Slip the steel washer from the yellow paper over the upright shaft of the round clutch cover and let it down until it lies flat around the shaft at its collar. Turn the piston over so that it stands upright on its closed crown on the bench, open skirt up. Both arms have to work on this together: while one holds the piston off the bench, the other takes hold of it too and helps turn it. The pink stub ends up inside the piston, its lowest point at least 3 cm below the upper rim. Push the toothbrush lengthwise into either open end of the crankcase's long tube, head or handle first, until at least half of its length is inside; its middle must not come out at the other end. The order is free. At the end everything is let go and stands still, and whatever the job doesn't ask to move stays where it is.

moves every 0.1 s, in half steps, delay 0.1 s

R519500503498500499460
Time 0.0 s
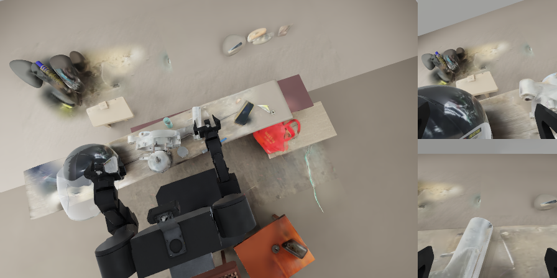C578 R492737330470532590595501532099e541753224 L386699270469537587593529521099e388745183

R533502504496498500460
R579504514495500497460
R610504520493502493477
R635512522489504491493
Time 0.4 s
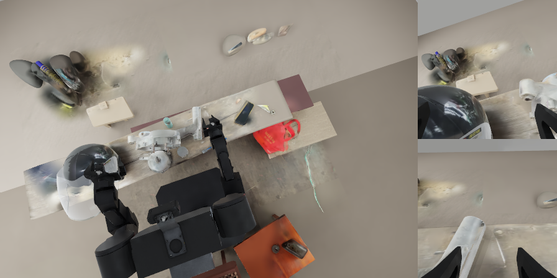C578 R500737332467534588594503534045e547751225 L386699270469537587593529521099e388745183

R637518519488502492500
R645528521485504490500
R645530521485504490500
R644532520485504490500
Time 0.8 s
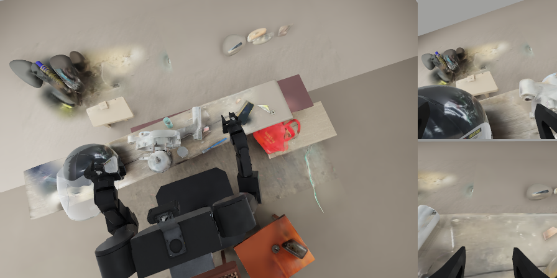C578 R525737336468541585594502534041e566743226 L386699270469537587593529521099e388745183

R644536520484504492500
R646536519484504492500
R647538518484504492500
R648542516484504492500
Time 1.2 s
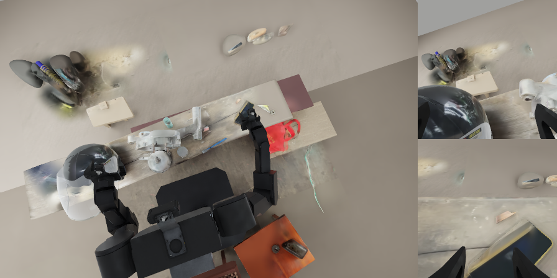C578 R550740340469549582594500535041e581732227 L386699270469537587593529521099e388745183

R648546516483506494500
R650550514482506495500
R649552512482506495500
R637558511483508494500
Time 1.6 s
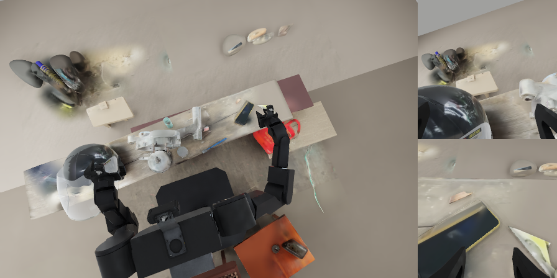C578 R576746344470556577593500537041e592721230 L386699270469537587593529521099e388745183

R622558513486508496500
R576554518489506498500
R549554517491506499500
R517546513
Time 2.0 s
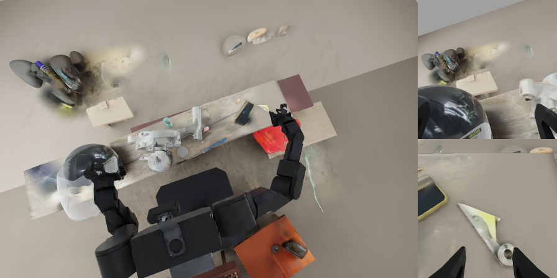C578 R595754347473561575594499534041e597712237 L386699270469537587593529521099e388745183

R512538510496502500500
R507522507
R505512503
R504508500
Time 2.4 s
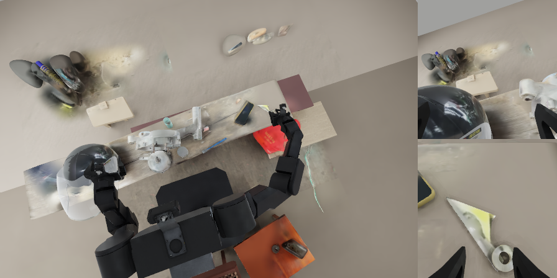C578 R596760349474562574594500533041e596713241 L386699270469537587593529521099e388745183

R503504502
R503504502
hold
R503504499
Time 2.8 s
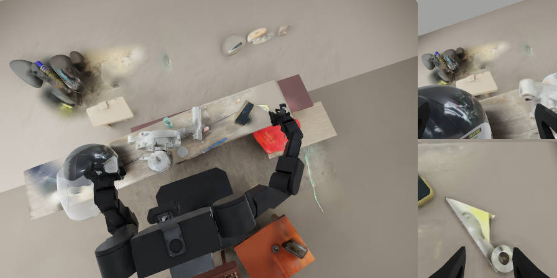C578 R596760350474562574594500533041e595712241 L386699270469537587593529521099e388745183

hold
hold
hold
R508506505497500505500
R515514510496500510500
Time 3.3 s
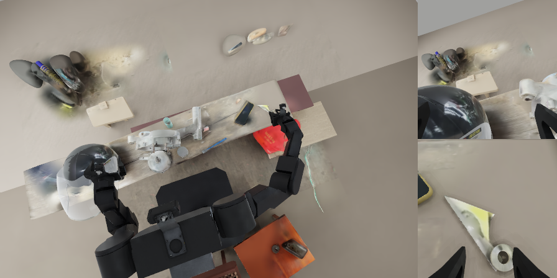C578 R596761350473562573594501534041e596712242 L386699270469537587593529521099e388745183

R518512509497504508500
R517516504496504507500
R509520501496500507500
R510516506496502507500
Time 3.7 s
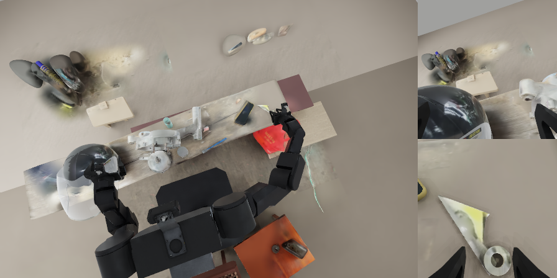C578 R598763351469562572594506534041e595710247 L386699270469537587593529521099e388745183

R514514504497502505500
R509514501
R507516500
R503518499
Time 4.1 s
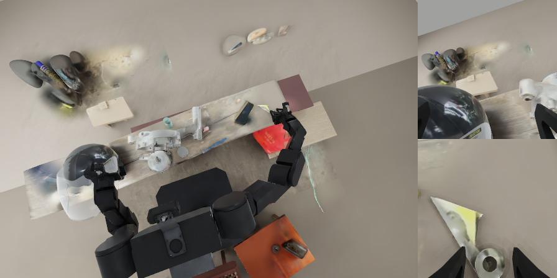C578 R600765352468562572594509534041e594709251 L386699270469537587593529521099e388745183

R502510501
R501506498
hold
hold
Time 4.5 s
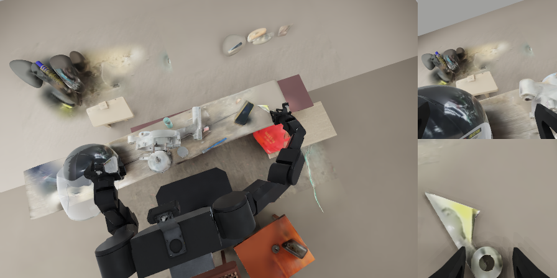C578 R600767353468562572594510533041e594709252 L386699270469537587593529521099e388745183

hold
R498502499499500502460
R498502499499500502460
R500500500500500500473
R500500500500500500474
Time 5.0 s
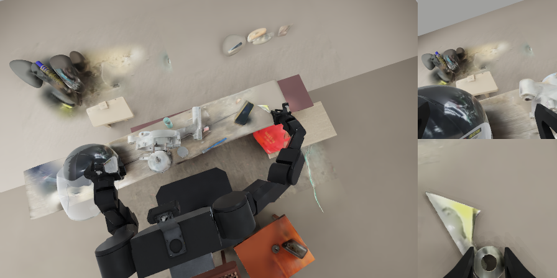C578 R600767352468562572594510533026e594709251 L386699270469537587593529521099e388745183

R500500500500500500474
hold
R498498499
R488476497
R478454493
R442426482502492497490
R416406480500488496490
R378408475504480493490
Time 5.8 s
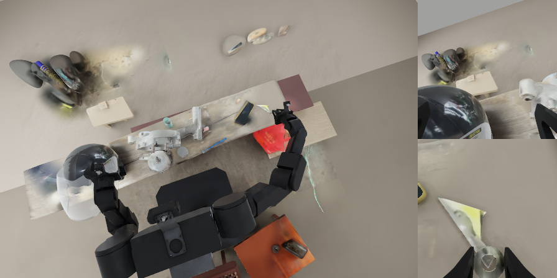C578 R597758350471567569595510531026e596710245 L386699270469537587593529521099e388745183

R361426469503478492490
R353448456499476494490
R352456453497474493490
R355466448496474491490
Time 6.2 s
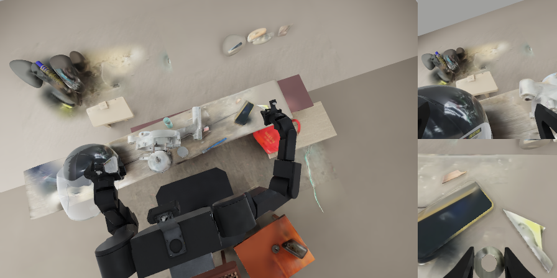C578 R575746343468571562591505542026e595715237 L386699270469537587593529521099e388745183

R354472443496474491490
R354484431494472491490
R357486426491472492490
R365486421492474490490
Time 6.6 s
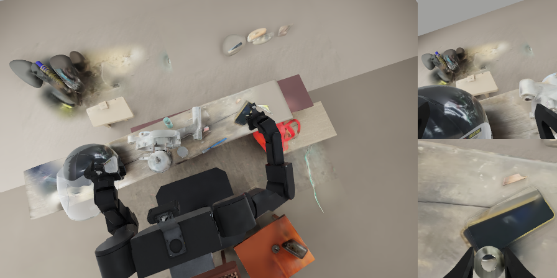C578 R550741333465578552584502554026e593719236 L386699270469537587593529521099e388745183

R363484420494474491490
R364482416494474494490e493504519
R367476418498474496490e494496532
R375482409496474491490
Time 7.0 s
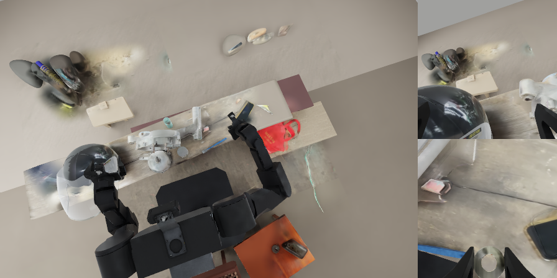C578 R526742317464585539576502565026e589722238 L386699270469537587593529521099e388745183

R379478414500478493490
R372478411502480504490e461526539
R367484404501482510490e455532538
R376484405509480513490
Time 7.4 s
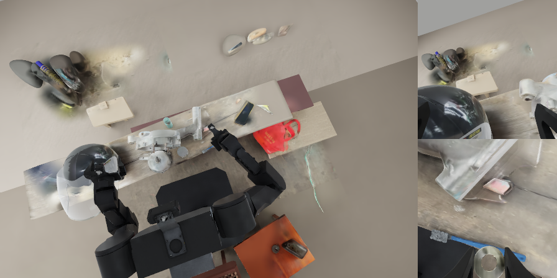C578 R505741302466588533569499572026e583726244 L386699270469537587593529521099e388745183

R370480410517484525490
R365486407518484535490e428568468
R369492405516484538490e435560454
R376498416518484535490
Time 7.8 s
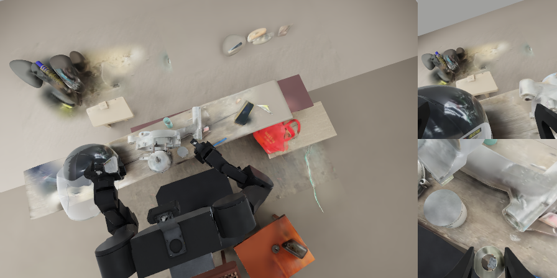C578 R481738288450576542563497578026e571736243 L386699270469537587593529521099e388745183

R367496423518484540490
R365502440517486537490
R368514459513490532490
R367522475510492525490
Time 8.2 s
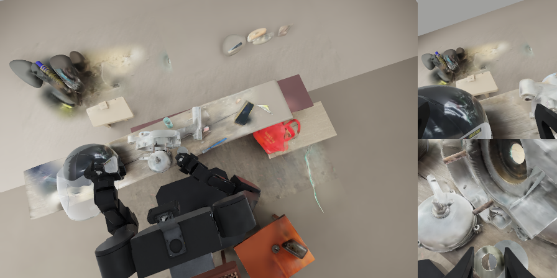C578 R455735277429550548555498583026e556746234 L386699270469537587593529521099e388745183

R365524481507492519490
R388530490504496512490
R407528498502498508490e421516490
R448532496
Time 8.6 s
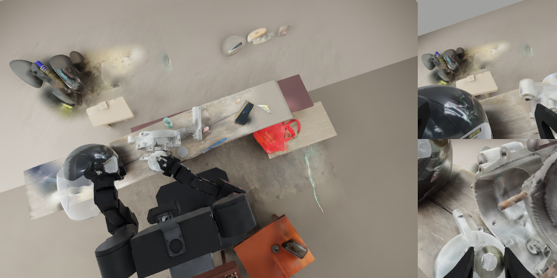C578 R432739274421537548551499586026e540752231 L386699270469537587593529521099e388745183

R473530495
R489518498
R493512496
R495502497
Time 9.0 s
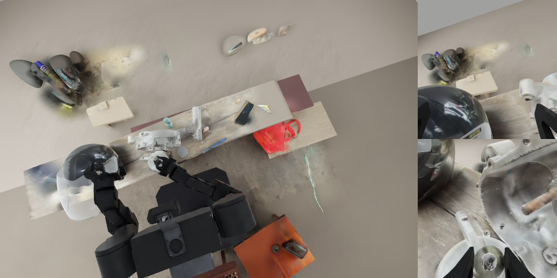C578 R427744274420537548551499586026e535753230 L386699270469537587593529521099e388745183

R495498497
R495498497
R495498497
R495498497
R497498498
hold
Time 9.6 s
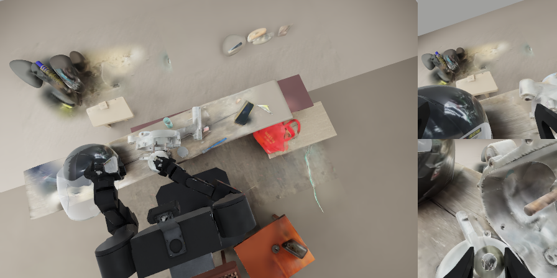C578 R427744274420537548551499586026e535753229 L386699270469537587593529521099e388745183

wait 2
R500504496
R499508494
R498514492
R496516491
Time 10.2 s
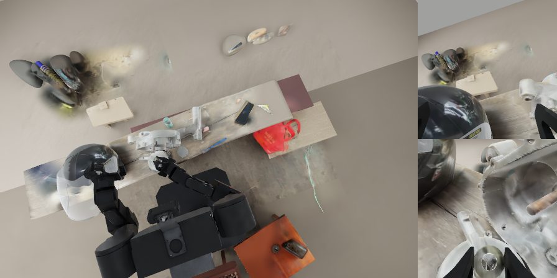C578 R426745273420536548551500586026e535753229 L386699270469537587593529521099e388745183

R498514492
R498514492
R498512492
R498512492
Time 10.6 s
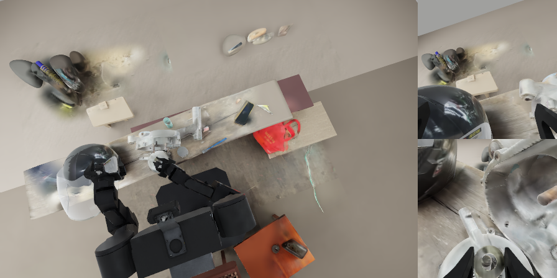C578 R426747272420536548551499586026e535753228 L386699270469537587593529521099e388745183

R500512493
R498512496
R497512498
R497514498498500496490
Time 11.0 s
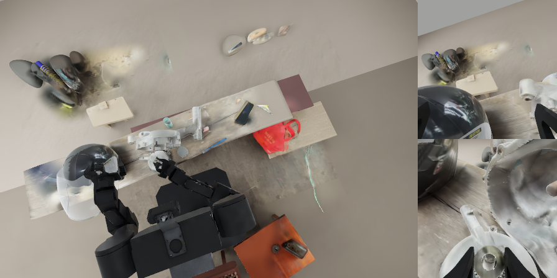C578 R426749272420536548551500586026e535753227 L386699270469537587593529521099e388745183

R497514498497498493490
R496512500497498493490
R495514504495500490490
R493510503492500486490
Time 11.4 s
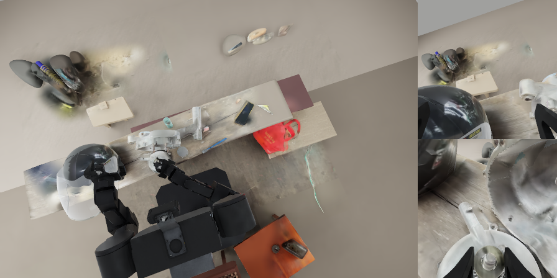C578 R425751271422540547552500586026e534754227 L386699270469537587593529521099e388745183

R491502506490498482490
R492502509487498475490
R500500500500500500490
R500500500500500500490
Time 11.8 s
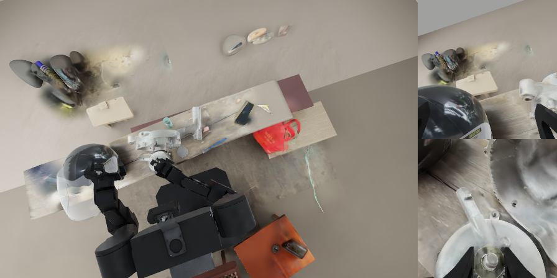C578 R424752271427552544551500586026e530754229 L386699270469537587593529521099e388745183

R510518492491500487490
hold
hold
R502498504
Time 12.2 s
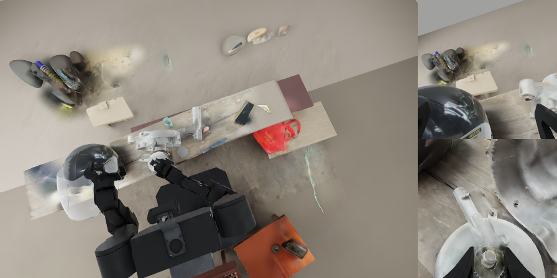C578 R424754271428555543551501586026e529754228 L386699270469537587593529521099e388745183

R503500502501498498514
R503500502501500498510
R501498503503500499509
R499496502
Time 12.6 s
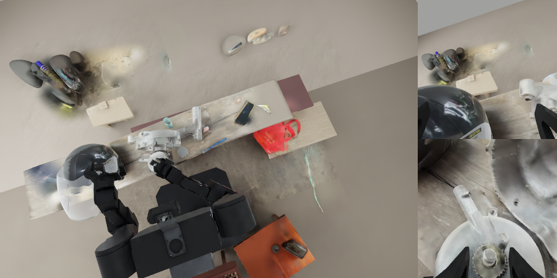C578 R425754270429556542551501586035e529754228 L386699270469537587593529521099e388745183

hold
R500496504
R510484499
R519474496
R552452488500490500500
R583438482499482497500
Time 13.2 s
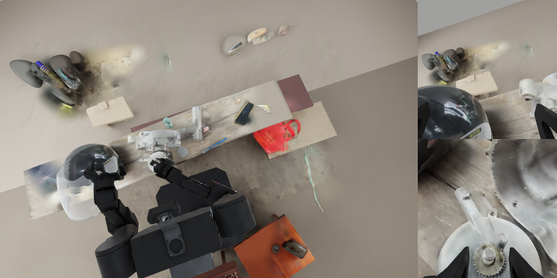C578 R426751269428556540549501587035e532753230 L386699270469537587593529521099e388745183

R615436495505474496500
R623436504507466497500
R635450529513466491500
R635460538511464490500
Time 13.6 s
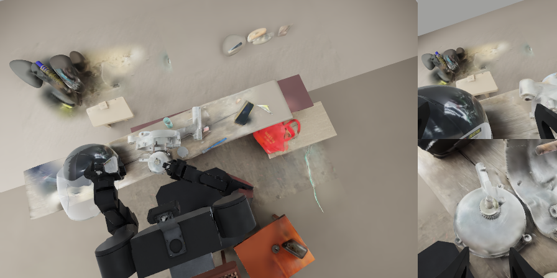C578 R446743265423560521527502596035e554745240 L386699270469537587593529521099e388745183

R633476549509464489500
R632488560510466488500
R630502571509466486500
R628516581506468483500
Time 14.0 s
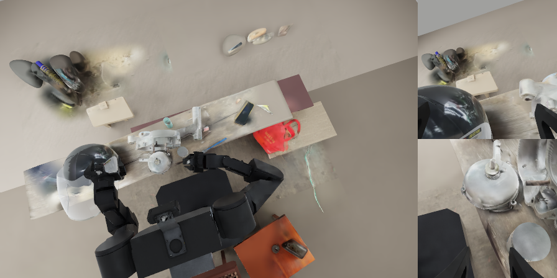C578 R471737269422563497494497600035e582721255 L386699270469537587593529521099e388745183

R625526594505470482500e556394528
R620526595502470485500e529424525
R611536601501474487500
R607542604502474485500
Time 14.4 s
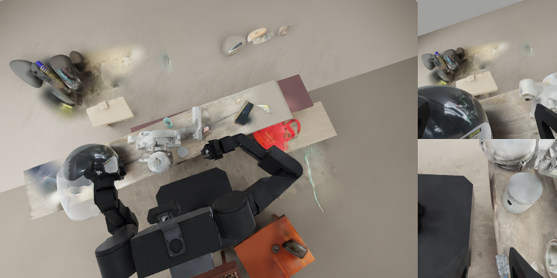C578 R494741281432569476463496593035e593702262 L386699270469537587593529521099e388745183

R594556605501482487500
R579560600498488492500
R542554572494496501500
R522534554496502502500
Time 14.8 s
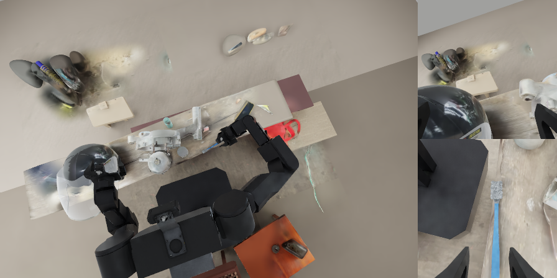C578 R514753298444576466447498585035e589701268 L386699270469537587593529521099e388745183

R510524521e495482518
R499516502
R504508498
R504504500e503490502
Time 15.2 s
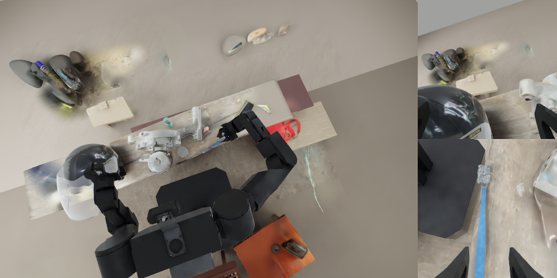C578 R514757303443574465446499584035e587700272 L386699270469537587593529521099e388745183

R503502499
R509500501
R508498503
R508500503
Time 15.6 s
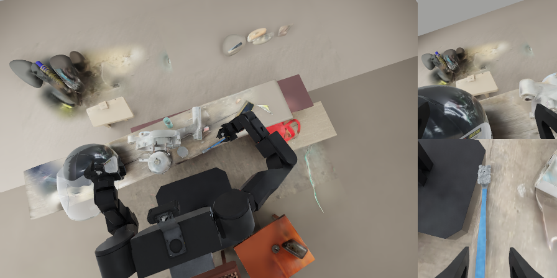C578 R514757303443574465446499584035e587699272 L386699270469537587593529521099e388745183

R505500503
hold
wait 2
R503508499500502500495
R504516498500502500495
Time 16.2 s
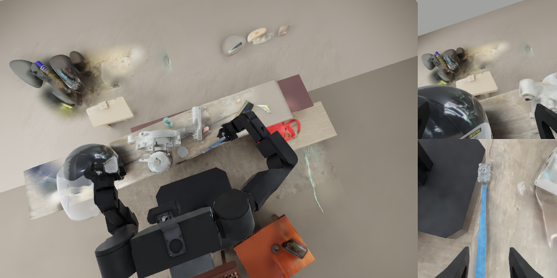C578 R514757303443574465447499585034e587699272 L386699270469537587593529521099e388745183

R508532488
R509546482e506482506
R509550478e504480509
R516542482494500494500
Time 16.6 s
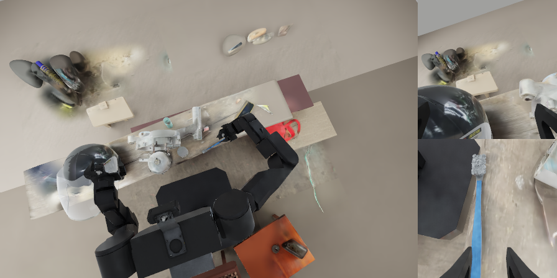C578 R515763302442574466448498585030e587698273 L386699270469537587593529521099e388745183

R502522501
R498516499
R497514493e496492510
R495512492e498488511
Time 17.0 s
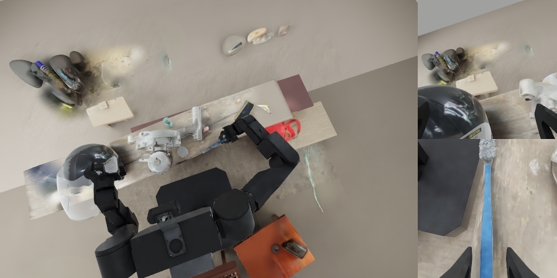C578 R517768302443575467448498586030e588696273 L386699270469537587593529521099e388745183

R499504494
hold
hold
hold
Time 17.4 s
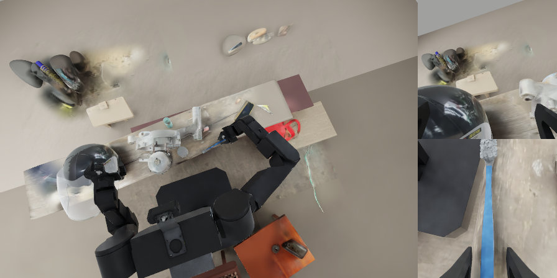C578 R516768302443575466448499585030e587695275 L386699270469537587593529521099e388745183

hold
R499500497500500500469
R499500497500500500469
R502500497500500500484
R499500497500500500489
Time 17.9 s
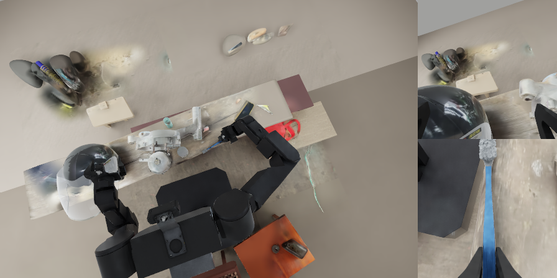C578 R516768302443575466448499586011e587695275 L386699270469537587593529521099e388745183

R498500499500500500489
R498500499499498502489
R499498497
R501498498501502498490
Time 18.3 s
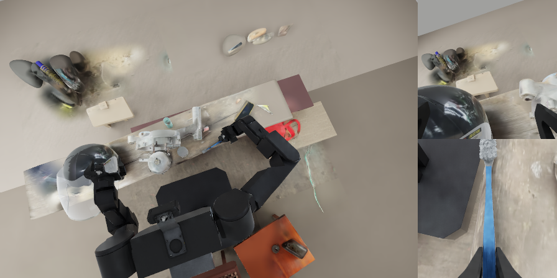C578 R516768302442574466448499585011e587695274 L386699270469537587593529521099e388745183

R506490487497514501490
R512482474495524504490
R525482454492540505490
R525480442489552507490e565442432
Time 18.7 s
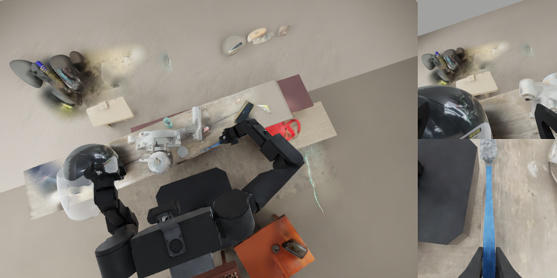C578 R517766299436572474462501593011e592693269 L386699270469537587593529521099e388745183

R524486428487554506490e559430438
R516486423486554503490
R496492412484550506490
R481486422486550510490
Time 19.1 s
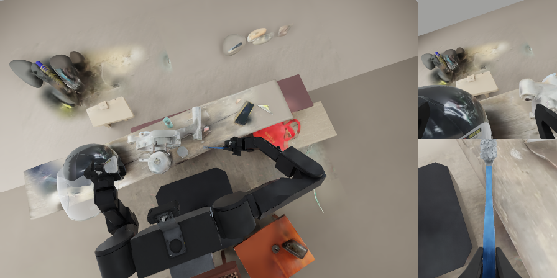C578 R522765290428569501508508599011e602681258 L386699270469537587593529521099e388745183

R467486429485552512490
R456488427485552512490
R435490430486554515490
R421492426485554516490
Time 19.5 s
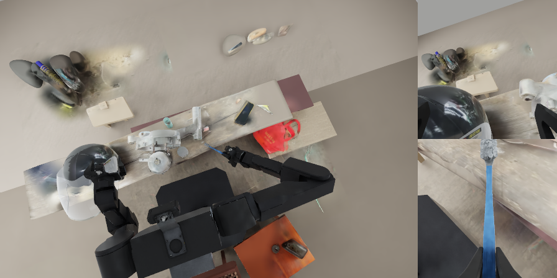C578 R520764283433568529551514585011e605679253 L386699270469537587593529521099e388745183

R400490430484556521490
R394486432483556523490
R388480448485556524490
R386480459488558523490e399698398
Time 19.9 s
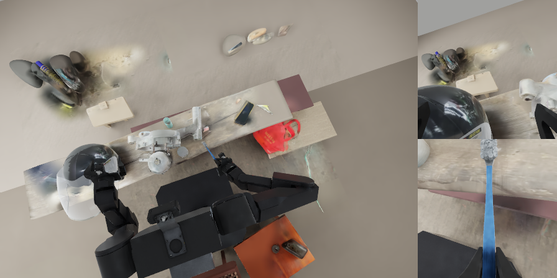C578 R507766274447568551581523553011e599703243 L386699270469537587593529521099e388745183

R385480472489558521490e362692408
R388486479487556520490
R407484493495538516490
R429486507500524512490
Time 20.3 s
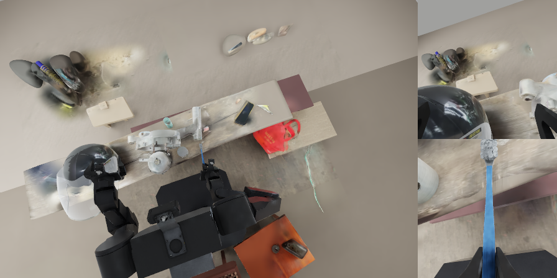C578 R489764268465570562593534514011e576736227 L386699270469537587593529521099e388745183

R471498508502512504490e450530482
R484500506e479512482
R498500503
R501502503
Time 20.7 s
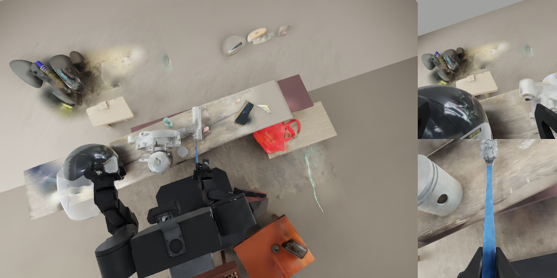C578 R483763269466569564592538508011e565743226 L386699270469537587593529521099e388745183

hold
hold
hold
hold
hold
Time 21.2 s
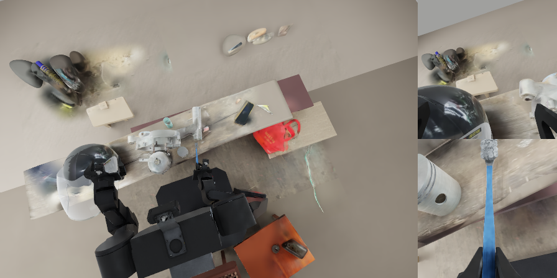C578 R483764269467569565592538507011e565744225 L386699270469537587593529521099e388745183

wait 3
R503500507
R505500510
R508500521
R511502531e508496498
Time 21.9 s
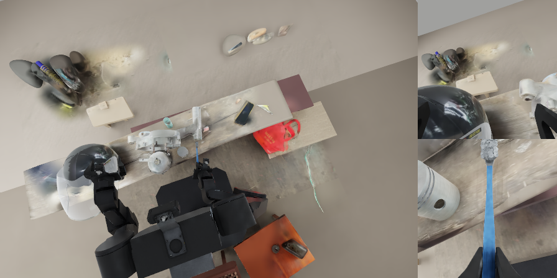C578 R483763270467568565592538506011e565744225 L386699270469537587593529521099e388745183

R509500541e503498502
R513500544
R503502547
R498498563
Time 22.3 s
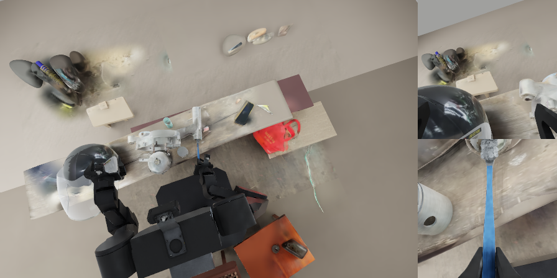C578 R485764276467569564592538506011e566743226 L386699270469537587593529521099e388745183

R498492582
R497496586
R501498584e489498543
R506500580e491498537
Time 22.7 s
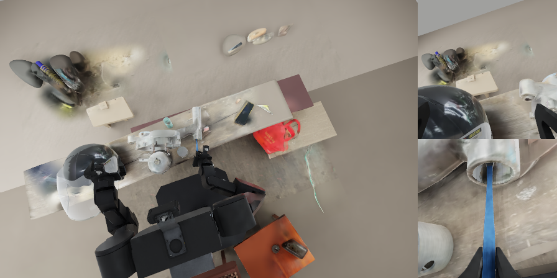C578 R482764288466569564592539507011e564743233 L386699270469537587593529521099e388745183

R504504564
R500502557
R500498545
R503498533
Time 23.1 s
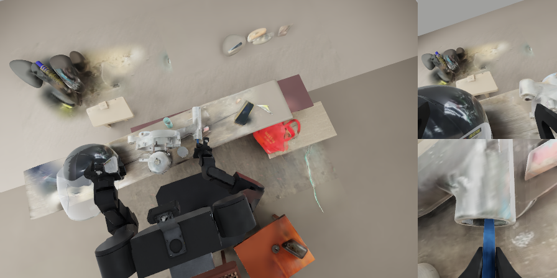C578 R483766299468569565592538506011e563743238 L386699270469537587593529521099e388745183

R502498520
R501496513
R501496510
R501496510
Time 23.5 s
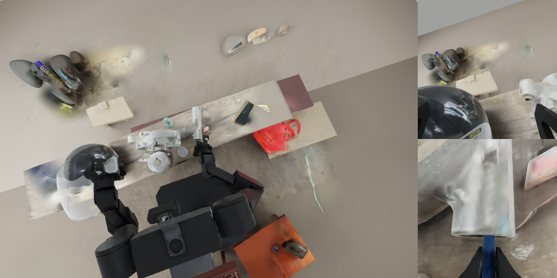C578 R483766301467568565592538507011e562743239 L386699270469537587593529521099e388745183

R501496510
R501496510
R500494507
R500496504
hold
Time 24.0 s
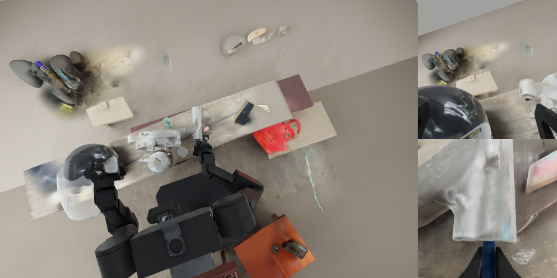C578 R483766302467568565592538507011e562743240 L386699270469537587593529521099e388745183

hold
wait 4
R500498500500500500519
R500496500500500500519
R502484489501498498516
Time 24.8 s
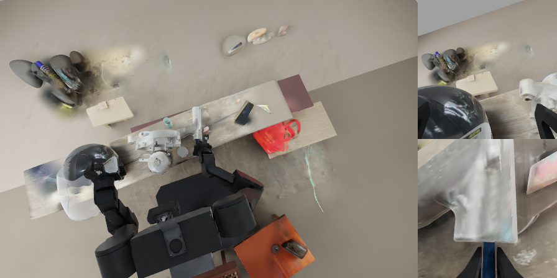C578 R483766302467568565592538507020e562743240 L386699270469537587593529521099e388745183

R504472479502496497500
R494452461510482495500
R487444446516472494500
R479452437521460490500
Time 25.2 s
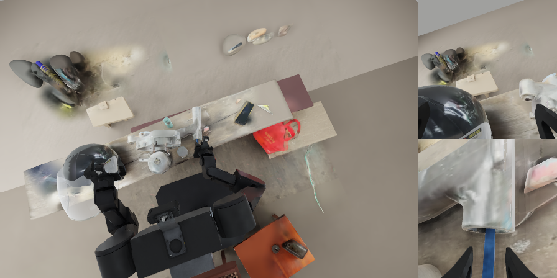C578 R484760298467567566593533513029e565741242 L386699270469537587593529521099e388745183

R471460434523454486500
R465474433522452483500
R457478437524452484500
R458488440522454483500e506488516
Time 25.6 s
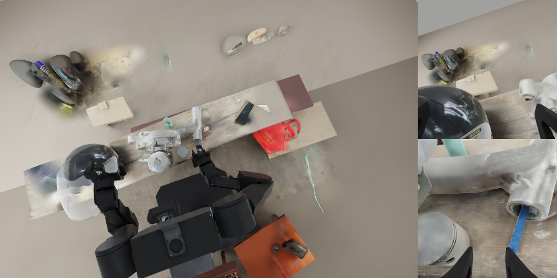C578 R478753287454559566587517546029e571735248 L386699270469537587593529521099e388745183

R459496441521456485500e504492512
R473500457514470490500
R484506469508480491500
R491498487506490494500
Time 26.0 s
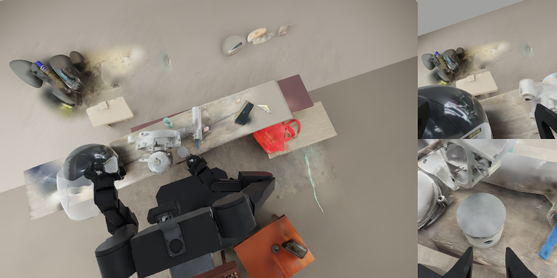C578 R471752278443555560573502568029e571734250 L386699270469537587593529521099e388745183

R498504492
R499502494
R500502496
R500502496
R500502496
hold
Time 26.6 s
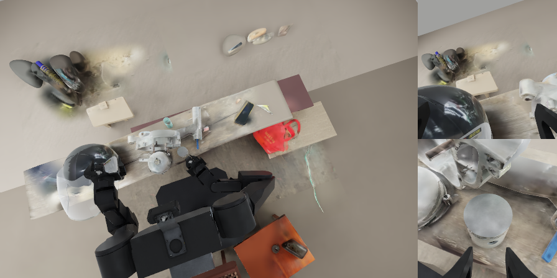C578 R470751277442556559572500570029e571733251 L386699270469537587593529521099e388745183

hold
hold
hold
R495504504502504501540
R490508508502508501540
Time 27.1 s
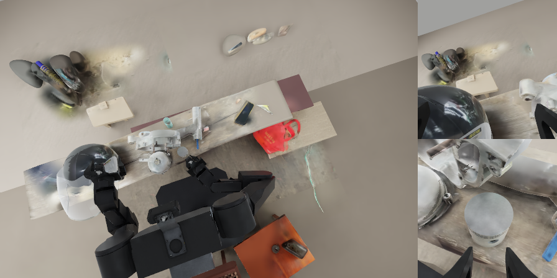C578 R470751277442555560572499570036e570734251 L386699270469537587593529521099e388745183

R479524515501514503536
R466530521500520504516
R461532527500518504506
R461532532501516503500
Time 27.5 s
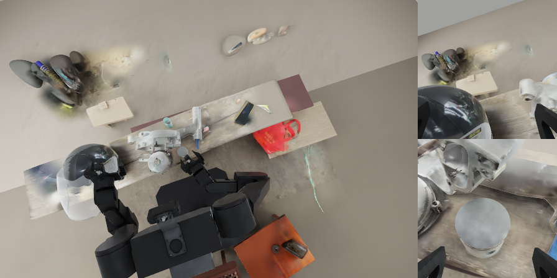C578 R467755280447554566577499563077e565738250 L386699270469537587593529521099e388745183

R473524539500514500500
R473516535500508500500
R484506525
R489506517
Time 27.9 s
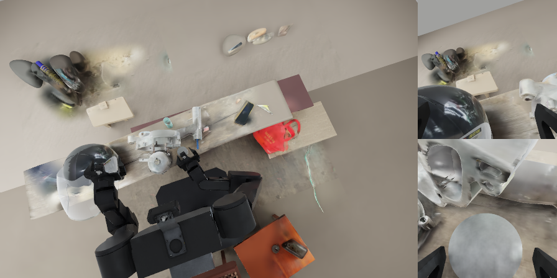C578 R463759286452553570581498558077e558741250 L386699270469537587593529521099e388745183

R491502506
R492500505
R492498505
R492498505
R492498505
R493498503
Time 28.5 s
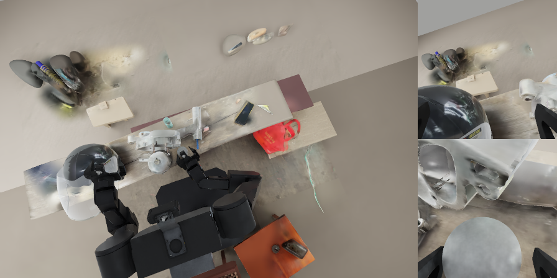C578 R462760287452553570582497558077e557741251 L386699270469537587593529521099e388745183

R494500501
hold
hold
hold
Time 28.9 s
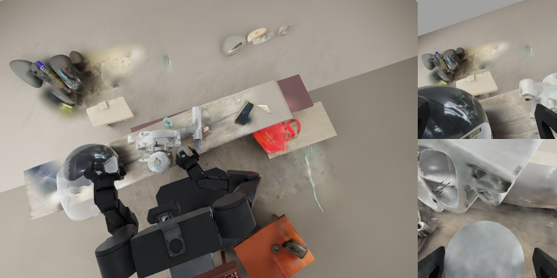C578 R461760287452553570582498557077e557742251 L386699270469537587593529521099e388746183

hold
R500500500499500502460 L511502498502502489486
R500500500499500502460 L522504495505506482486
R501498498500500500460 L547506490510512461492
R501498498500500500460 L567510481514514445500
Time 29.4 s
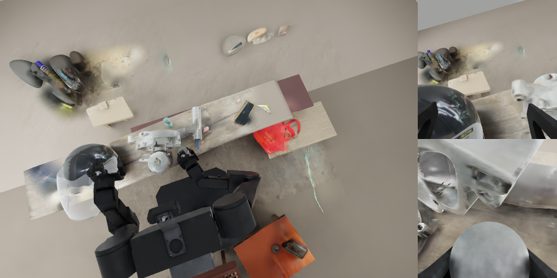C578 R461760287452553570582499557057e556742251 L389700270476539589597519518084e390746182

R506486487502500501460 L576512477515516439500e565522461
R511472479502500501460 L578514478516518437500e565516446
R517456459495500511490 L574524476514518440500
R521446440490498520490 L579528477513518435500
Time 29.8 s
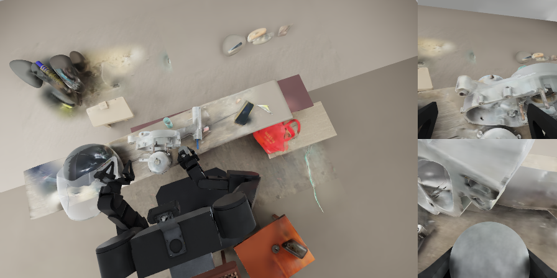C578 R463757287454553571583499555057e557742249 L404703267505532594596474504084e403750175

R520446432485498535490 L567536476511516434500
R519448441483500546490 L562536480512516436500
R514446452479502551490 L553558484506514435500
R507438467478504553490 L552564488507516433500
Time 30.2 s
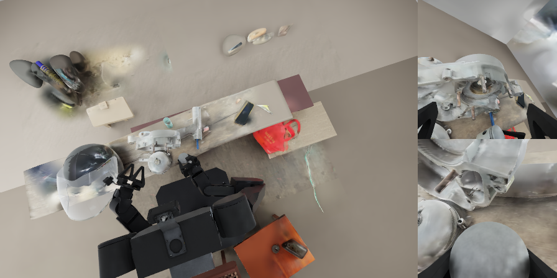C578 R464748275440546565579527554057e563742241 L420706263532511594573434483084e422750159

R499430483482506555490e525500431 L547576490505516432500
R490428489481506556490e513504428 L545582493503516431500
R488434500479508555490 L545590496503520431500e515478457
R476428504480506558490 L544592497505520432500e491486473
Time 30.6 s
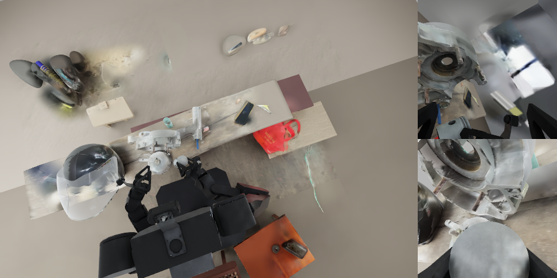C578 R462738271426531560563563545057e567742229 L430715260543482589531411467084e435746147

R479434510480508554490 L542602498501524442500
R479442508482506550490e463520436 L534600498501522442500
R485458505488504537490e468516446 L527580503500516455500
R494482506488506523490 L522562507498510470500e478508512
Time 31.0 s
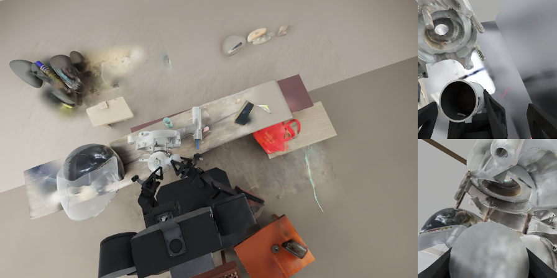C578 R456725272420509559535587535057e562745220 L437729258542457580487410458084e434745145

R497498501492502509490 L512526508501504484500e477506509
L511516505497506498500
R502500497 L499506502
R502500497
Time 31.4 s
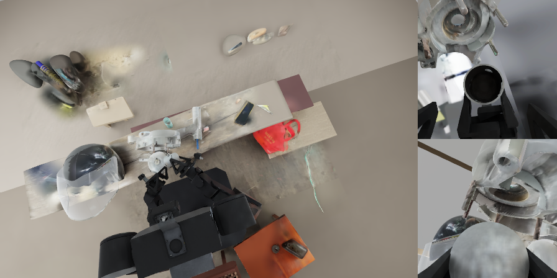C578 R455724273420506560530590531057e559747216 L439734258540453579476412459084e433745146

R502500497
R500500496
hold
hold
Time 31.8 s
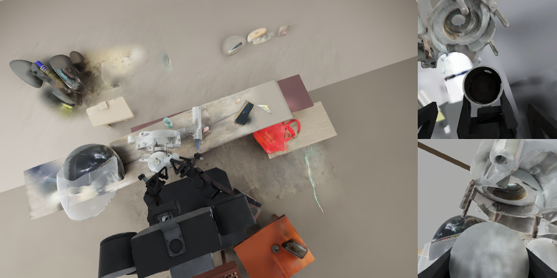C578 R455724273420506560530591530057e559747216 L439734258540453579477412459084e432745146

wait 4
L507494507
L512490515
L527476529
L536464540e501514532
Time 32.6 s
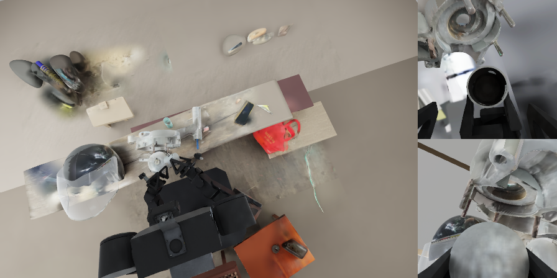C578 R455724273420506560530591530057e559747216 L440735260541455580477411462084e432746148

L543448544507500497500e500516538
L546448539507504500500
L531458529507500500500
L525462523507498497500e498510525
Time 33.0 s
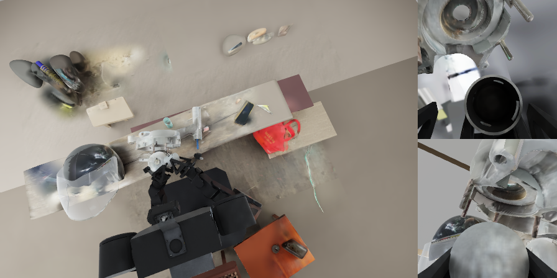C578 R455724273420506560530591530057e559747216 L448730269541456579477410462084e432749154

L515472514e480506516
L514478504505502503500
L503486499
L501486498e494500501
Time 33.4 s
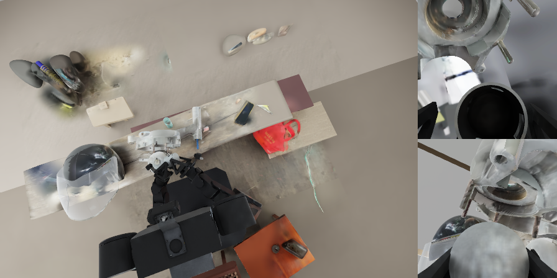C578 R455724273420506560530591530057e559747216 L451728272540454579476411461084e431750157

L499486497e494500501
L499486497
L499486497
L499486497
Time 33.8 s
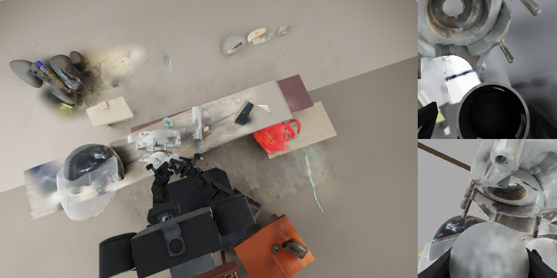C578 R455724273420506560530591530057e559747216 L451727272540454579476411461084e430750157

L498490499
L500494500
L500496500
hold
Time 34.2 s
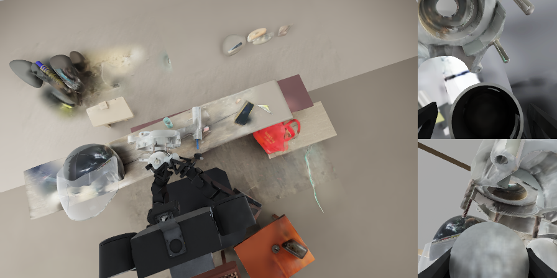C578 R455724273420506560530591530057e559747216 L451726272540454579477411460084e430750157

hold
hold
L500498500500500500460
L500500500500500500460
L500500500500500500460
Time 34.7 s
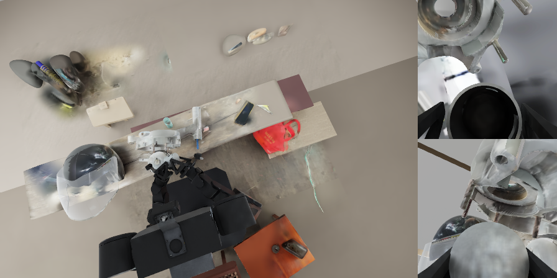C578 R455724273420506560530591530057e559747216 L451726272540453579477412459064e430750157

L500502500500500500460
L500502500500500500460
L500502500498500499460
hold
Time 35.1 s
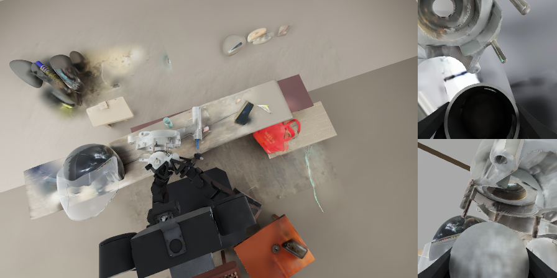C578 R455724273420506560530591530057e559746215 L451726272540453579477412459058e429750157

hold
R502502501497500508490 L500502500497500508490e472500499
R502502501495500516490 L500500500495500516490e464498496
R501506498490500527490 L501500498489504529490
R502506501487500535490 L499498497486502536490
R499508502487500539490 L495498497486500541490
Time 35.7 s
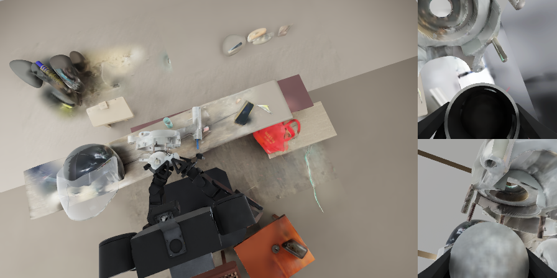C578 R456724273421497561515596525057e561746211 L451725272546463581490407464058e424750157

R496510502486500541490e482502460 L495500497485500543490
R496510502486500541490e476506463 L495500497485500543490
R496510502484500540490 L495500497483500541490
R496508502485500538490 L497498498484500540490
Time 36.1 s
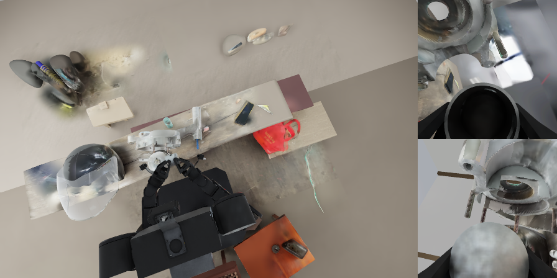C578 R456725273424480562485598514057e558746204 L451724272554488584519405474058e418749157

R497504501488500537490 L498496499487500539490
R497504501492500528490 L498498499491500530490
R497506501494502517490 L497500498493500519490
R497506501497500508490 L495504497495500511490
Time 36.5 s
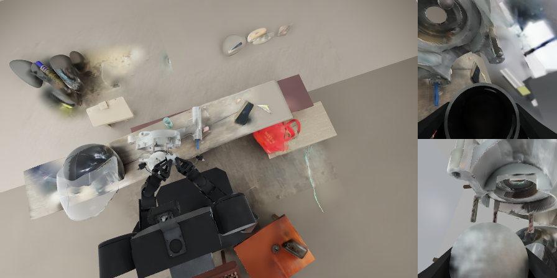C578 R456726273430467564462592506057e554747201 L452723272554507584541411481058e413750162

R497506501 L497506498
R499504502 L497508498e505500496
R499504502 L497508498
R499504502 L496508500
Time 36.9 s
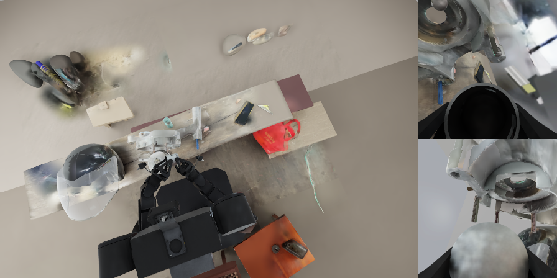C578 R456725273431466564460591506057e553747201 L452723272554510583543412482058e412750162

R499506502 L494506501
R497506501 L494506501
R499506502 L494504501
R499504502 L494504501
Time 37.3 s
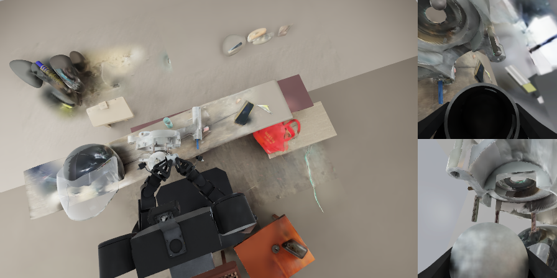C578 R456726273431466564460591506057e553747201 L452723272555510583544412482058e412750162

L496504502
L496504502
L497504501
L497504501
L497504501
L497504501
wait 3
R500500500500500500521
R500500500500500500521
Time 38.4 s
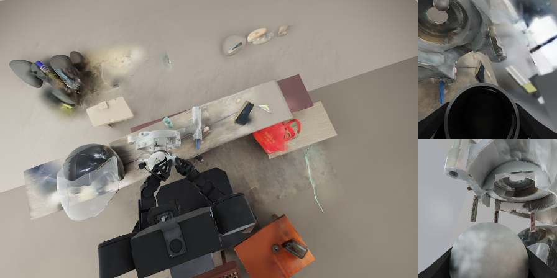C578 R456726273431466564460591506058e553747201 L451724272554510583544412482058e413750162

R500498500500500500519
L510488495
L510488495
L508488495
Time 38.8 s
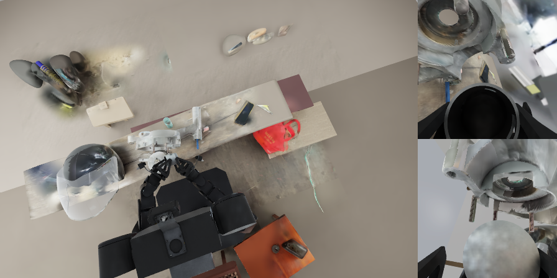C578 R456726273431466564460592505077e554747201 L450726273553512584545412484058e412750162

L508488495
R519506500503498499500 L508488495
R536512499504498498500 L507492497
R564528503516488482500 L504496500
R587536505527480472500 L502500501
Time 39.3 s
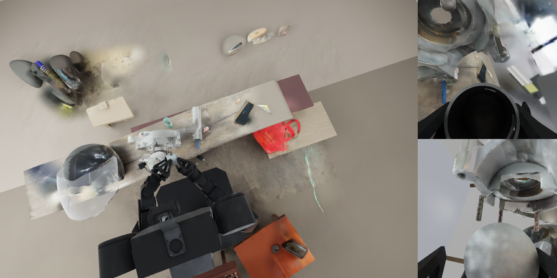C578 R459725273429463560459591508077e558745203 L451724272554511583544412482058e412750163

R598538517540472459500 L512508508495502518490
R588532522549466453500 L526514512492506535490
R580522539553464451500 L560504517494516551490
R576510553556464453500 L569506522493518567490e496516623
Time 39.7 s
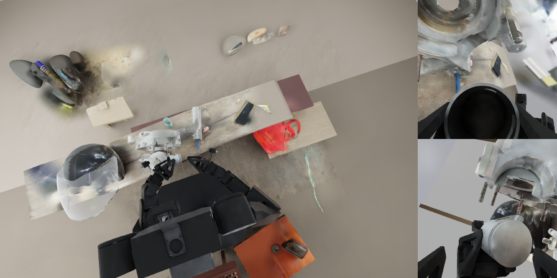C578 R475729273410470530479593530077e581732218 L454729273551528581561421489058e411751168

R572504558556462453500 L576520522489524566490e500510630
R571508564554464452500 L572536529489522566490
R563504573556466453500e528430594 L554564534485522571490
R556506580555468454500e511442587 L541576536482520574490
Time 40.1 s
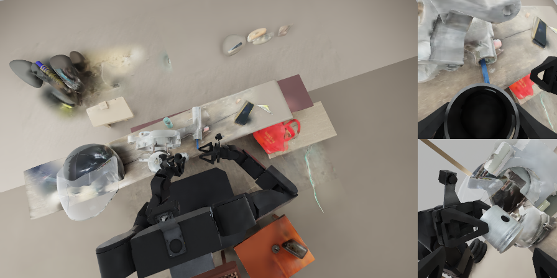C578 R488729282400496492492578562077e593716240 L463735277538559572591462484058e410753191

R540506590556468457500 L531582541485514561490
R533512594555466454500 L531582544489512547490
R515516595551466457500 L521578534491506530490
R505522593551466457500 L515568529494504513490
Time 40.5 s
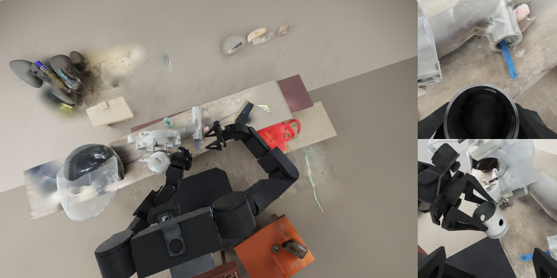C578 R495729297411535471490547588077e591708259 L468750283517575564597497477058e410751206

R493526590552466459500 L510548518497502505490
R476530582549464460500 L506534509
R475546569546464461500 L507522504
R478554564545466462500e432482573 L504518500
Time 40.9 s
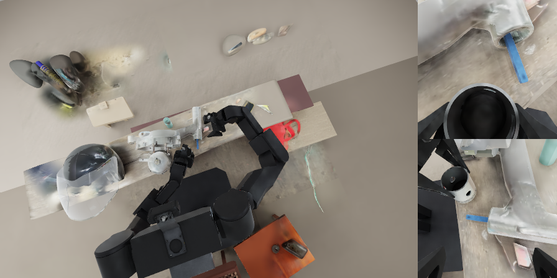C578 R495735313438573473475514596077e579704277 L469758286515576563597501476058e410751207

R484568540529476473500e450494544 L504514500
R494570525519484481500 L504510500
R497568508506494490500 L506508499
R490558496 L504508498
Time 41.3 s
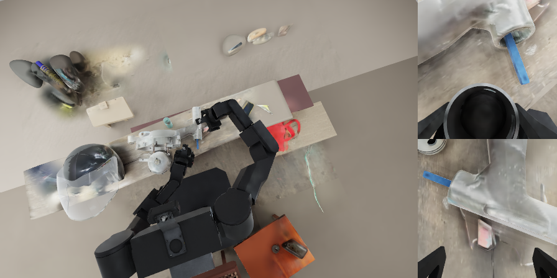C578 R493747322458589484459497591077e569704286 L469759287515576563597501476058e410751207

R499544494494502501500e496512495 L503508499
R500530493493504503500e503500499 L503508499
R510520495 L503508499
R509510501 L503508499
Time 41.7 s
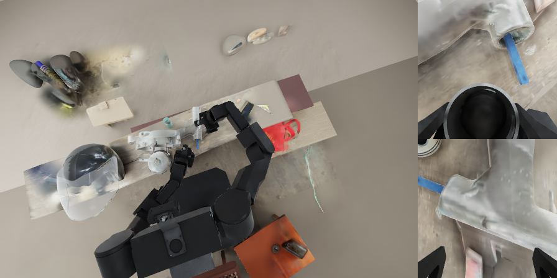C578 R491753321456588482459498591077e567708285 L469759287515576563597501476058e410751207

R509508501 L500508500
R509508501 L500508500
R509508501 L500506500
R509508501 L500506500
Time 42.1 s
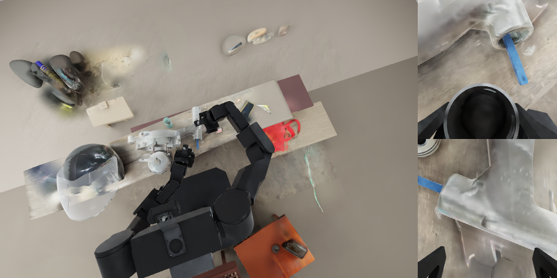C578 R491753321456588482459498591077e567708285 L469759287515576563597501476058e410751207

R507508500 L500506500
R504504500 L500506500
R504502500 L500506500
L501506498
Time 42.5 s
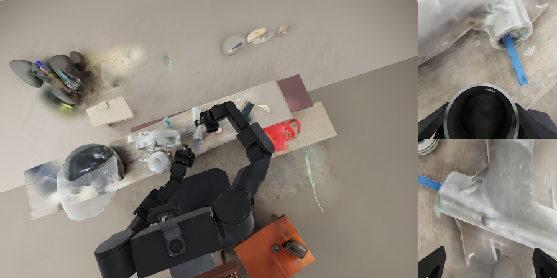C578 R491753322456588482459498591077e567708285 L469759287515576563597501476058e410751207

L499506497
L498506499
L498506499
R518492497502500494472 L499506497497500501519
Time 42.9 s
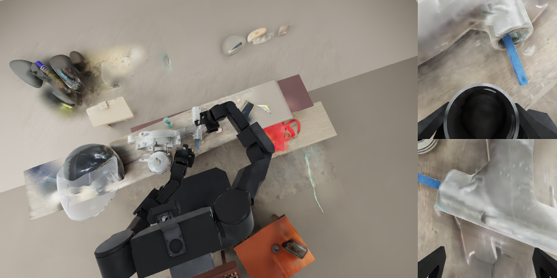C578 R492754322456588482459498591077e567707285 L469759287515576563597501476058e410751207

R537484495506498487472 L501506498497500501519
R572480491513496475485 L495494490497500501517
R585470490517494470500 L492468483
R570496490515492476500e545450493 L480438464509498496500
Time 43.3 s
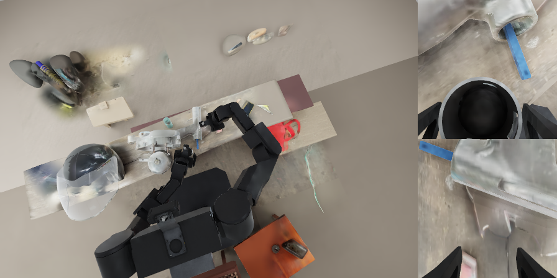C578 R503753321468594486461501592048e573702284 L469760285514579560597501476075e410751206

R548526492512492481500e524480489 L466422445512498496500
R516540489504494490500 L451420428516496494500
R496542488 L439418428523492493500
R484536488 L438426423524492492500
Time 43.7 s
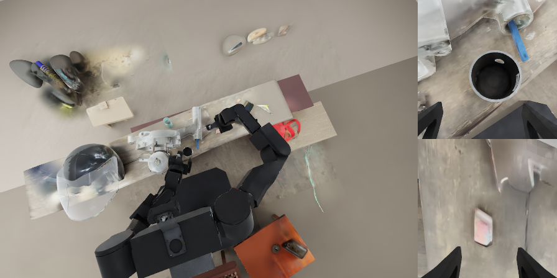C578 R515758321481598492459499591049e579697282 L462749275513575565598502478075e405751199

R480520494 L433432422526492493500e457492392
R486506500e497492508 L440442434521492492500e463490401
R489504498e499484509 L443450445517490492500
R496500500 L459460474514494497500
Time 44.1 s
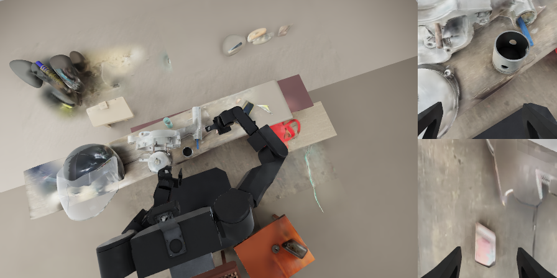C578 R513762319479597490459500591049e578700281 L453741261513566574598500482075e398750182

R496492507 L473470487510496499500
R495492504 L485478498508496498500
R495492504 L488482497506496499500
R496494502 L487482499
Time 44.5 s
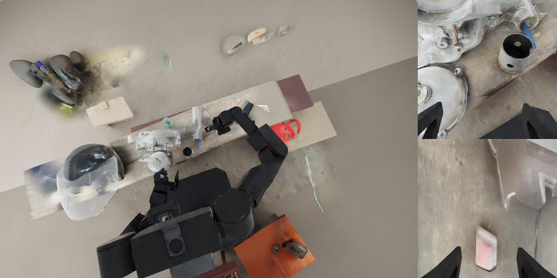C578 R512762319479597490458500591049e578700282 L450739259513563576599500483075e395748178

R497496501 L488482500
L488482500
L488482500
L490486501
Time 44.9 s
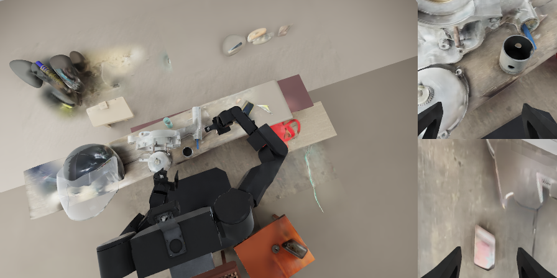C578 R512762319479597490458500591049e578699282 L449738259512562577599500484075e395748178

L493494500
L496496500
hold
hold
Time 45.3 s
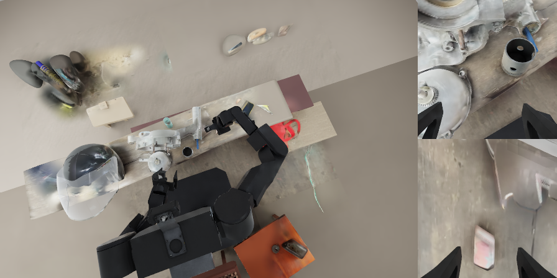C578 R512762319479597491458500591049e578699282 L448737259512562578599500485075e395748177

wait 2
R500504500
R501506498
R502512497
R504518493
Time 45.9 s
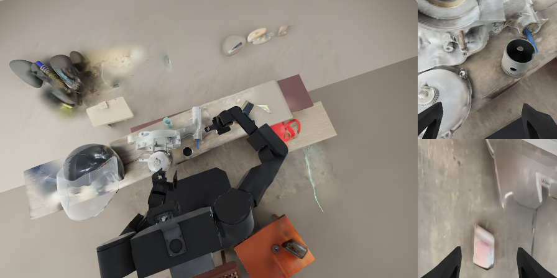C578 R512762320480598491458499591049e578699282 L448737259512562578599500485075e395748177

R501524491e501500498
R499530487e500500500
R505528489
R504520498
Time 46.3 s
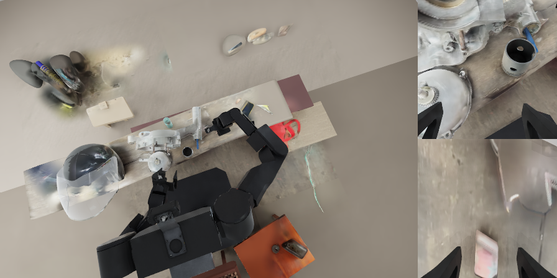C578 R512766319479597491457499590049e578699282 L448737259512562578599500485075e395748177

R502518497
R498518492
R500516493e501496503
R502512494e501494503
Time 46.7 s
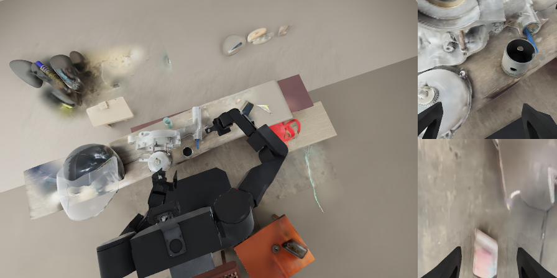C578 R512767319479597492457498590049e578700282 L448737259512562578599500485075e395748177

R506510494
R504502505
R504502505
hold
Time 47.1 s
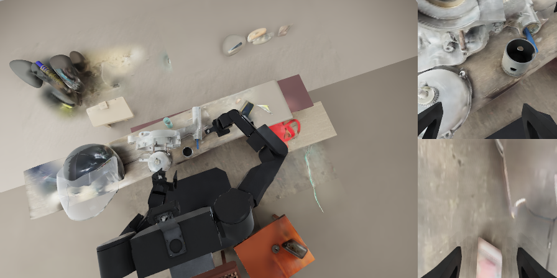C578 R512768318479597491457499590049e577699282 L448737259512562578599500485075e395748177

hold
hold
hold
hold
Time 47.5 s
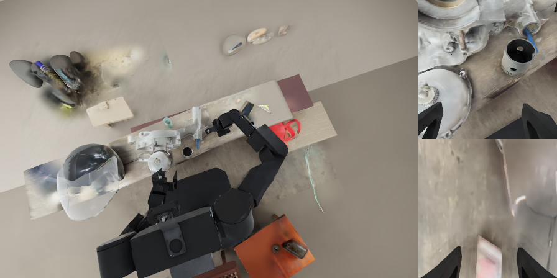C578 R513768318479597491457500591049e577699282 L448737259512562578599500485075e395748177

hold
R498500499500500500462
R498500499500500500462
R498498499500500500476
R498498499500500500494
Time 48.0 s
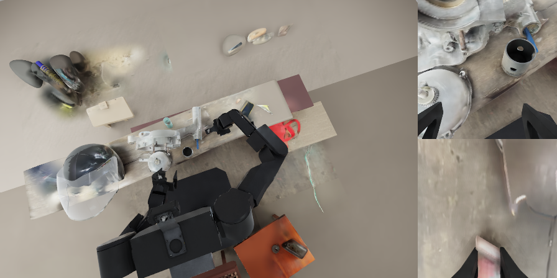C578 R513768318479597491458500591018e577699282 L448737259512562578599500485075e395748177

R497498501502500501494
R498500499500500500494
R499500497500500500504
hold
R498486499
R498472496501502503500
R496440495504512512500
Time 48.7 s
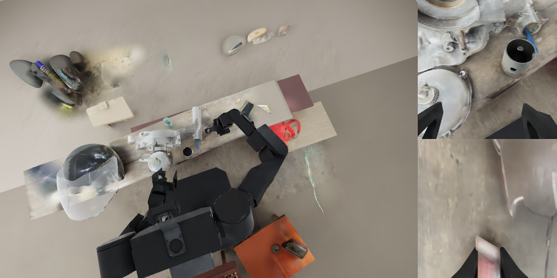C578 R512767318478597490459500591018e578698282 L448737259512562578599500485075e395748177

R492416490505522518500
R485414479507534526500
R469420466509542539500
R459442438506542542500
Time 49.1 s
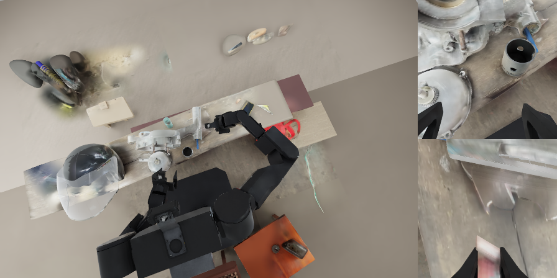C578 R508751319461592502483490598018e587692276 L448737259512562578599500485075e395748177

R449452427505542541500
R432462417504538543500
R427470413506540542500
R425486410506540542500
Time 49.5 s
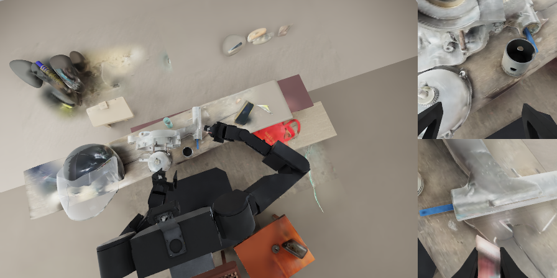C578 R499742311440575527525486596018e595694263 L448737259512562578599500485075e395748177

R415490406503538547500
R407500408501536548500
R413504414499534542500
R434508432497522531500
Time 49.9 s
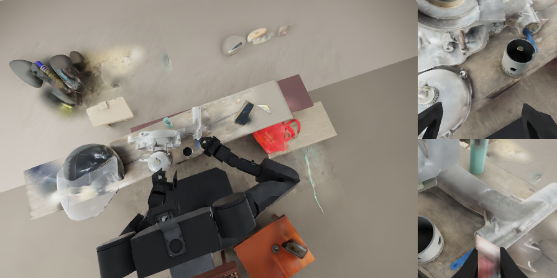C578 R486741300435554554558490581018e591712252 L448737259512562578599500485075e395748177

R449512442494508520500
R479508473498504506500
R492504483
R494502487
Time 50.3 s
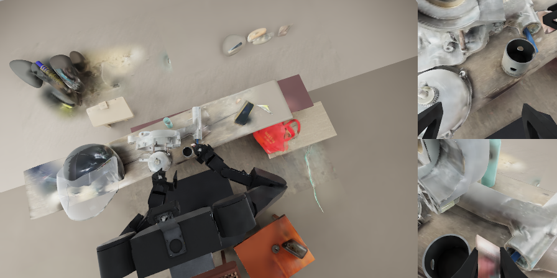C578 R478742293434547559565497576018e584725244 L448737259512562578599500485075e395748177

R494502487
R494502487
R494502487
R496502491
R499500494
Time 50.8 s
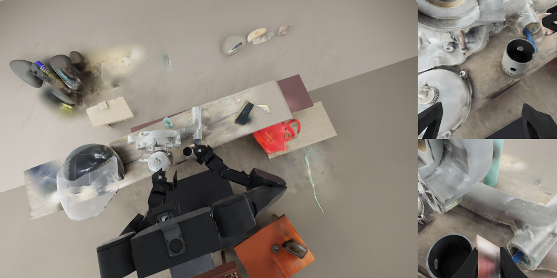C578 R478742292434547558565498576018e584726244 L448737259512562578599500485075e395748177

hold
hold
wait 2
R494500498
R488500497
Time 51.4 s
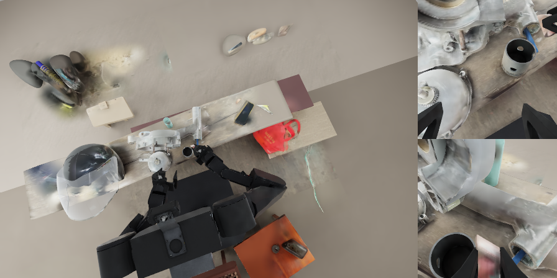C578 R478742291433547558565498576018e583727243 L448737259512562578599500485075e395748177

R475502491
R466502490
R460506489
R460510496
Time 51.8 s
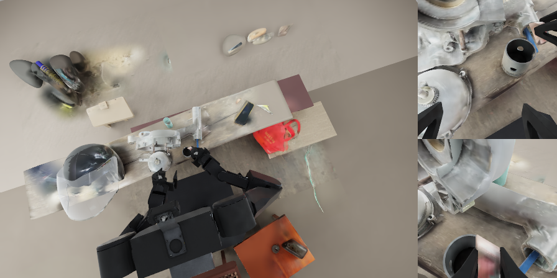C578 R473743288433547558565499576018e579731242 L448737259512562578599500485075e395748177

R468518501
R476530504
R489536507
R495536508
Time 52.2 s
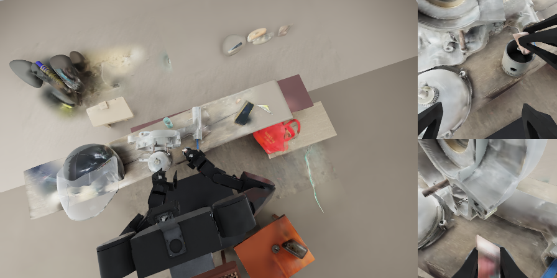C578 R467746286432546557565500576018e573736241 L448737259512562578599500485075e395748177

R501534510
R502530508
R502524504
R503522502
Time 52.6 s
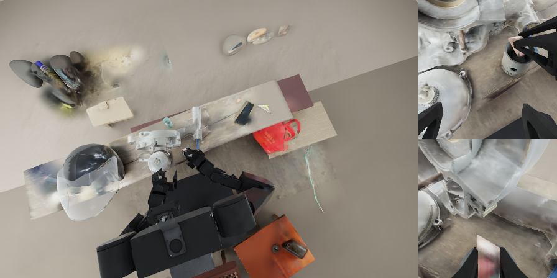C578 R466749287433545558565499576018e573736241 L448737259512562578599500485075e395748177

R502518501
R503516502
R502512501
R502512504
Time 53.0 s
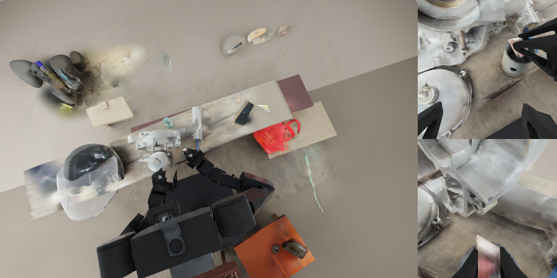C578 R466750287433546558565499576018e573736240 L448737259512562578599500485075e395748177

R502512501
R502510504
R502506501
hold
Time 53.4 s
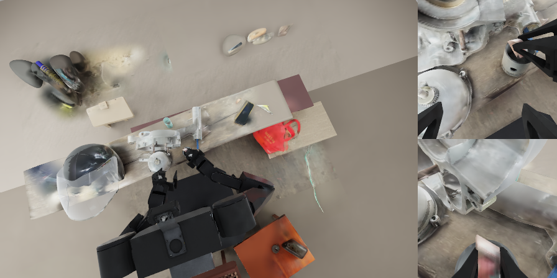C578 R467751287433547558565498576018e573736240 L448737259512562578599500485075e395748177

hold
hold
R500500500500500500514
R500500500500500500511
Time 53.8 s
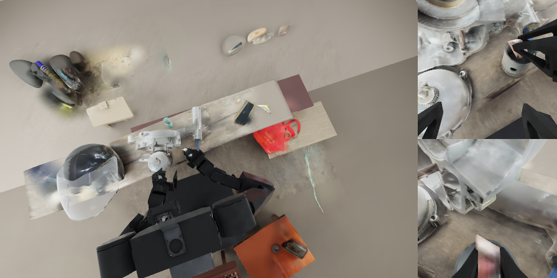C578 R467751287433547558565498576020e573736240 L448737259512562578599500485075e395748177

R500500500500500500507
hold
hold
hold
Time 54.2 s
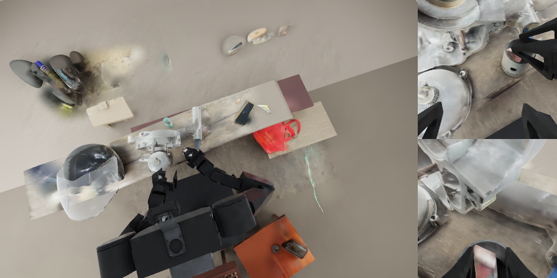C578 R467752287433547558565498576028e573736240 L448737259512562578599500485075e395748177

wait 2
R508490495
R514480490
R529464476
R541446465
R553448461
R555454462
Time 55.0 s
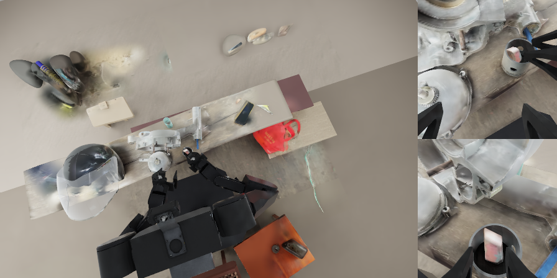C578 R471748281433548557565500576028e577734237 L448737259512562578599500485075e395748177

R543464470
R533472481
R517476496
R510482504
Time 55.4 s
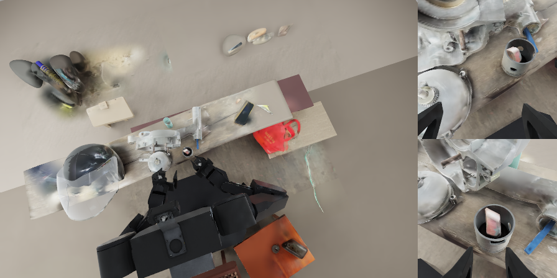C578 R478744274433548556564500576028e585728233 L448737259512562578599500485075e395748177

R506484506
R506486506
R506486506
R506486506
R504490505
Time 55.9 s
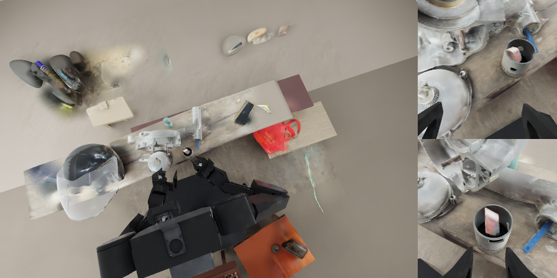C578 R479743275433548557565500576028e585727232 L448737259512562578599500485075e395748177

R501494503
hold
hold
hold
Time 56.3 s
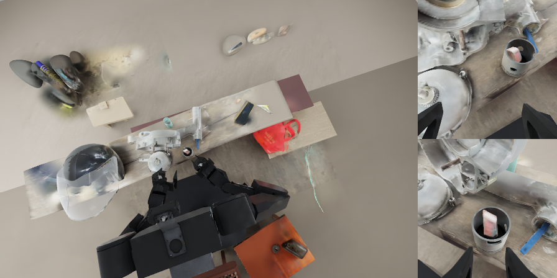C578 R479742275433547557565499576028e586727233 L448737259512562578599500485075e395748177

hold
hold
hold
hold
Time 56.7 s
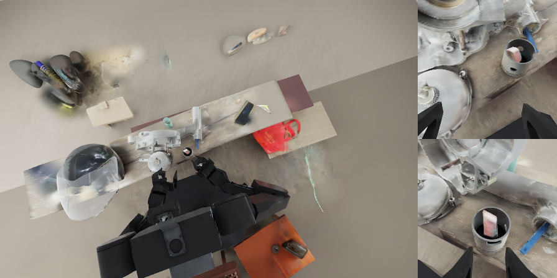C578 R479742275433547557565499576028e586727233 L448737259512562578599500485075e395748177

hold
hold
hold
hold
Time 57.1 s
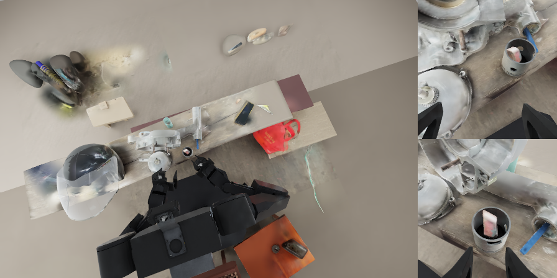C578 R479742275433547557565499576028e586727233 L448737259512562578599500485075e395748177

hold
hold
hold
hold
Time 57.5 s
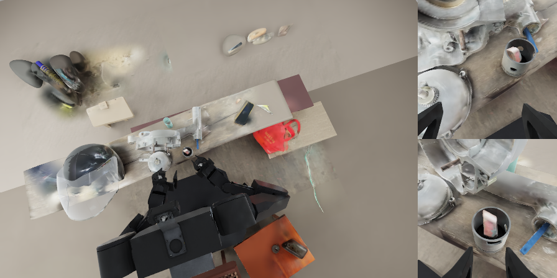C578 R479742275433547557565499576028e586727233 L448737259512562578599500485075e395748177

done
